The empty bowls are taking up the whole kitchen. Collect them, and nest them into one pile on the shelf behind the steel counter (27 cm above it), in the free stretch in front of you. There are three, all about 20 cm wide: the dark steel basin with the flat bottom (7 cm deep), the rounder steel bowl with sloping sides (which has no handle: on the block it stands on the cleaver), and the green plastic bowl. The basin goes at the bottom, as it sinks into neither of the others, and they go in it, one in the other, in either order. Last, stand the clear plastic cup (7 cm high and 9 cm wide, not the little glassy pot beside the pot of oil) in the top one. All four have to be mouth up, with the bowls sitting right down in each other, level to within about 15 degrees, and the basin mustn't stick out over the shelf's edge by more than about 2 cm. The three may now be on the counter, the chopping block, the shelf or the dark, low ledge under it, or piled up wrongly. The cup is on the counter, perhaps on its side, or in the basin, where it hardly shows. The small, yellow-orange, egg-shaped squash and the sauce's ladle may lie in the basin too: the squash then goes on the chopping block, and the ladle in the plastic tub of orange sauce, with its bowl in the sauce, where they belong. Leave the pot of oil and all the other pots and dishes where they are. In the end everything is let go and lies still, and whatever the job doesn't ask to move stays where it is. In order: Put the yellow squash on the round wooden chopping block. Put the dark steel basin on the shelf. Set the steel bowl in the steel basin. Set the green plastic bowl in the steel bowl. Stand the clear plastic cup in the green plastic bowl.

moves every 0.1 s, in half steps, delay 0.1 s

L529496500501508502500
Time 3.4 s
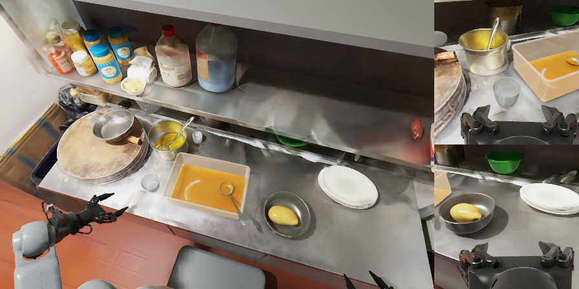C557 R620722261493560580599499510090e554699151 L408719323553558562577497436089e398695196

L560492499499516502500
L579488500499520504500e461474503
L550490500501512502500e461470495
L549496496499512502500
L560494499499516504500
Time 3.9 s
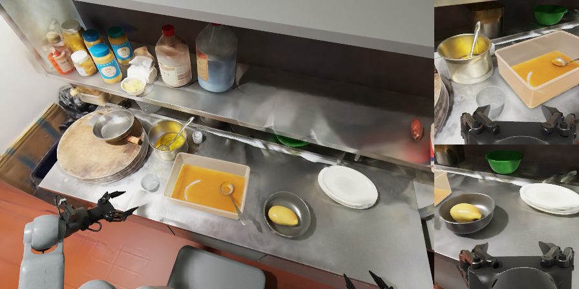C557 R620722261493560580599499510090e554699151 L421717323559559555570498428089e393692197

L578488502499520504500
L549492502501512502500e469482513
L549492502501512502500e467478514
L560494497499516504500
L577488500499520504500
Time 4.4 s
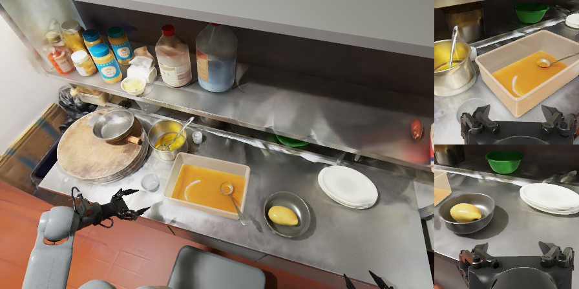C557 R620722261493560580599499510090e554699151 L436715323564561547559499419089e386689202

L549492502501512502500
L549492502501512502500
L561492503499514504500e471488542
L576488503501518504500e463486557
L550492500501512502500
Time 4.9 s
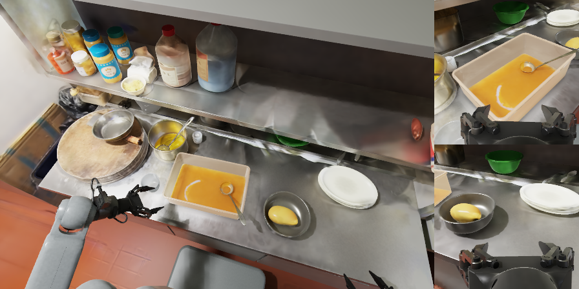C557 R620722261493560580599499510090e554699151 L452713324568563537548501412089e380688213

L550494500501512502500
L563492502501516502500
L576490503499520502500
L547494503499512502500e475482551
L547494503501510502500e474474552
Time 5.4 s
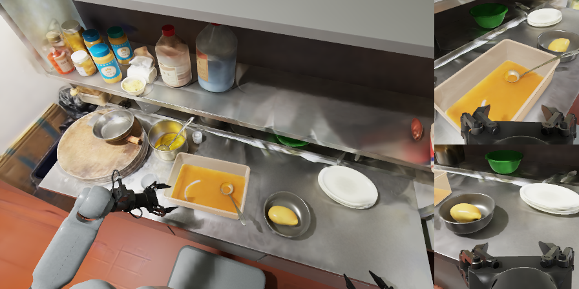C557 R620722261493560580599499510090e554699151 L466711325570565529537501407089e374684228

L561498501499514504500
L575496501499518504500
L542502500499512504500
L542502500499510502500
L560500505499512502500e486452587
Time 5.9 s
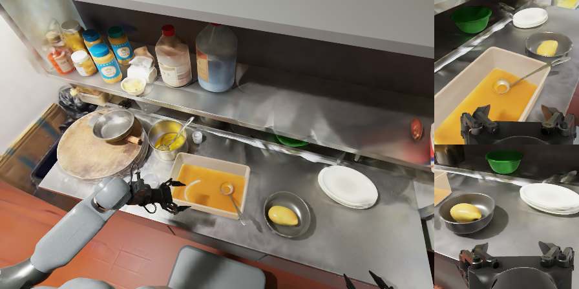C557 R620722261493560580599499510090e554699151 L481711325572566520526501404089e367673246

L572498504501516504500
L542502502501510504500
L544502502499510502500e507472567
L560502505499514502500e515468587
L571500506501516504500
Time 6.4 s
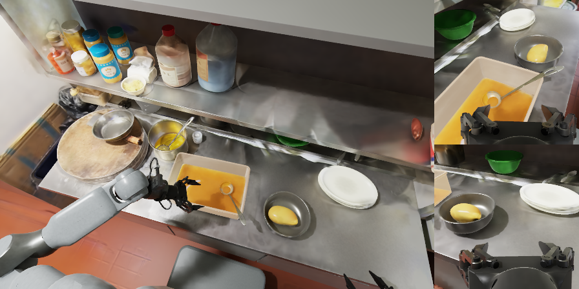C557 R620722261493560580599499510090e554699151 L494710325572568513516501401089e368666263

L543502506501510504500
L545502503501510502500
L559506503499512502500
L574506503499516502500e549478588
L543504506501510502500
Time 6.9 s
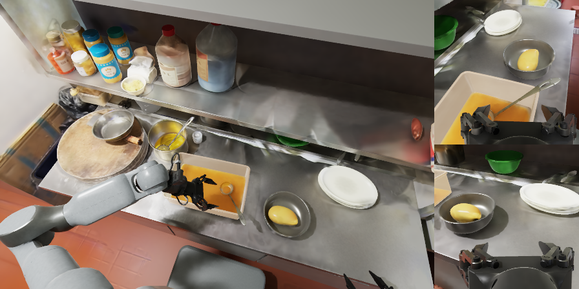C557 R620722261493560580599499510090e554699151 L510711325572570504504501400089e377662283

L543508506501508504500
L559512503499510504500
L575510501499514502500
L542508507501508502500
L541512505501508502500
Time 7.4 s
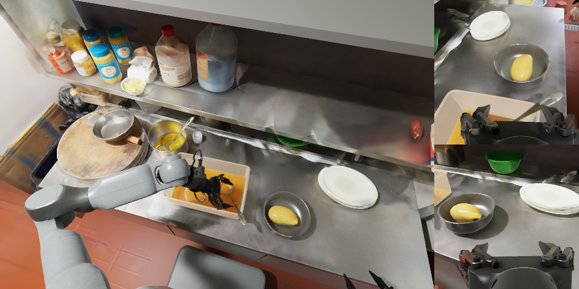C557 R620722261493560580599499510090e554699151 L523713325570571498495501400089e388661296

L557518502499512502500e554492549
L574520497499514502500e569490557
L541514505501508504500
L540518503501508502500
L552524501501510502500
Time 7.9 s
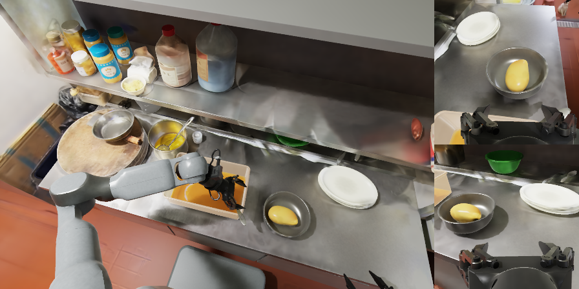C557 R620722261493560580599499510090e554699151 L535717325568572491486501401089e400660305

L569530494499512502500e573490541
L540520501499506502500e544476531
L537524504501506504500
L548534499501508504500
L559536489499512502500
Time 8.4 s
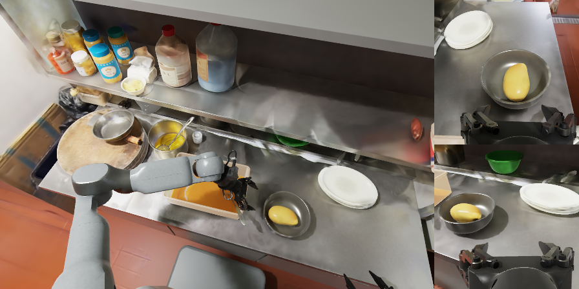C557 R620722261493560580599499510090e554699151 L549723322566574485478500403089e412659312

L537526497501506502500
L526524503501502502500e534484515
L525526499500504500500e532482516
L524526497
L519522501501502502500
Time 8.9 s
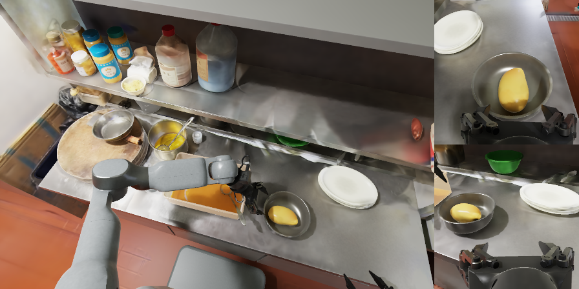C557 R620722261493560580599499510090e554699151 L557730321565574481473500404089e423658315

L516516499
L512514499e519486509
L510514497500502500500e517480509
L508510500
L507508502
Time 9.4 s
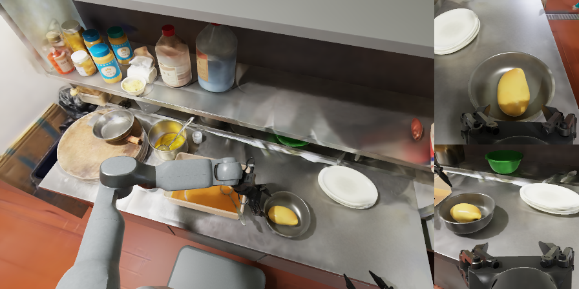C557 R620722261493560580599499510090e554699151 L560733320564574480471500404089e428656317

L508506500500502500500
L508508500e517484508
L506508500e515482508
L503504503
hold
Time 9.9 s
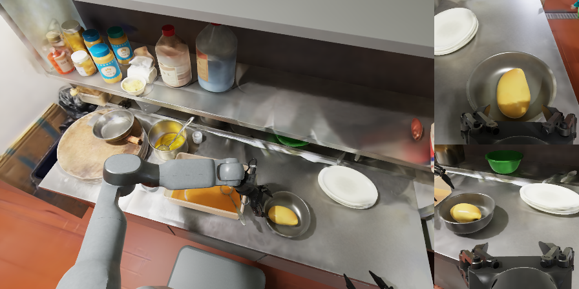C557 R620722261493560580599499510090e554699151 L562734320564574480470500405089e431655318

hold
hold
L518520497
L535540492500502500500
L542554486
L539554491499502502500
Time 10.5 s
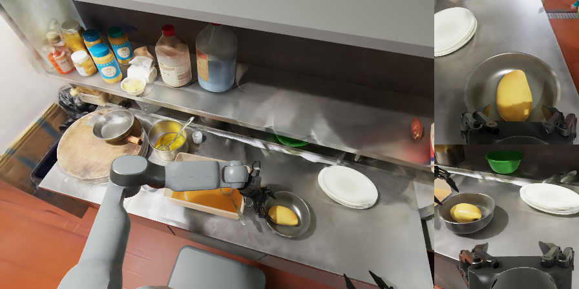C557 R620722261493560580599499510090e554699151 L569741318564574479469500405089e438658317

L539554493501502502500
L539554491501504502500
L529544492
L518530497
L508518500
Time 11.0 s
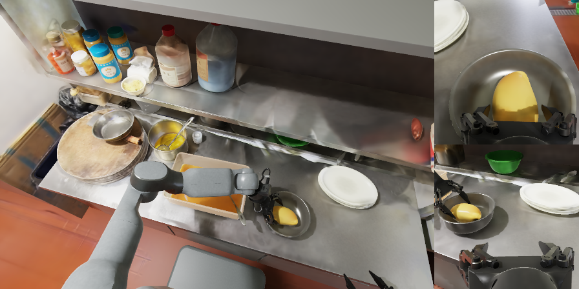C557 R620722261493560580599499510090e554699151 L576751316563575478467499406089e448663316

L506512498
L502506499500500500460
L500504500500500500460
L498504501500500500460
L499504498500500500460
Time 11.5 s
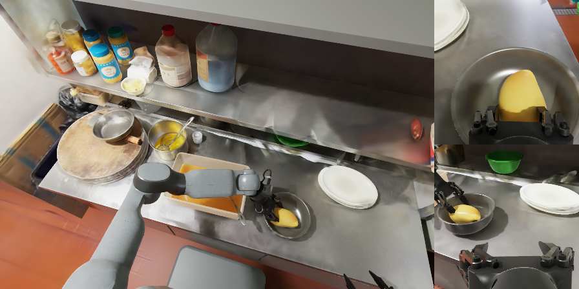C557 R620722261493560580599499510090e554699151 L577751316563575478467500406058e449663315

L499504498500500500460
L498504499500500500460
L498502499500500500460
L498470499
L498436499
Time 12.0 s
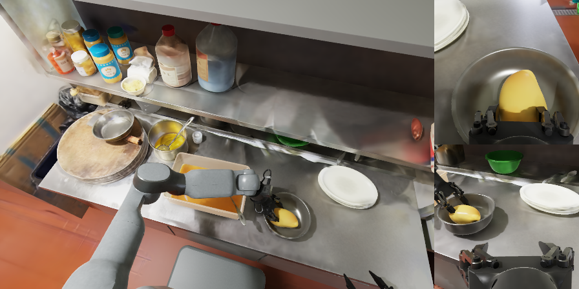C557 R620722261493560580599499510090e554699151 L576751315562575478467499405058e448662316

L502402501
L505390503
L496390501
L490388503
L496424501
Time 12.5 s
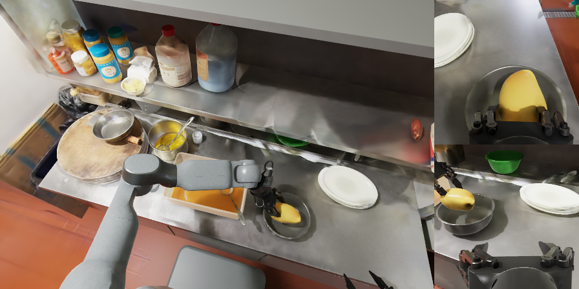C557 R620722261493560580599499510090e554699151 L574729317562575478468499405058e443654319

L504464499
L503492495
L503492497
L502492499
L502494499
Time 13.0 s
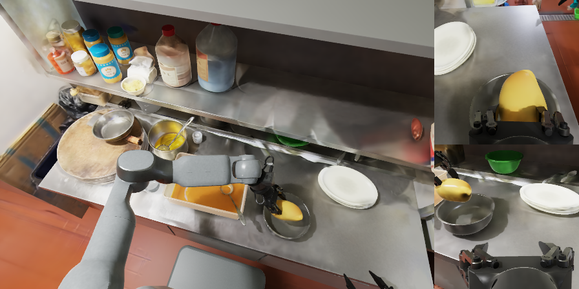C557 R620722261493560580599499510090e554699151 L574725316563575478467499406058e441651319

L502496501
hold
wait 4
L473490508500498500490
L446480516500496500490
Re512472469 L430476523
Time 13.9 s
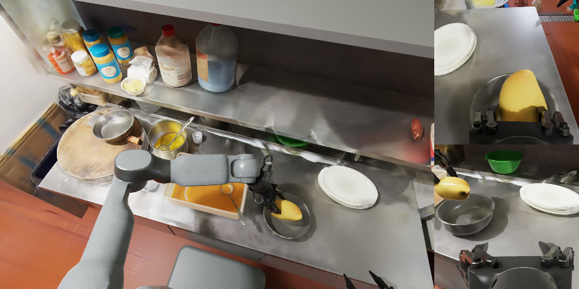C557 R620722261493560580599499510090e555699150 L569723319563575479469500405058e437649319

Re517462459 L455482509500498500490
R496506495 L456484507500496500490e456468500
L444482508500494500490e445462497
Re515464466 L427482520501492502490
Re519456459 L450488508
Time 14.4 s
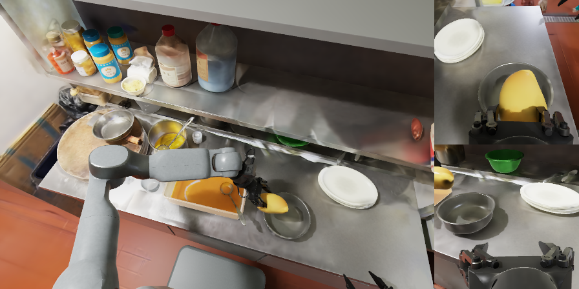C557 R620722261493560580599498510090e557694145 L554717323564575482474499403058e421643318

R496506495 L452490506500496500490
L440486507500494500490
L427484515500490500490e432466481
Re514470475 L454488507e459464489
Re515468475 L452490506501496502490
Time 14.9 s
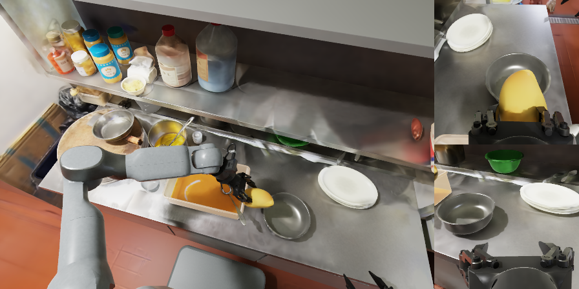C557 R620722261493560580599498510090e558690141 L540714326565574486479499402058e407638314

L438490510501492502490
L425488516500488500490
L452492506500494500490
L453492503500494500490
Re509482487 L442488507500492500490e451476469
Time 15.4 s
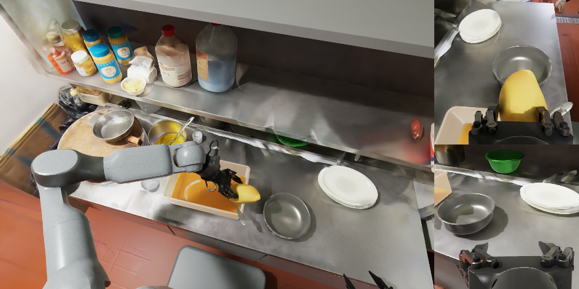C557 R620722261493560580599499510090e560687139 L526711329566574491487499401058e395634308

Re509482487 L425490514501488502490e440474459
L450492508501492502490
L452494506500492500490
L440492507500490500490
L425492514501486502490
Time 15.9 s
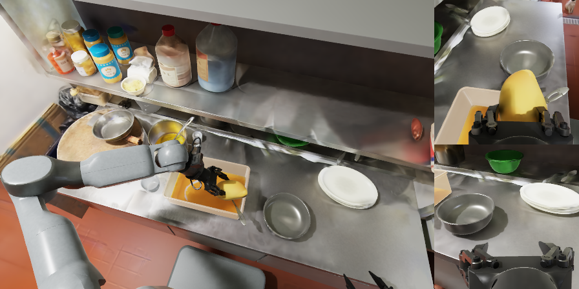C557 R620722260493560580599499510090e561685138 L513708333567574496495499400058e385631300

Re509484489 L452494506501492502490
Re509482489 L451494504500492500490
L440492507498490501490
L425492514500486500490e454492445
L452494508500492500490
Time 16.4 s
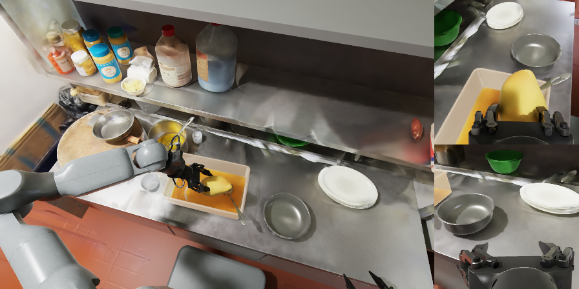C557 R620722260493560580599499510090e562683136 L496705336567574504506499400058e373630288

L450496506500492500490
L440494509501488502490
Re509482489 L423494514501484502490
Re509482489 L453496503500492500490
L450498508498490501490
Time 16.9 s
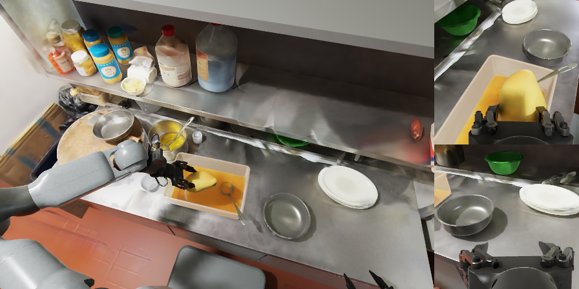C557 R620722260493560580599499510090e562682136 L483703339566574510515499401058e365631276

L440496509498488501490
L423494516501484502490
L448496509500490500490
R497492520496500501460e528484496 L452496508500490500490
R494484537493500504460e549482502 L439496512500486500490
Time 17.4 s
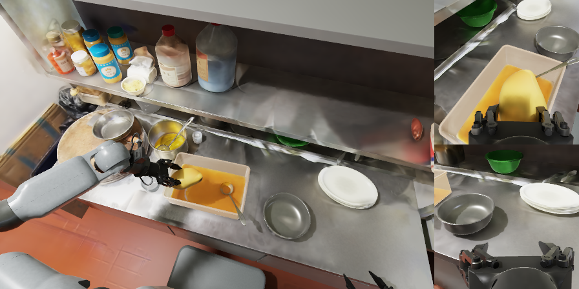C557 R620721262493561579600500509071e566681136 L468702342565574516526499403058e360632265

R488478545492498502465 L423496516501482502490
R493484533496498501484 L449496511501488502490
R492484536496498501495e546482507 L451496512500488500490
R493484542492500502500e559476510 L439496514500486500490
R488484545490496503500 L420498519500482500490
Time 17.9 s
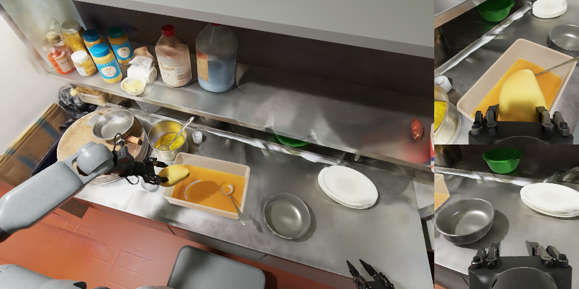C557 R618718271491565575600503509047e576677137 L455701345563574523536499407058e358634256

R491486534 L448498513500488500490
R494488535496498501500 L448498513501488502490
R492490542494500502500e582418501 L437498512501486502490
R484494546490498503500e600394508 L420498517500482500490e494490460
R485502527490496501500 L447500511500488500490e497486476
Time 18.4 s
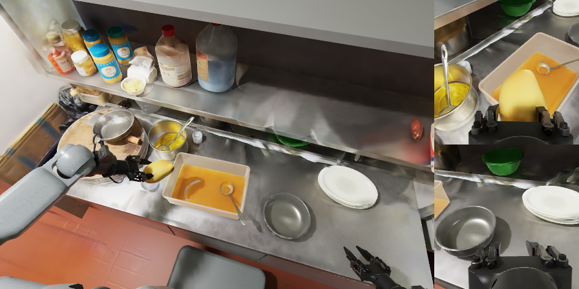C557 R617714281490568573599507508047e591667141 L439700348559574531547499412058e356635246

R487506527492496500500 L447504511499486502490
R488504537492500502500e565440531 L437504514498484501490
R484506544490498503500e577428542 L420502519500480500490
R488508529492496500500 L445502512500486500490
R490510530494498500500 L447504511500488500490
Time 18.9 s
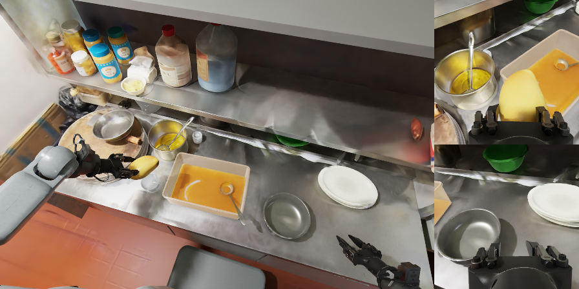C557 R613715289487572568599509509047e607653148 L425700352555574538558499418058e355633240

R490516536492500502500e549460546 L437504514500484500490e499482484
R484514546493498504500e559450558 L420504517498480501490e498478480
R490514528492498502500 L445506510499486502490
R489520526494500500500 L445506512501486502490
R486524531492500502500 L437508512500484500490
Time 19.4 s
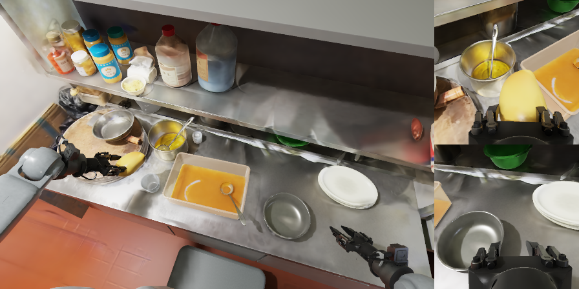C557 R611718297486575564599511508047e617645158 L412700355550574545567500426058e355631236

R482526539492498502500e546452566 L420510517498480501490
R492516529e534454551 L443510511498486501490e501482496
R488528522492498500500 L445510512498486501490e499478498
R487532527492500502500 L436512515498482501490
R483534534492500502500 L420514519501478502490
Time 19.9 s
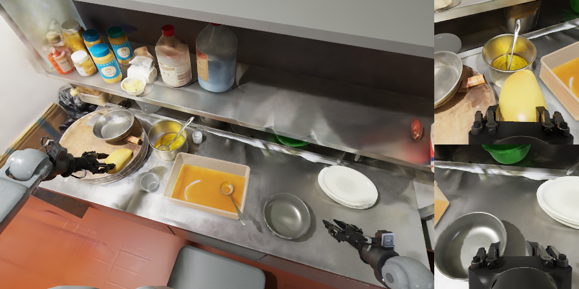C557 R607724306484578560599514507047e625637171 L394701360543574552578499438058e355628235

R488526522 L445512510501486502490
R488526522494498502500 L445514510498486501490
R488532524 L438516516498482501490e500484508
R486538529494500502500 L423520521499478502490e501482510
R489530518494500502500 L447516511499486502490
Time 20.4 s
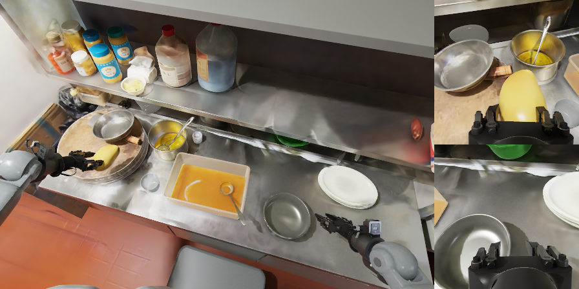C557 R604730312483580558598517506047e629633183 L381704364535574557586499449058e355627235

R489528520494498500500 L448518513498486501490
R488534524 L439524520500482500490
R486540529494500502500 L425530522498478501490
R488532516 L447522511498486501490
R496516507 L452526514499486502490e502492520
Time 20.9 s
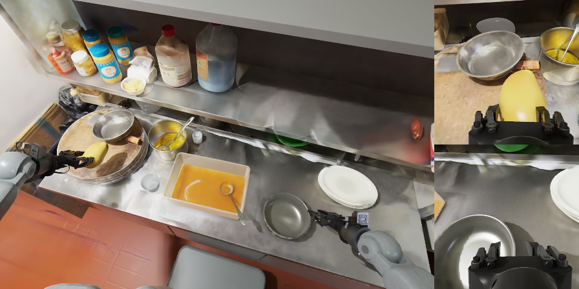C557 R600737317481581555598518507047e631630195 L366708369527574562592499462058e355627239

R500506500 L446536522500480500490e502492527
R504502499 L436544525498478501490
R504502499 L452532514499486502490
R504502499 L461538516499486502490
R504502499 L461552524498480501490
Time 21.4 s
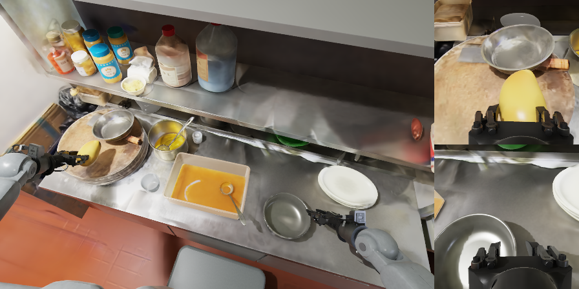C557 R600737318481582555598518507047e632629197 L356715375518574565597499474058e355627245

L460564526496478501490
L469544513499486502490
L482534501
L490536495
L496536495
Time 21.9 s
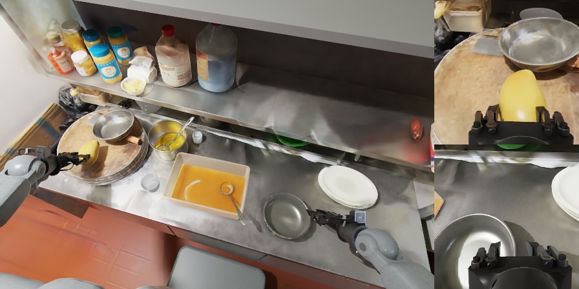C557 R600737317481582555598518506047e632629197 L351725379512574567599499484058e356629251

L494526495
L493514496498500501532
L493508496498500501532
L494506495498500501528
L498506494498500501510
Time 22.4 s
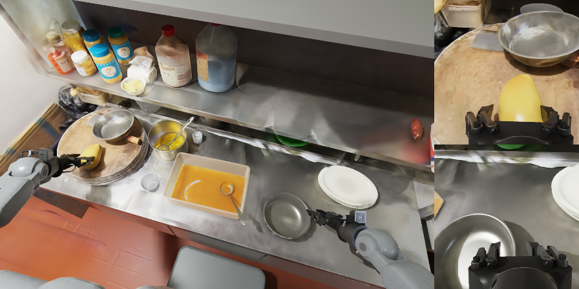C557 R600737317482582555598518506047e631629197 L351728379512574566599499484088e357630253

L498506494
L498506494
L498506494
L499504496
L507492488
L513478480
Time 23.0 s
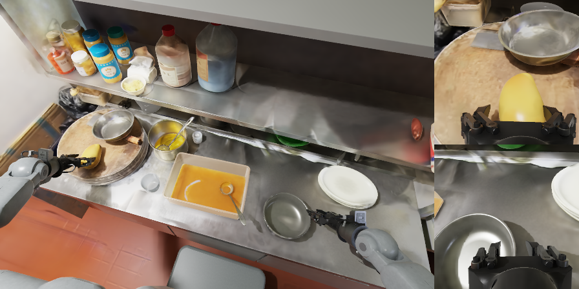C557 R600737317482582555598518506047e631629197 L351728377511575565599499484088e356630251

L509458481
L506450486
L502452487
L505472494
L505478496e500482492
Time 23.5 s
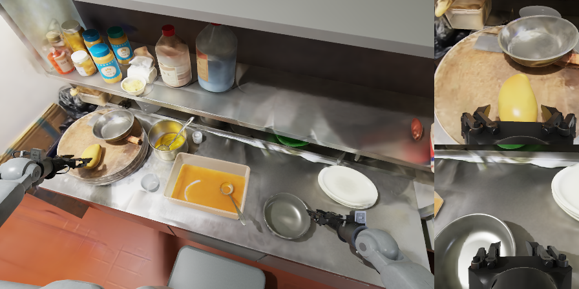C557 R600737317482582555598518506047e631629197 L351720373511575566599499484088e355626244

L505478494e500482492
L500476492
L500482494
Re500490506 L501484496
Re500490506 L503486497
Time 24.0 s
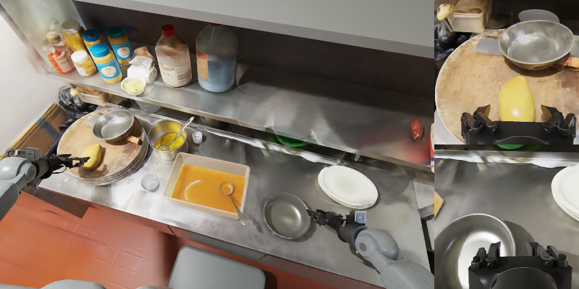C557 R601738317482582554598518506047e632629197 L351715371511575565599499484088e355624242

R499496504 L504486499
R497496505 L502488499
L502486499
L501488498
L502490499
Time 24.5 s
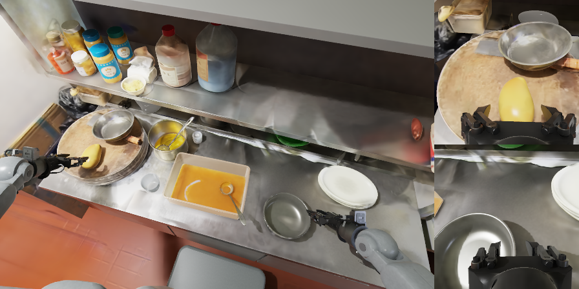C557 R601738317482582555598518506047e632628197 L351713370511575566599499484088e355623240

L501496502
L503496503
L501496504
L501496502
hold
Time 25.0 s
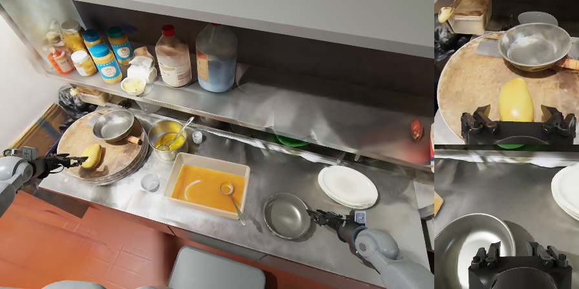C557 R600738317482582555598518506047e632628199 L351713370511575566599499484088e355623240

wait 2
R493528504
R485556506
R487558498
R489556499
R491556511
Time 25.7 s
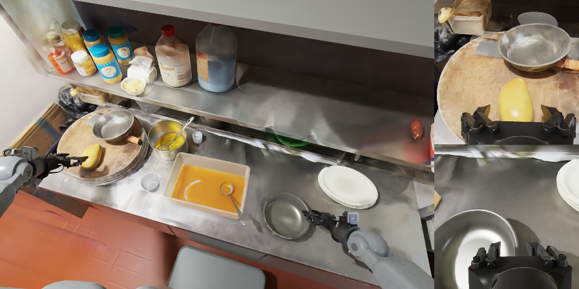C557 R598746320481581556598519506047e632628206 L351712370511575566599499484088e355623240

R493550506
R496534501
R500516500498500499460
R501508498499500498460
R501504498500500500463
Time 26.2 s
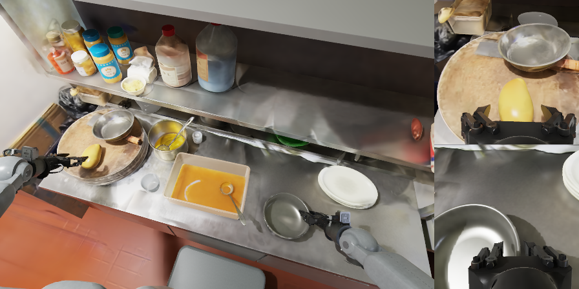C557 R597752321482582555598518506018e631628213 L351712370511575566599499484088e355623240

R501504498500500500483
R505506494498500499489
R505506496498500499490
R505506496499500498490
R505468496
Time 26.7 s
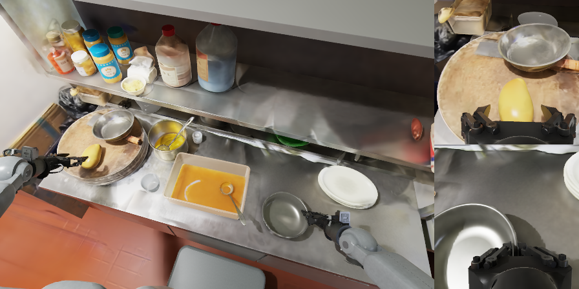C557 R596752321481581555598518507011e631628211 L351712370511575566599499484088e355623240

R505430496
R500398506
R498386515505502503491
R498422515507502502493
R495458518507500502493
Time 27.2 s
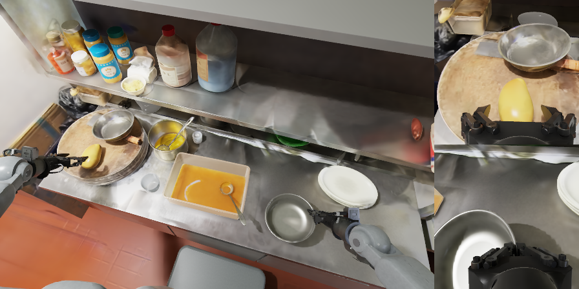C557 R597736320482583554598517506007e632627202 L351712370511575566599499484088e355623240

R494488508502498501493
R494490508
R495490510
R494490508
R496492507
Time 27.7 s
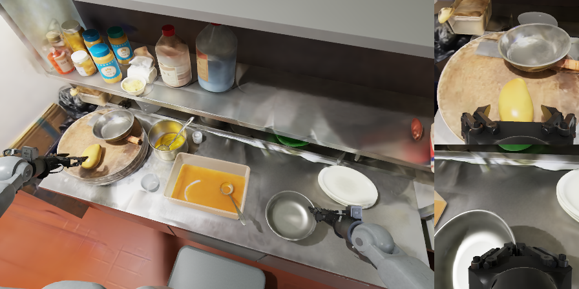C557 R597735320482582554598518506007e632627201 L351712370511575566599499484088e355623240

R497494505
R499496502
hold
hold
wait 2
R489474512501504502493 L517488508500508506460
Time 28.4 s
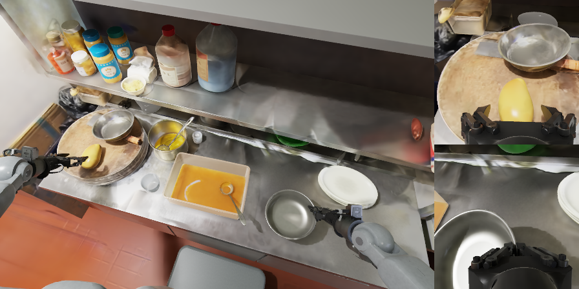C557 R597734321481582554598518507007e632626201 L351712370511575566599499484088e355623240

R478448525501506502493 L532476518501516510460
R470430534502506501493 L547466524501522510467
R480454523 L531480514500514506487
R480456523502504501493 L525482515500514506500
R479452527501508502493 L530484516499518511500
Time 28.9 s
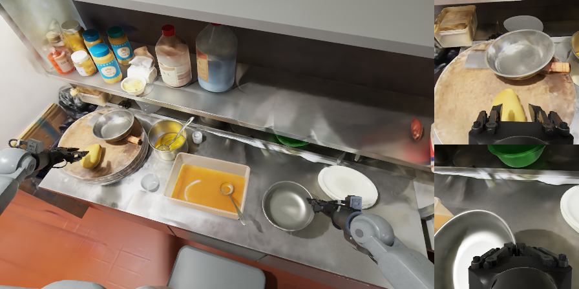C557 R593723326484582556598519501007e632624203 L359707374514576564595507470047e355624242

R470434538503508503493 L536478523501520512500
R478456525 L524488512500512506500e502494514
R483458526501506502493e495468526 L525492514500514506500e503494518
R482452530501510502493e494460535 L530492516499518511500
R478434544502508499493 L536488523499520511500
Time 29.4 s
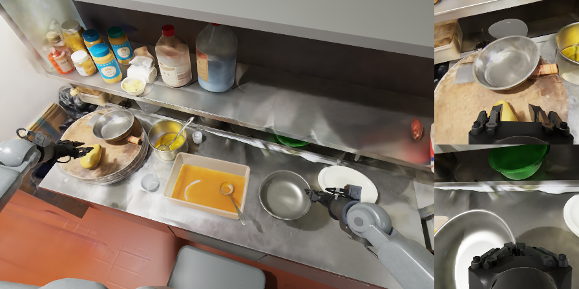C557 R588710334486580558597522493007e631620207 L366703378517577562588516456047e356624246

R483458528 L521494515500512506500
R484460530502506499493 L520498517500512506500
R485454536501510502493 L523500520499518511500
R477438549502510501493 L535496527501522510500
R487458535502506499493 L518498518500512506500
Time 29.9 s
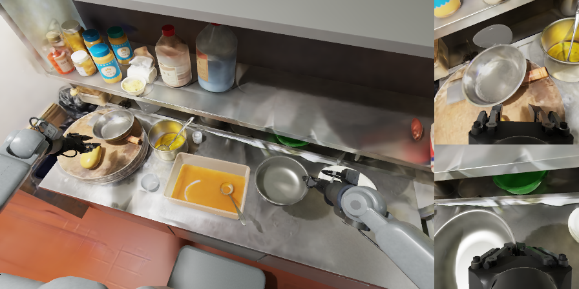C557 R583698342489580559596523486007e629613215 L374701383521578559578523442046e357628251

R487462533502506501493 L516502518500512508500
R487458539501510502493 L521506523501516510500
R482442553502512501493e477452549 L533506528501520510500
R486460537502506501493e481464535 L518504518500512506500
R490464536500506500493 L514508519500512506500
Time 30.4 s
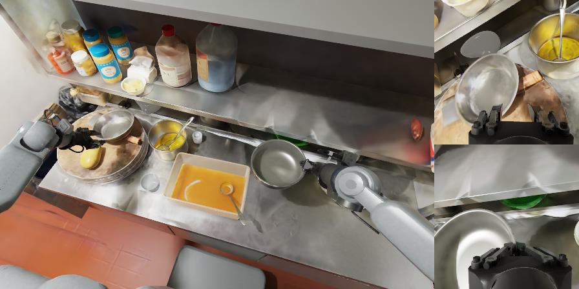C557 R579688352492578562595525480007e625606224 L380702388522580556568529432046e358632258

R490464545499510502493 L513516523501516510500
R485448561502512501493 L525520528501520510500
R489464541502508499493 L514512519500512506500
R487470541502508499493 L508514519500512506500
R488468550501510502493e484502544 L506522521501518510500
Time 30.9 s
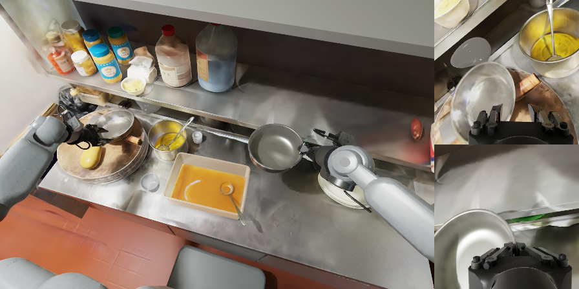C557 R577680362496578562592527472007e621600234 L384706392523582553555534423046e360637264

R483458563501512504493e479508556 L513530523501520512500
R487476541501508504493 L506520515500512506500
R490482545501508502493 L502510506e505514509
R492482557499512502493 L494502502
R488472572501514504493e471520565 L498504499
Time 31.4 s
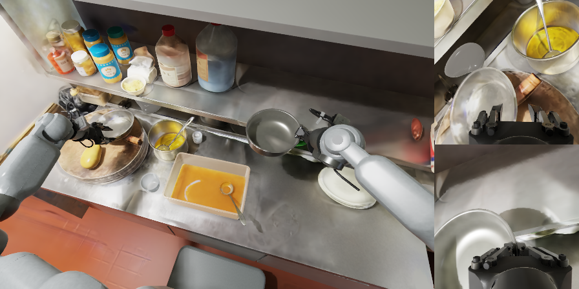C557 R575672375500578563588530463007e616601244 L386709396524583551545537419046e362640269

R489482547502508501493e488536545 L498504499
R489496547501508504493 L498504499
R493500561499510504493
R491494576501514504493e460530568
R491498548501508502493e477540549
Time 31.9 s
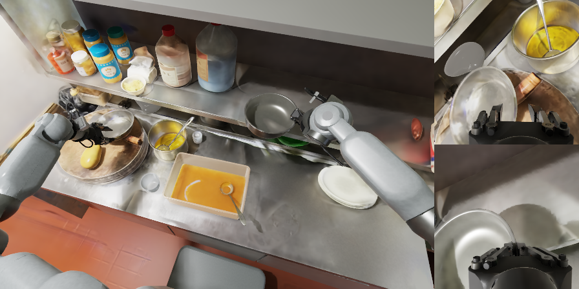C557 R574667390505577564584532455007e609605256 L386710395524583551545537419046e362640269

R489514549499508504493
R497522561499512502493
R497522574501514502493e450546565
R491518547501508502493e471552544
R493532542500508506493
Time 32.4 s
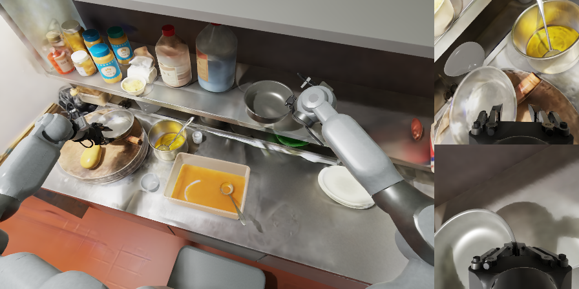C557 R573670403509576564579534449007e601613269 L386710395524583551545537419046e362640269

R500542550499512504493
R504548562501516504493
R497536538501508502493e463548536
R496534514e486550517
R496540501
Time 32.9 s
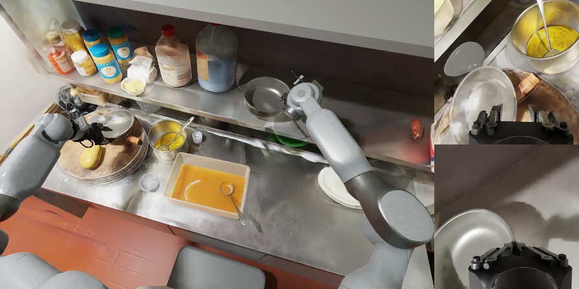C557 R573678413512576564574537443007e594622276 L386710395524583551545537419046e362640269

R499536498
R501526498
R502514499
R504512499e499522502
R504508499498500499521e499520502
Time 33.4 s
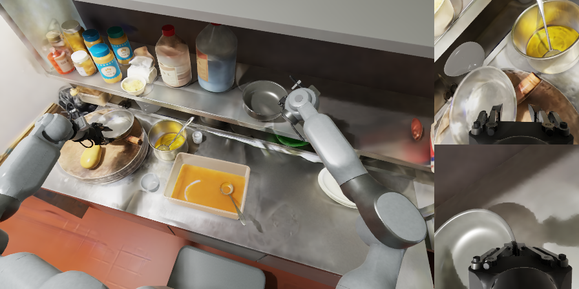C557 R573681414512576564574537443007e594626277 L386710395524583551545537419046e362640269

R499508498498500501521
R499506498500500500518
R499508498500500500506
R501510498
R503506497
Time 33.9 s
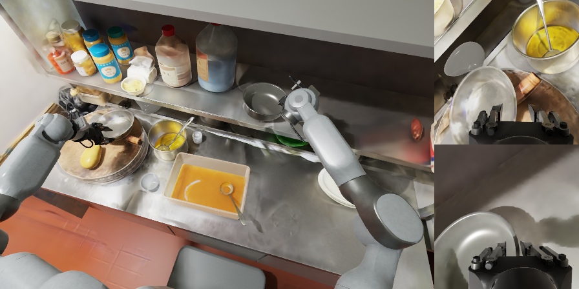C557 R573682413511576564574537443027e594628276 L386710395524583551545537419046e362640269

R504504499
R504480486
R504460478
R504448478
R502464487
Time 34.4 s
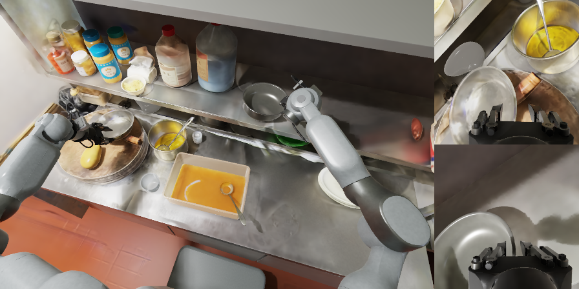C557 R574677410512576564574536443027e596627275 L386710395524583551545537419046e362640269

R501474489
R500476487e507504496
R501472489e507506496
R500480492
R500486492
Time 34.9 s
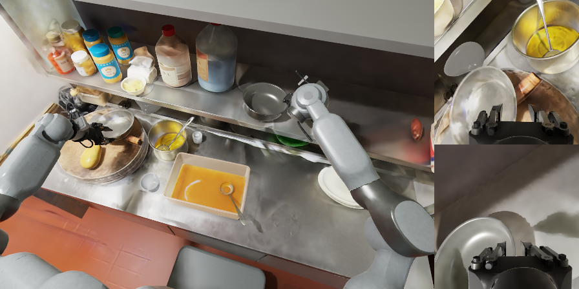C557 R574672408512576564574537443027e599626273 L386710395524583551545537419046e362640269

R498488492
R498486494
R498486494
R498486494
R498486494e500508500
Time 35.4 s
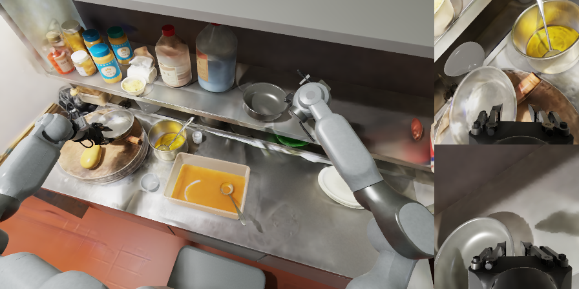C557 R575670406512576564574536443027e600626272 L386710395524583551545537419046e362640269

R497488497e499512502
R498496499
hold
hold
hold
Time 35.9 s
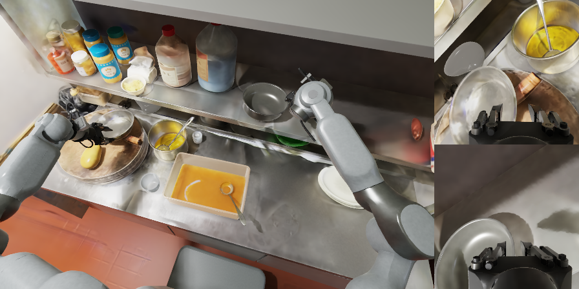C557 R575668406512576564574537443027e600627272 L386710395524583551545537419046e363641270

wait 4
L503520510
L506538519
L505550524
L501548525
L497536518
L497524511
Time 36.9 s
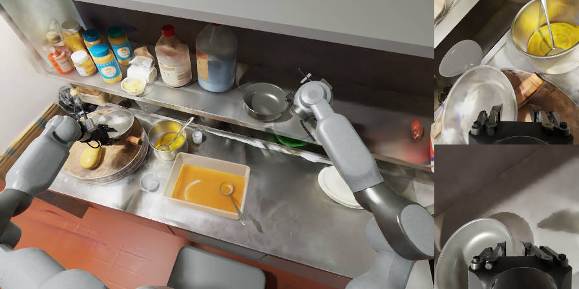C557 R575668406512576564574537443027e600627272 L388719400525583550545536419046e365645274

L493510506501498502460
L496504501501498502460
L498500499501500502465
L500500500501502502484
hold
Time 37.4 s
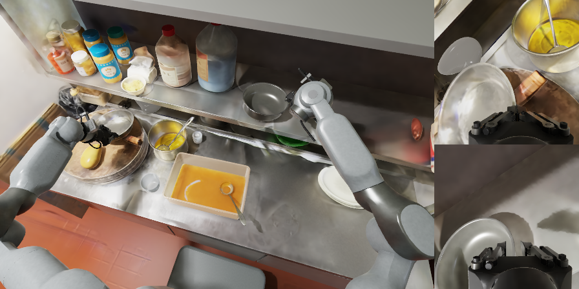C557 R575668406512576564574537443027e600627272 L387721401523583551546537419002e366645275

hold
hold
L500464500
L500432500
L502410491
L505410480
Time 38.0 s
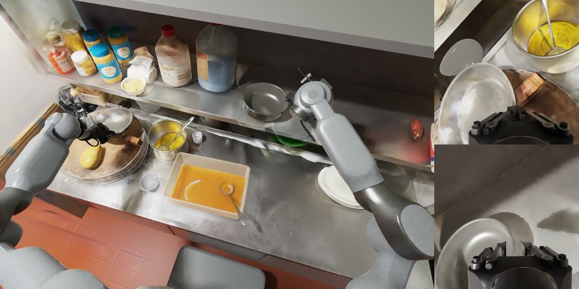C557 R575668406512576564574537443027e600627272 L387712399523583550545536419002e365643272

L509414460
L513414452
L510446470
L510478493
L508496500
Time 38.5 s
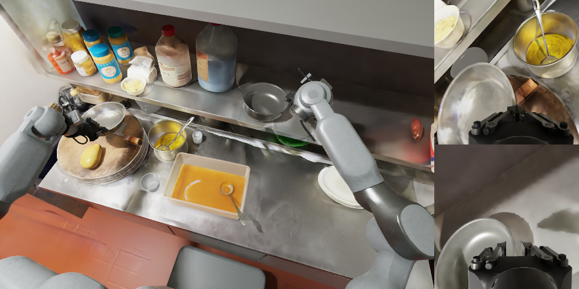C557 R575668406512576564574537443027e600627272 L388697392523583551545537419002e361637265

L502498501
L501498502
L500498500
L500498500
hold
hold
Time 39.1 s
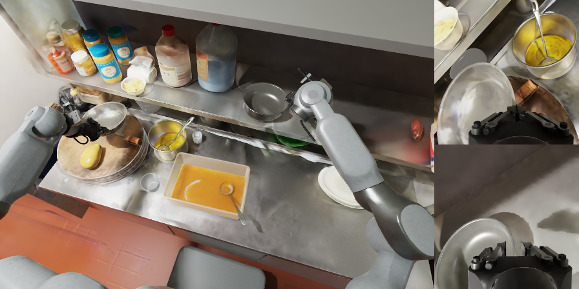C557 R575668406512576564574537443027e601627271 L388697391523583551545537419002e360637265

R507510473502506501525 L524482489502506499498
R513520446507510502525 L545468476502512499498
R517528430507510502518 L560458472502516499498
R516520447504508501505 L544470481502512501498
R513524452504508501500 L543470483502512501498
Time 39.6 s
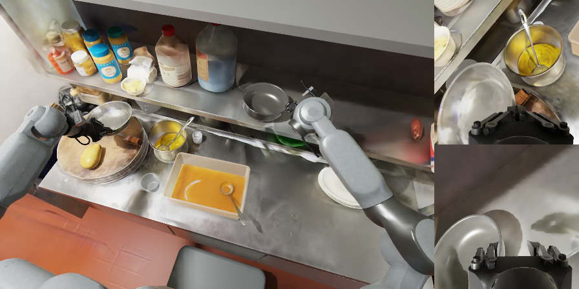C557 R577672394516573567568541440051e609631263 L398691386528582549537538415002e359635262

R511532445507510502500 L550468479502512501498
R514544433507512502500 L562458477504514499498
R511534453504508501500 L543472483502510499498
R508540458504506501500 L544472485502510501498
R510546455507510502500 L554468484502514501498
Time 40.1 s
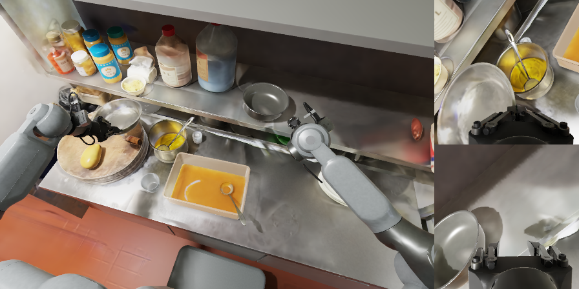C557 R579678384520569570563546437051e616636255 L408685382532582548530539413002e359635262

R511562445505512503500 L568460482502516501498
R507544460502506501500e519508472 L547472488502510499498
R506550469504506501500e514508475 L547474490502510499498
R510556472509510502500 L555470490502512501498
R511576466507512502500 L571462487502516501498
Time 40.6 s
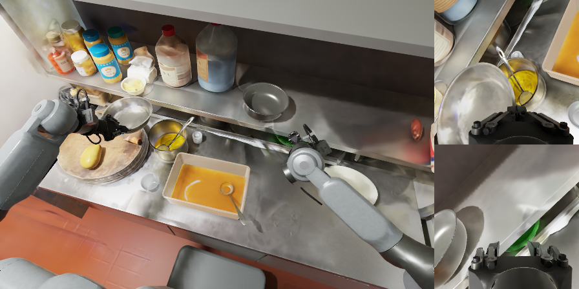C557 R582690375525564572556551435051e620640248 L422678379536581545520541411002e360636264

R507558473502508501500 L550474492502512499498
R509558487502506501500 L546476495502510499498
R515562500507510502500 L557472494502510499498
R520582496505512503500 L575464492504514499498
R510560497502508501500 L548476494502510501498e515518529
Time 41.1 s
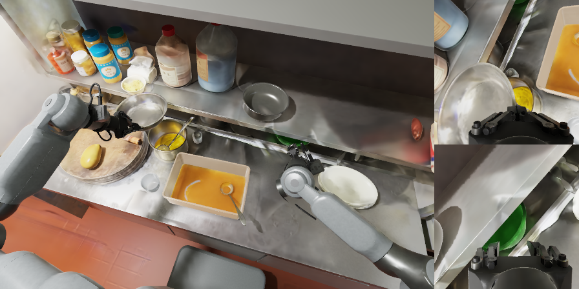C557 R586706372531561573549556433051e619649246 L437670376541581542509542410002e364639272

R514554511504508501500 L547478497502510501498e518518532
R521554527507510502500e481550508 L558476498502510499498
R527572528505512503500e478562509 L574470497502514499498
R516552518503508503500 L548476499502508499498
R515542523505508503500 L548480500502508499498
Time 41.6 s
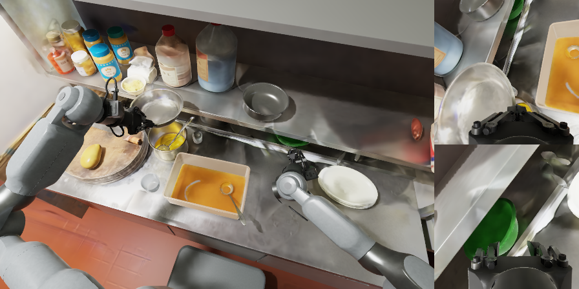C557 R591718377536558573543559432051e616657248 L450665375545580540502544410002e369642280

R521532536507510502500 L557480502501510502498
R526540538505510503500 L576474503502514499498
R516528527505506503500e476544505 L547482503502508499498e519486528
R515522523502506501500e478546502 L543484506500506500498e518480526
R516528527503508503500 L555480509501508502498
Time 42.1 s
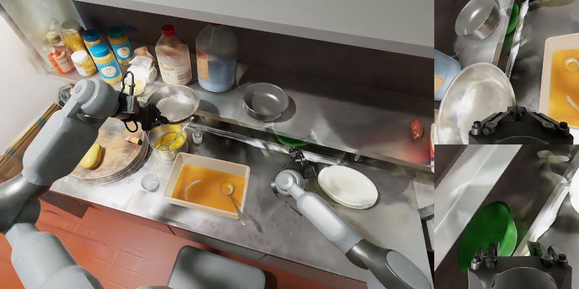C557 R597724385540554574538563433051e611665250 L465660376547580536494544411002e376641290

R518528532505508503500 L573478508502510501498
R513518521502506501500 L547486505502506499498
R509516518502504501500 L546486507500506500498
R511512522503504503500e476532505 L558484512500508500498e531474535
R515516523503506503500e472536504 L576480511502512499498e539468541
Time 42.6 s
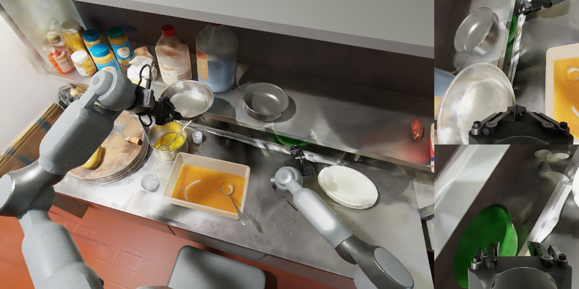C557 R601727391543552574535566433051e607670252 L479657377550580533487545412002e383639298

R508514514503504503500 L543486510502506501498
R501512510501502502500 L543488512501506502498
R505508511500502500500 L557488517501506502498
R506506513502504499500 L575486515502510499498e546472536
R503502510e484522501 L547492511502506499498e524470518
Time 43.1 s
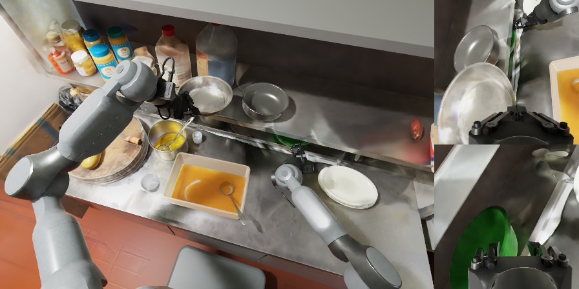C557 R603729394545551573532567433051e603674253 L495653380552580531480546414002e393633307

R498500507e486524496 L540492515501504502498
R496508501 L556490519501506502498
R498506501 L575490520502510499498
L546494516
L541496519500502500498e534474517
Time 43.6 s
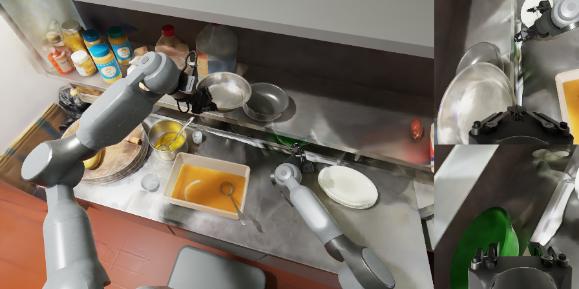C557 R603729394545552573532567433051e601677253 L507652382554579528475547415002e403629312

Re491518492 L555494523501504502498e545468520
Re489522491 L572494525502508501498
R497506497 L547496517
L542500521500502500498
L554502528501504502498
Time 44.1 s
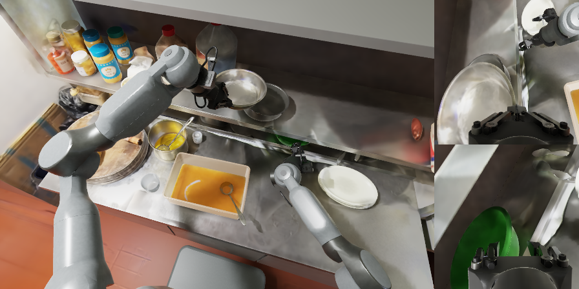C557 R603730394545552573532567433051e600679252 L520651387555579526471547417002e414625317

L571504527502506501498
L544502522e540480509
Re491518492 L539508526500502500498e540482507
Re489520493 L550514529
L567520528500504500498
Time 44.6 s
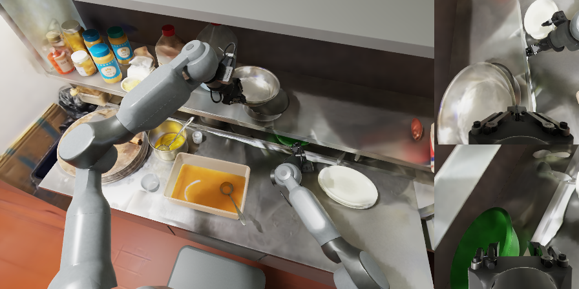C557 R603730394545552573532567433051e599681252 L537654393556579524466548419002e428622320

L542514521
L530528524
L536542529500500500498
L550556523
Re492514494 L530538516
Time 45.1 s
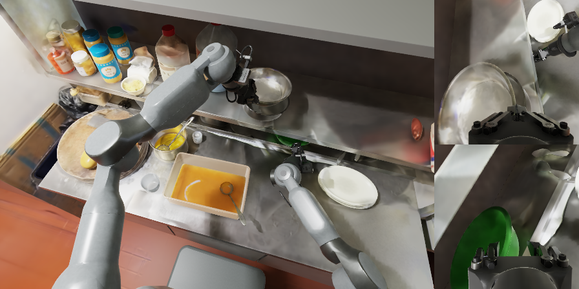C557 R603729394545551573532567433051e598682251 L548662397557579523465548420002e439625322

Re489516493 L505540511
L496550507
L498552501
L501536498
L502518499
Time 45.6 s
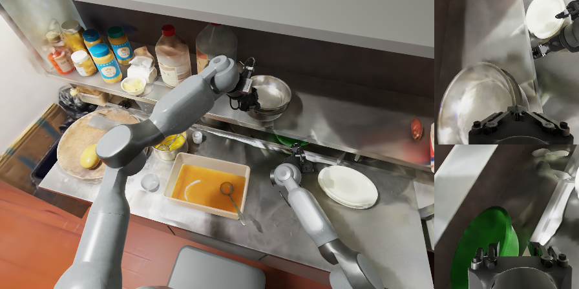C557 R603730394545552573532567433051e597683251 L548671399557579523465548419002e441629322

L498512501
L498508501501502502524
L500504500501502502524
L498504501501500502519
L498504499501500502505
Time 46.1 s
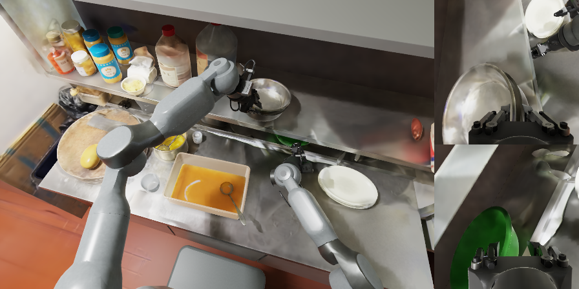C557 R603730394545552573532567433051e597684251 L548672399557579523465549420025e441629322

L498504499
L498504501
hold
L491486492
L486472487
Re492512494 L485464486
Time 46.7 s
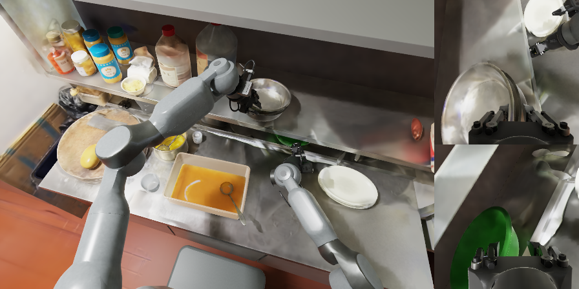C557 R603729394545551573532567433051e597684251 L546669398556580523464548420025e439628322

Re492514494 L492470486
L494476487
L495480491
L495484491
L498488492
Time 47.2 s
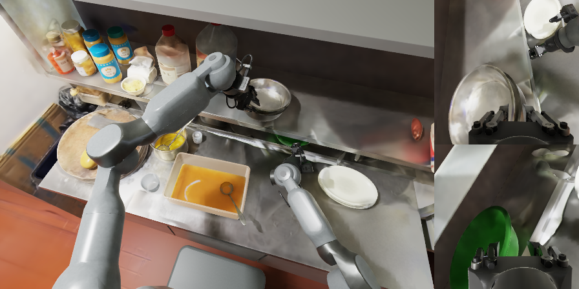C557 R603730394545552573532567433051e596685250 L544664396556580524464549420025e436626322

L498488492
L498488492
L498488494
L498490494
L500492494
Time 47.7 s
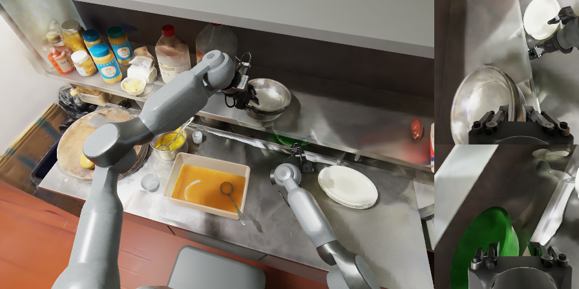C557 R603730394545551573532567433051e596685250 L543662395556580523464549420025e435625321

Re494510495 L499496496
Re494510495 L501498498
hold
hold
hold
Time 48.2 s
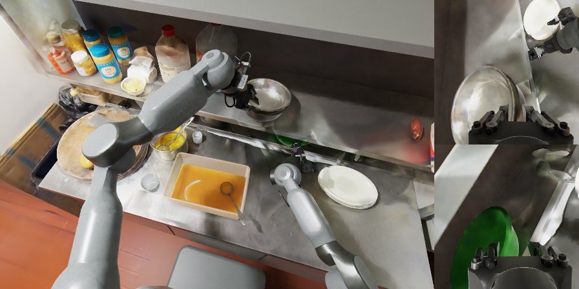C557 R603730394545552573532567433051e595686250 L543662394556580523464549420025e435625321

hold
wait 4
R510504512
R521508523
R530510531
R530508531
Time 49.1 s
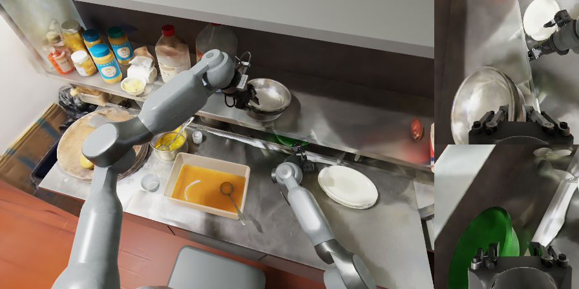C557 R606732398545552573532567433051e593686253 L543662394556579523464548420025e435625321

R528508531
R528508531
R528508531
R528508531
R519506523
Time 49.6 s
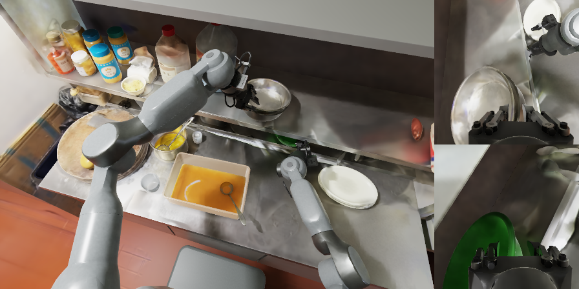C557 R612734405545551573532567433051e590684257 L543662394556579523464548420025e435625321

R513504517
R505500509501500502460
R503498503501500502460
R502496501500500500460
R504496501500500500477
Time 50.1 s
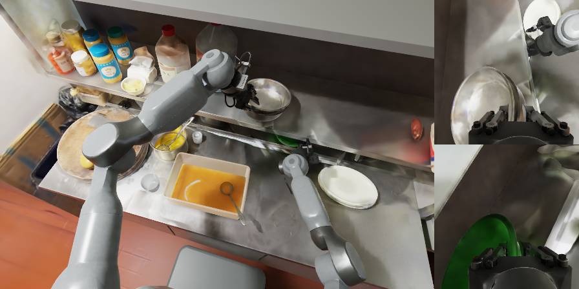C557 R613735407544552573532567433011e589683260 L543662394556579523464548420025e435625321

R503496503502500499490
R504496501502500499491
R504498499500500500491
R500486492
R495474483
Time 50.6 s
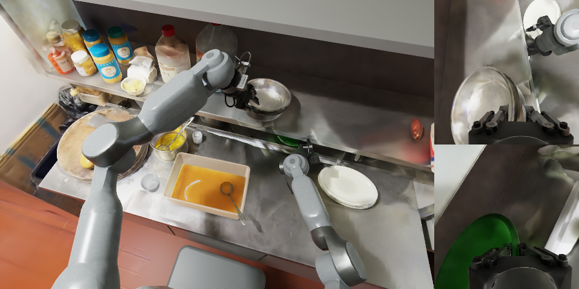C557 R614734406544552573532567433010e590683258 L543662394556579523464548420025e435625321

R487474464
R488486451
R488496453
R493498462
R493498469
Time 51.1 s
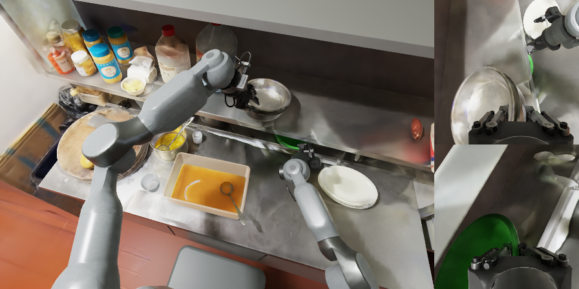C557 R611730397544552573531567433010e596685251 L543662394556579523464548420025e435625321

R495498474
R494498479
R497498482
R498500486
R499500488
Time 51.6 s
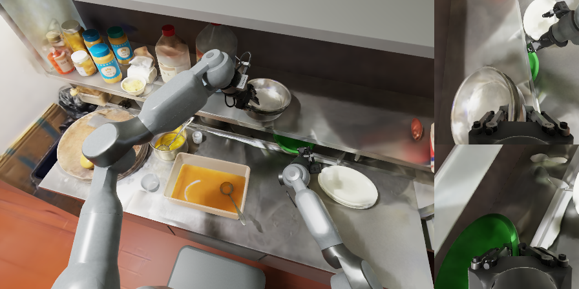C557 R610729393544552573532567433010e598685247 L543662394556579523464548420025e435625321

R497500488
R497498488
R497500488
R500500492
R501502496
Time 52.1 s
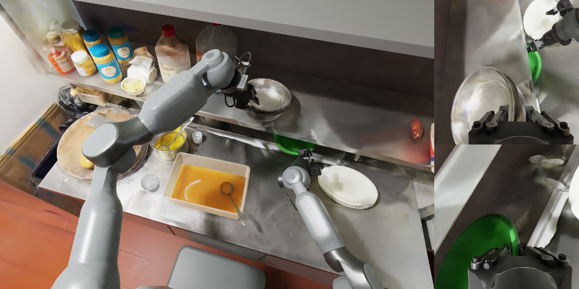C557 R609729391544552573532567433010e600686245 L543662394556579523464548420025e433626321

hold
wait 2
R490498472500498500491 L476502482499496498500
R478494446499494498491 L452504464499494496500
R473494431499492498491 L439506455499494496500
R483498451 L466506464
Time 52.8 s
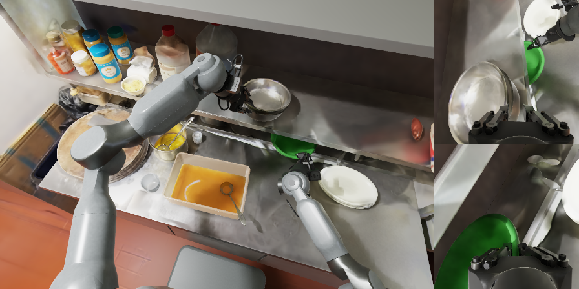C557 R605727382542552575534567434010e603686239 L534662390557579525469548418025e424628320

R485496450498494499491 L466508464499498498500
R479490442498494499491 L453514462497494497500
R476488432499492498491 L438518460497492497500
R482494453 L463512467
R486492452499494498491 L463514467499496496500
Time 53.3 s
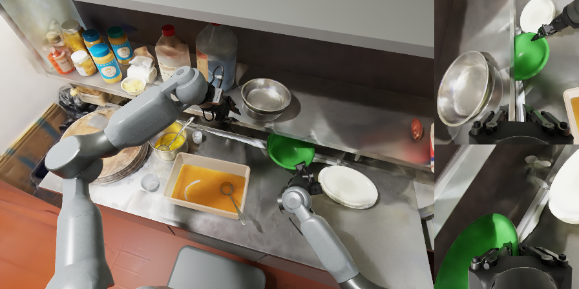C557 R600726370539552576538566435010e610684228 L523665382557578526474547416025e409632315

R479484444500494500491 L452518464498492494500
R476480432498494499491 L436524460499490496500
R484486453 L463516467
R485480456499494498491e511496461 L464516469499496496500
R480476447500494500490e513492452 L452522466496492495500
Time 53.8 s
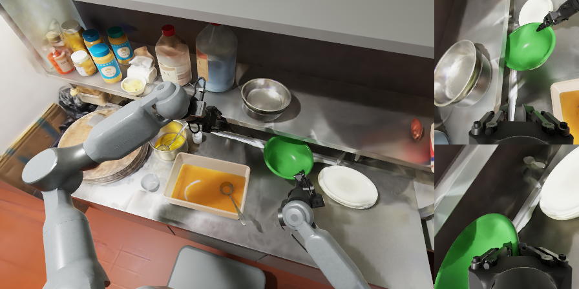C557 R594721356535553578542565437010e615681218 L510669374558576529482547414025e394636307

R475472436500494500491 L437528464496488495500
R485480456 L462518470499494496500
R486474458499494498491 L460520470499494496500
R482464453499494498491 L451524467496490495500
R476456447500492500491 L439530464496488495500
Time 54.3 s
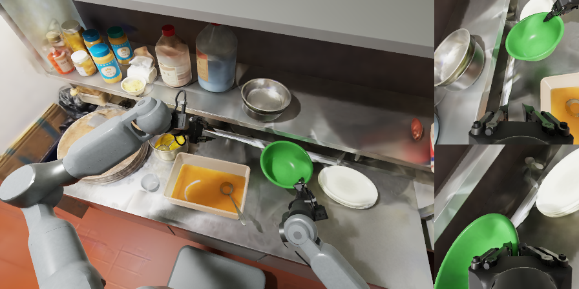C557 R590715345532553579545565438010e618678210 L499673368559574532491545411025e383640297

R485470463 L463520473499494498500
R488464466499496498491e508488477 L460522472498494499500
R483452463498496499491e508486479 L451526469496490495500
R476438461500494500491 L438532466496486495500
R484456475 L460524472499492496500
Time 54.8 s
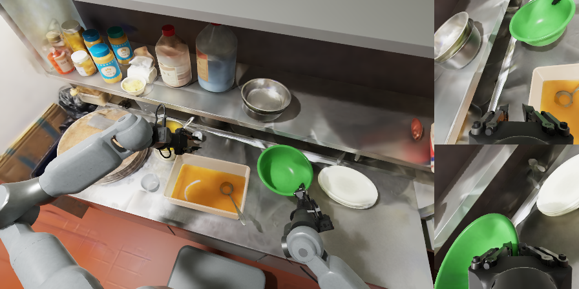C557 R584703334528554580548564440010e622672205 L485680361559572536502543410025e370640282

R487452485501494498491 L463524473499494496500
R486440487499494498491 L452528470496490495500
R484422488502494499491 L438536466494486495500
R490442495 L461524474497492497500
R491442505502496499491 L461528474497492497500
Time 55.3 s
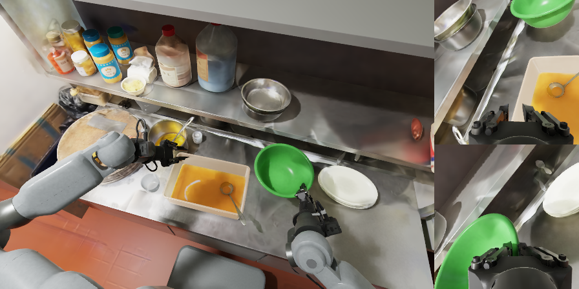C557 R581692331525553581550564442010e624667205 L475685355559571539510541409025e362637269

R489438512499494498491 L454534470496490495500
R487416519504494499491e509476537 L438542466494486495500
R489440514e510472526 L461530474497492497500
R494440523504496499490 L461532474497492497500
R494440529499494498491 L454536472496490495500
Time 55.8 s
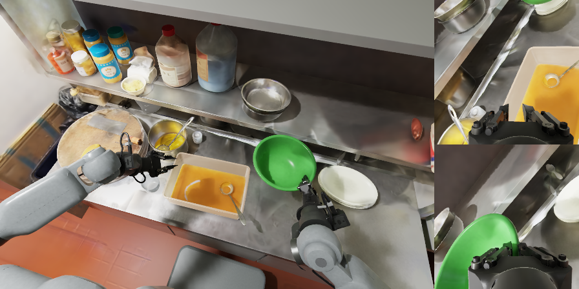C557 R579679333522555581553563443010e626663212 L464691350559568543520539410025e357631255

R495426539502494499491 L438544468494486495500
R494444531e504474536 L460532476495490497500
R496450535502496501491e505468538 L462534476495490497500
R498446542 L455538474496488493500
R499434552502496499491 L441550469494486493500
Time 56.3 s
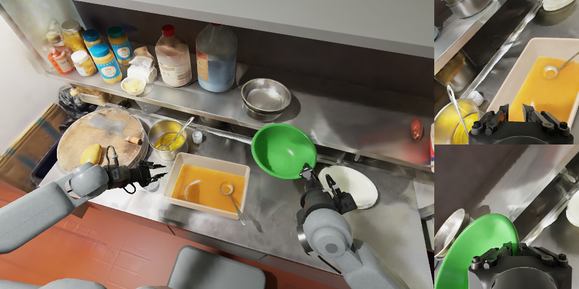C557 R578667341520555581556562445010e626659221 L452699344558567547531535412025e356624244

R490454538e503468537 L460536476495490497500
R495458541502496501491e503460532 L461536480495490497500
R502454549499496498491 L456542479496488493500
R501446560502496499491 L443556475494484493500
R493462542e497466532 L457540481495488497500e503474491
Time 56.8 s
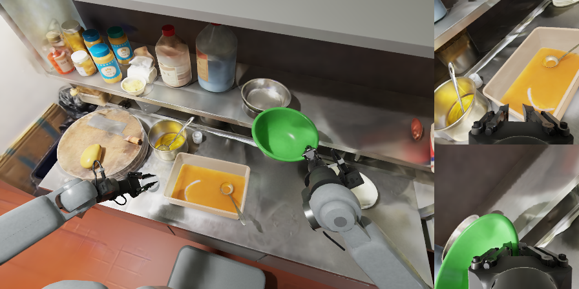C557 R577656353516554582558562447010e625653232 L441709340557565551542530414025e356618237

R494468543500496500491e498458530 L460540485495488497500e504476499
R501462554499496498491 L456548486496486495500
R501454566502496499491 L444562481494484493500
R493470548 L460544485494490495500
R493474548500496500491e494462529 L464548492495488497500
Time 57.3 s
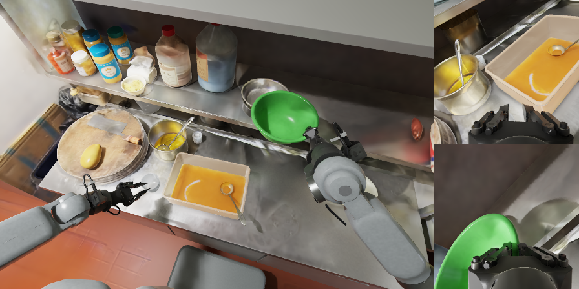C557 R577648364514554583560562449010e623646241 L431719336555564554552525418025e356615237

R493474561e491452534 L466558498496486495500
R502464570500496500491 L460574493494484493500
R498474549 L469552494494488495500
R496482551500498500491 L484524494
R494484564500496500491 L496504499
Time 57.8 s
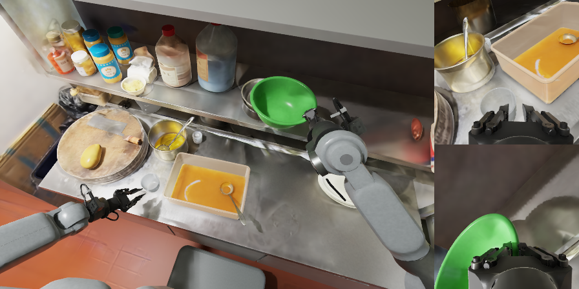C557 R576643377512555583562561451010e619640249 L425730336552563557560520423025e356617241

R494482577500496500491e475466543
R496486549e486466525
R496492549500498500491
R494496564500496500491
R494502577500496500491
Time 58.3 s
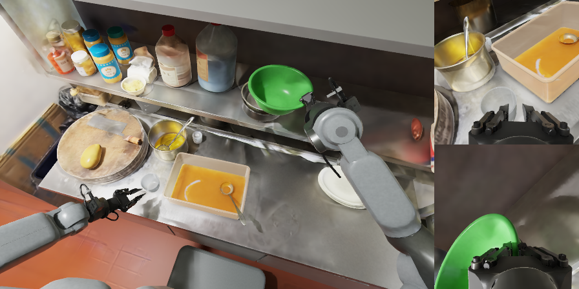C557 R575641394509555583564561453010e614635257 L425730336552563557561520423025e356617241

R494500550
R493512546500498500491
R492522559500496500491
R491532569
R492524544
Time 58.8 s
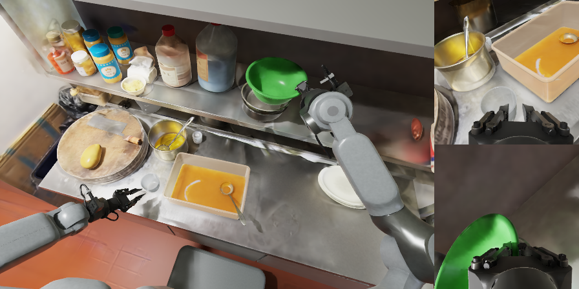C557 R575645408507555583565561454010e608636265 L425730336552563557561520423025e356617241

R489536534498498499491
R488552537
R489570541
R488548524
R492546509
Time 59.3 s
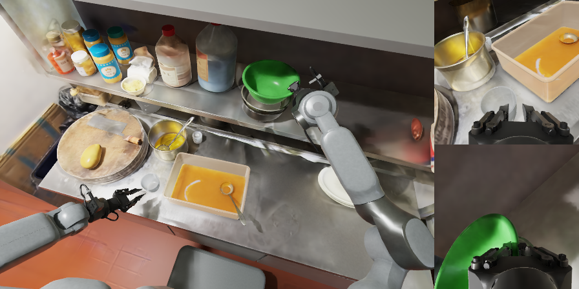C557 R573656415507556583566560454010e604638269 L425730336552563557561520423025e356617241

R497552503e506514492
R498558501e508514491
R501544498
R500522500
R500514500
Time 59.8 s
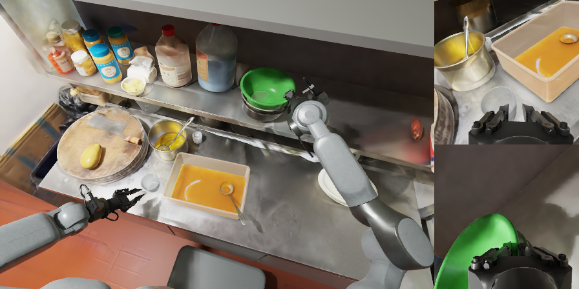C557 R572665415507555583566560455010e604641268 L425730336552563557561520423025e356617241

R502506499500498500523
R502502499500498500523
R502502499500500500520
R498502501500500500506
hold
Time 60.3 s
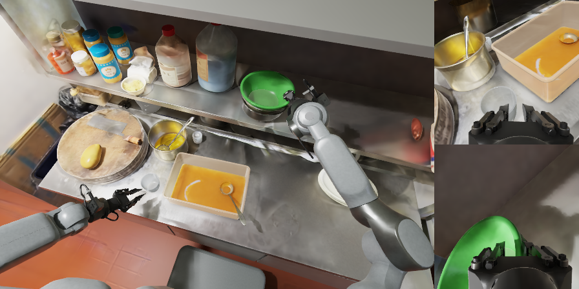C557 R572665415506555583566560455032e605641267 L425730336552563557561520423025e356617241

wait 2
R505482482
R510466470
R517456466
R513470481
R510478485
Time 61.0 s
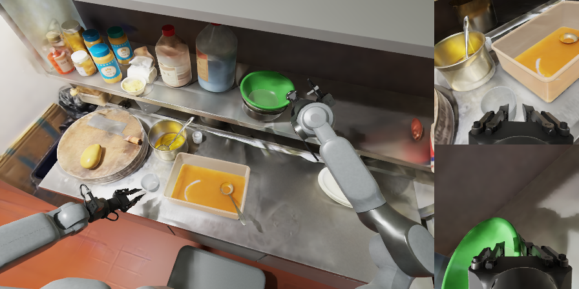C557 R574660410506555583566560455032e607640265 L425730336552563557561520423025e356617241

R508480483
R509474483
R510478485
R507482488
R505486490
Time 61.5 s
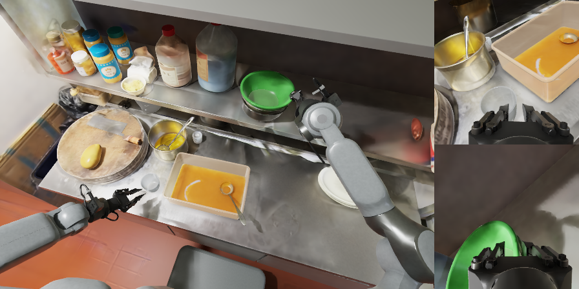C557 R575656406506555583566560455032e610638262 L425730336552563557561520423025e356617241

R506486492
R506486492
R506486492
R504488493
R505490494
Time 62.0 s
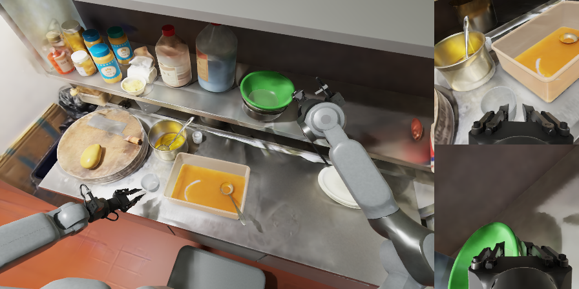C557 R576655405506555583566560455032e611638262 L425730336552563557561520423025e356617241

R503494497
R502494499
R502496499
R502496499
hold
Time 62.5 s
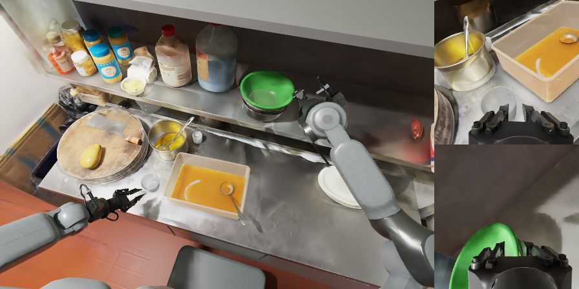C557 R576654404506555583566560455032e611638261 L425730336552563557561520423025e356618242

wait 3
L514514513500500500506
L528530525500500500506
L539536532500502500505
L533536534
L525540536
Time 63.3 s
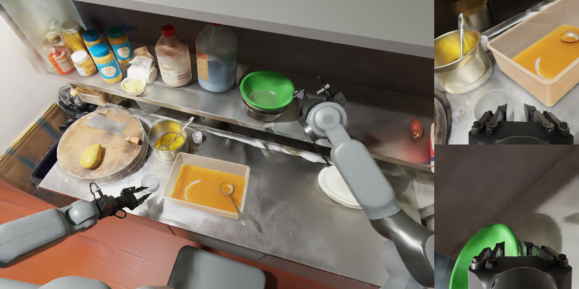C557 R576654404506555583566560455032e611638261 L432738342552564557560520422031e357625250

L519546536
L507540525
L502526514
L496512507501498502468
L499504502502500499468
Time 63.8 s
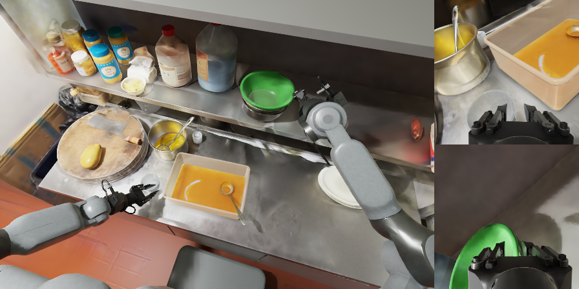C557 R576654404506555583566560455032e611638261 L434744346552563557560520423015e358631256

L500502500500500500479
L498502501500500500493
L498502501500500500493
L498502501500500500493
L500454500
L500406500
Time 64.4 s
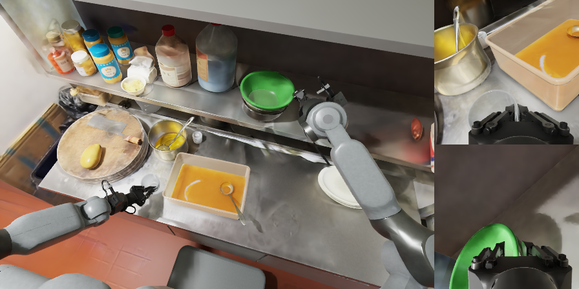C557 R576654404506555583566560455032e611638261 L433740345551565557561520423008e357628253

L506372507
L512370505
L509420503
L509466503e501480496
L508496498e502488508
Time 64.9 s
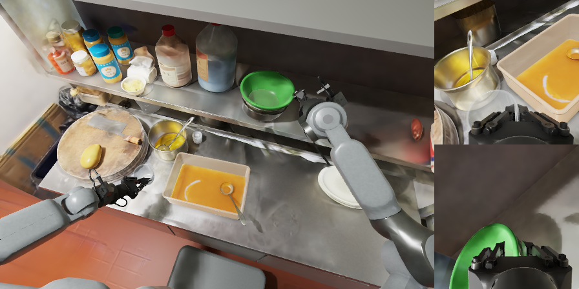C557 R576654404506555583566560455032e611638261 L434722346552564557561520423008e356621243

L504496501
L502496501
L502496501
L502496499
hold
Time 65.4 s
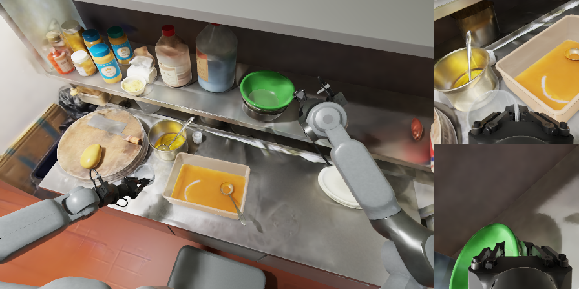C557 R576654404506555583566560455032e611638261 L434721346552563557560520423008e356620244

hold
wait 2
R506496477500500500508 L514474506500502500493
R514490456500500500508 L527448513500504500493
R520488446500500500506 L537430520502506499493
R516494464 L525454514
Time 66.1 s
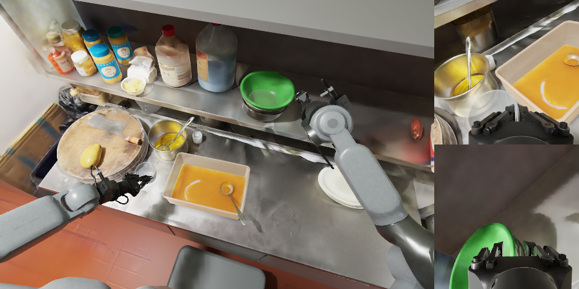C557 R578652398506555583566560455039e614638257 L438714348553564556559520422008e356620243

R514498463500500500521 L527456513501504502493
R515500452500500500521 L533450513
R521498444500500500516 L546430522502506499493
R516498464500500500505 L531456514
R516502464500500500531 L530456516
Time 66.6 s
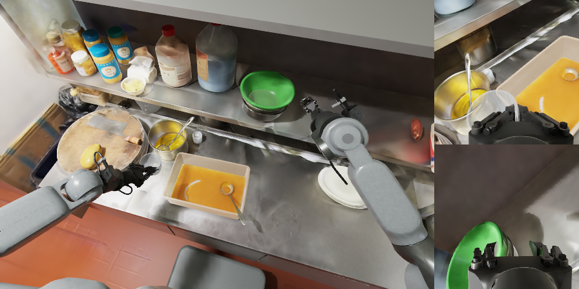C557 R582650388506555583566560455059e620638247 L445702352554564555556521420008e356622244

R516506454500500500530 L536452516500504500493
R523504443500502500522 L549434523502508499493
R516504462500502500506 L530458516
R516506462 L528458519
R517510453 L535454521500502500493
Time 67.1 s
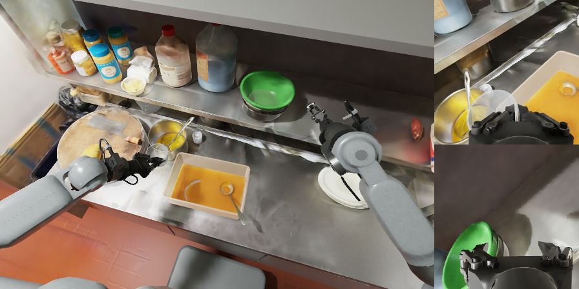C557 R585651378506555583566560455089e625638238 L453692355555565552554520418008e356627249

R523508445 L548438528502506499493
R516506464 L528460519
R516508464 L529460521
R518512455 L536456523501502502493
R525514445 L548440530502506499493
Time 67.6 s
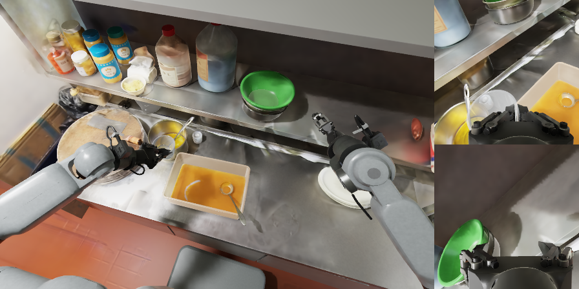C557 R590652367506555583566560455089e628639228 L463681359556565551551521417008e358632258

R518512463 L530460523
R516512464 L526466524503504497493
R508510477 L519480513499500502493
R515512466 L528468519
R519516457 L536460525498500507493e524412551
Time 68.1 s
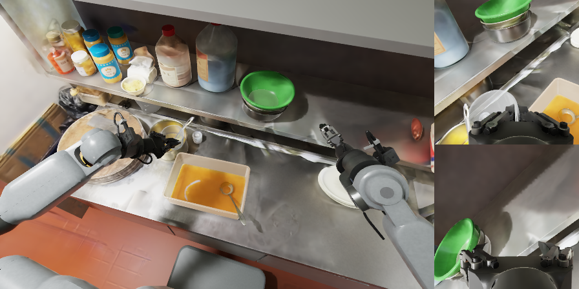C557 R594655358506555583566561455089e631639216 L472672364560563549548520415008e362630268

R517514466 L532460524500500506493e521420544
R510508485 L530452533502500506493e528418546
R499502496 L536448537501500504493
R496502499 L542450536501502504493
R496502499 L526470524
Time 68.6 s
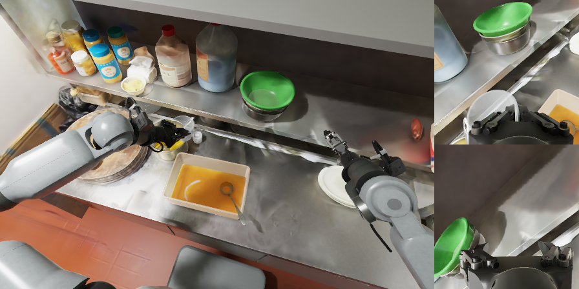C557 R596656354507555583566560455089e631638211 L482663369559565548546521414007e368616278

L528468525
L540464530500502500493
L552454535e549430538
L530468524e535440519
L527472528501502504493
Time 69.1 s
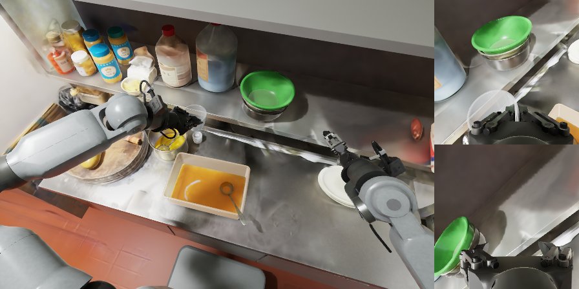C557 R596656354506555583566560455089e631638211 L492654374560565547544521413007e377605286

L539470532
L554458536502504499493
L533474526e539452513
L533478526e547446511
L541474532499500504493
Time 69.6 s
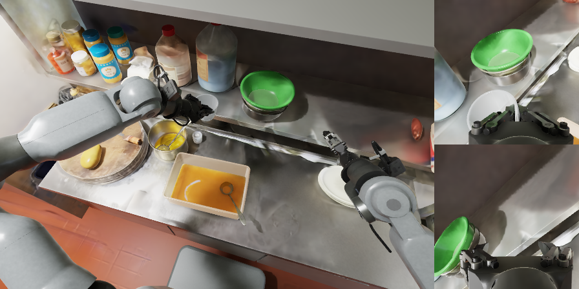C557 R596656354506555583566560455089e631638211 L502648380561565545542521412007e388594292

L555466538501502502493
L535476527
L535482527500502500493e553460509
L549480533e570452513
L556472542
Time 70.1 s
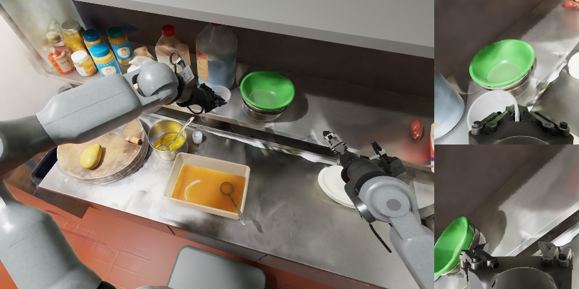C557 R596656354506555583566560455089e631638211 L516641388561566543539522411007e403585297

L530482531
L536488529501502502493
L549490533e573476514
L564486540e589474518
L532490532502500501493
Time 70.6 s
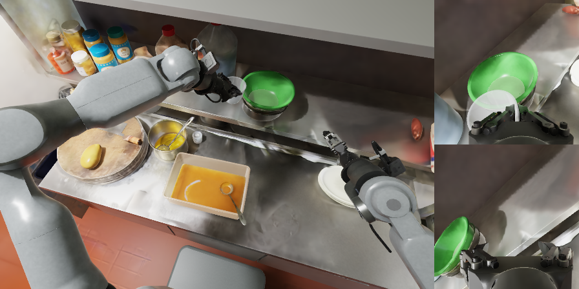C557 R596656354506555583566560455089e631638211 L528639394562566542538522410007e417580301

L533496534
L547504538500502500493
L565504537e586506523
L538498530e559498510
L532506532
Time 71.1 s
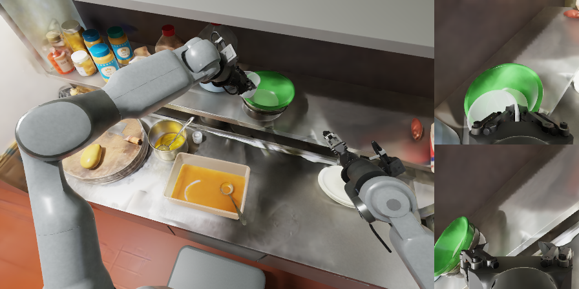C557 R596656354506555583566560455089e631638211 L540639402562566542537522410007e435581306

L543516539501500502493
L561526538
L536512529
L529518529500500500493
L539528532
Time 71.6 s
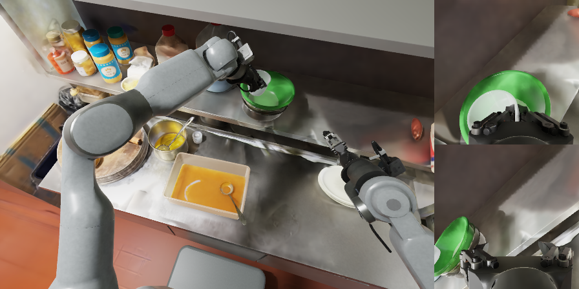C557 R596656354506555583566560455089e631638211 L551645409562567541536522409007e448588310

L551544533500502500493
L530526524
L522528527
L527538529
L534552523501502502493e542564517
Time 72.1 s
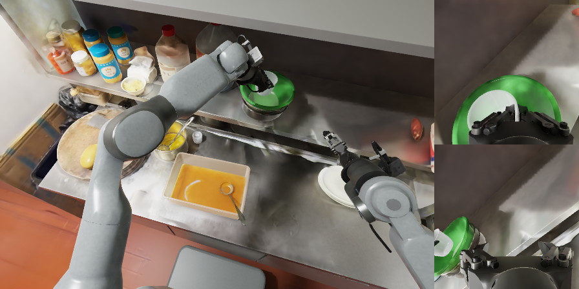C557 R596656354506555583566560455089e631638211 L561655414563567540534522409007e458597313

L523538520e533556513
L512526513
L504526505
L499526502
L498522501
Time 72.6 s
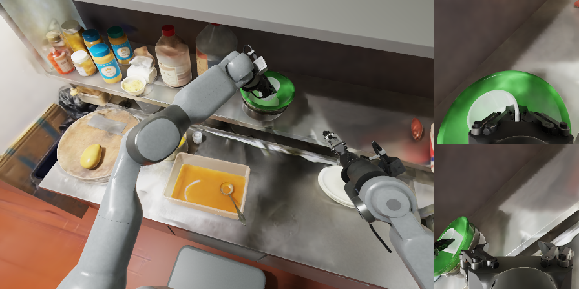C557 R596656354506555583566560455089e631638211 L563662416563567540534523409007e463605315

L500518500
L500516500
Re499510502 L500512500
Re499512502 L498510501e492514507
L498510501e492514507
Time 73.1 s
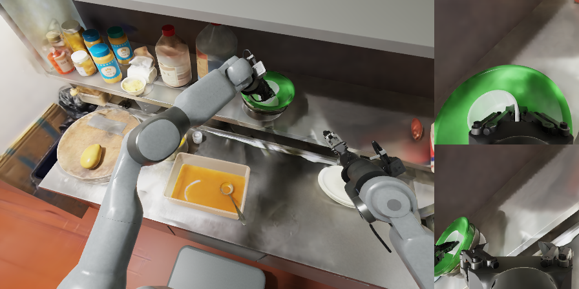C557 R595656354506555583566561455089e631639211 L563665417563567540534523409007e462607316

L502508499
L502506499
L500506500
L498502501500500500521
L500502500500500500521
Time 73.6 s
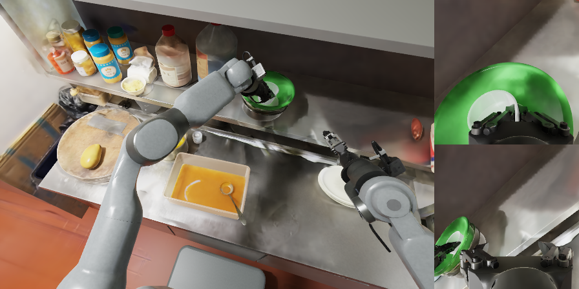C557 R595656354506555583566560455089e631640212 L563667416563567540534522409009e461608317

L500500500500500500518
L500500500500500500505
hold
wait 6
L484468488
L469434474
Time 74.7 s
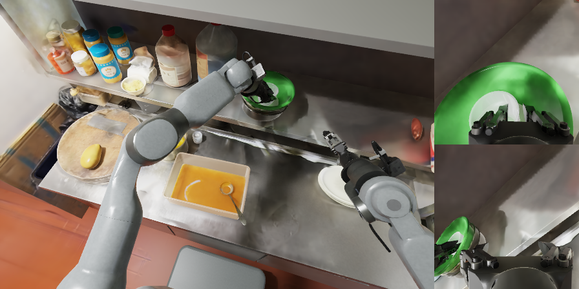C557 R595656354506555583566560455089e631640212 L562667415563567540534522409027e458605316

L456412465502500499507
L453422455500502500507
L449448453498502501531
L448458459500502500527e422462483
L456470465500502500518e437472485
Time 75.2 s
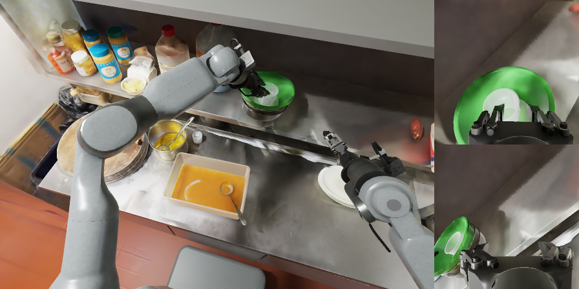C557 R595656354506555583566560455089e631640212 L548649408563567540535523409056e441593313

L456476463500502500533
L451482460500500500530
L448488465498500501522
L474496474498502501506
L480498481e486472481
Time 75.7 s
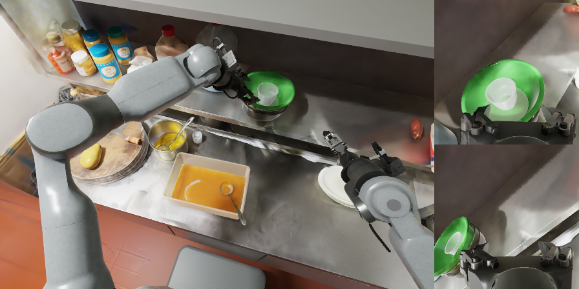C557 R595656354506555583566560455089e631640212 L537645400563566540534522409089e427587308

L476500482e487468477
L471498486
L477502486
L483502486
L486500489e495480485
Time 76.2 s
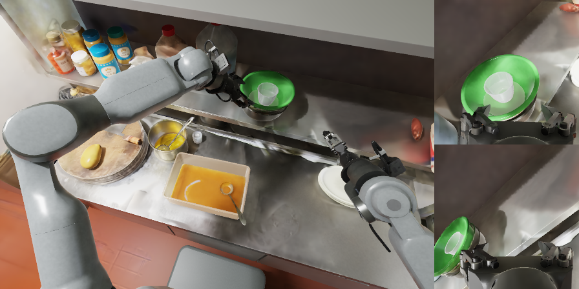C557 R595656354506555583566560455089e631640212 L532645396563566540534522409089e423582305

L489498493e502476485
L488498495
L491500492
L491500492
L489500493
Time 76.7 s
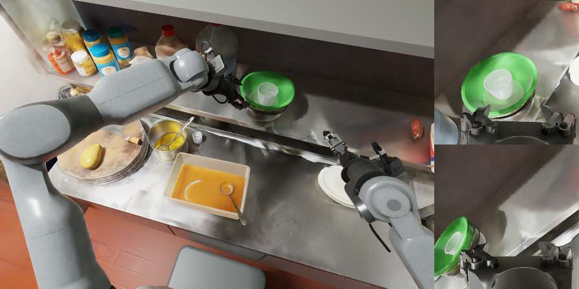C557 R595656354506555583566560455089e631640212 L530645395563567540534522409089e422580303

L493498498e507480488
Le512482490
hold
hold
hold
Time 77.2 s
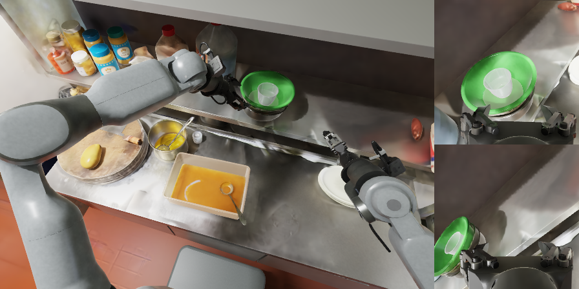C557 R595656354506555583566560455089e631640212 L530645395563567540534522409089e422578301

hold
hold
hold
hold
hold
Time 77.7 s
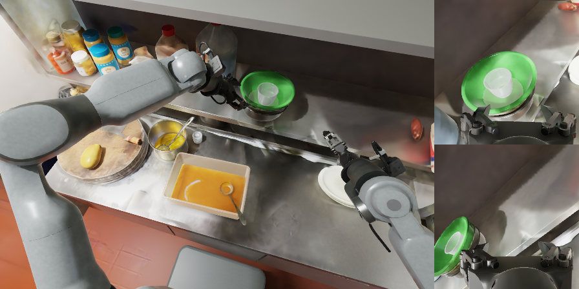C557 R595656354506555583566560455089e631640212 L529645395563567540534522409089e422578301

hold
hold
hold
hold
hold
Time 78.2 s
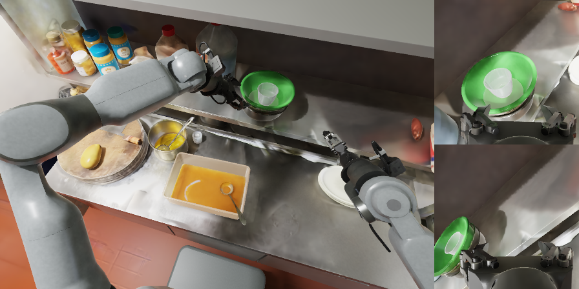C557 R595656354506555583566560455089e631640212 L529645395563567540534522409089e422578301

done
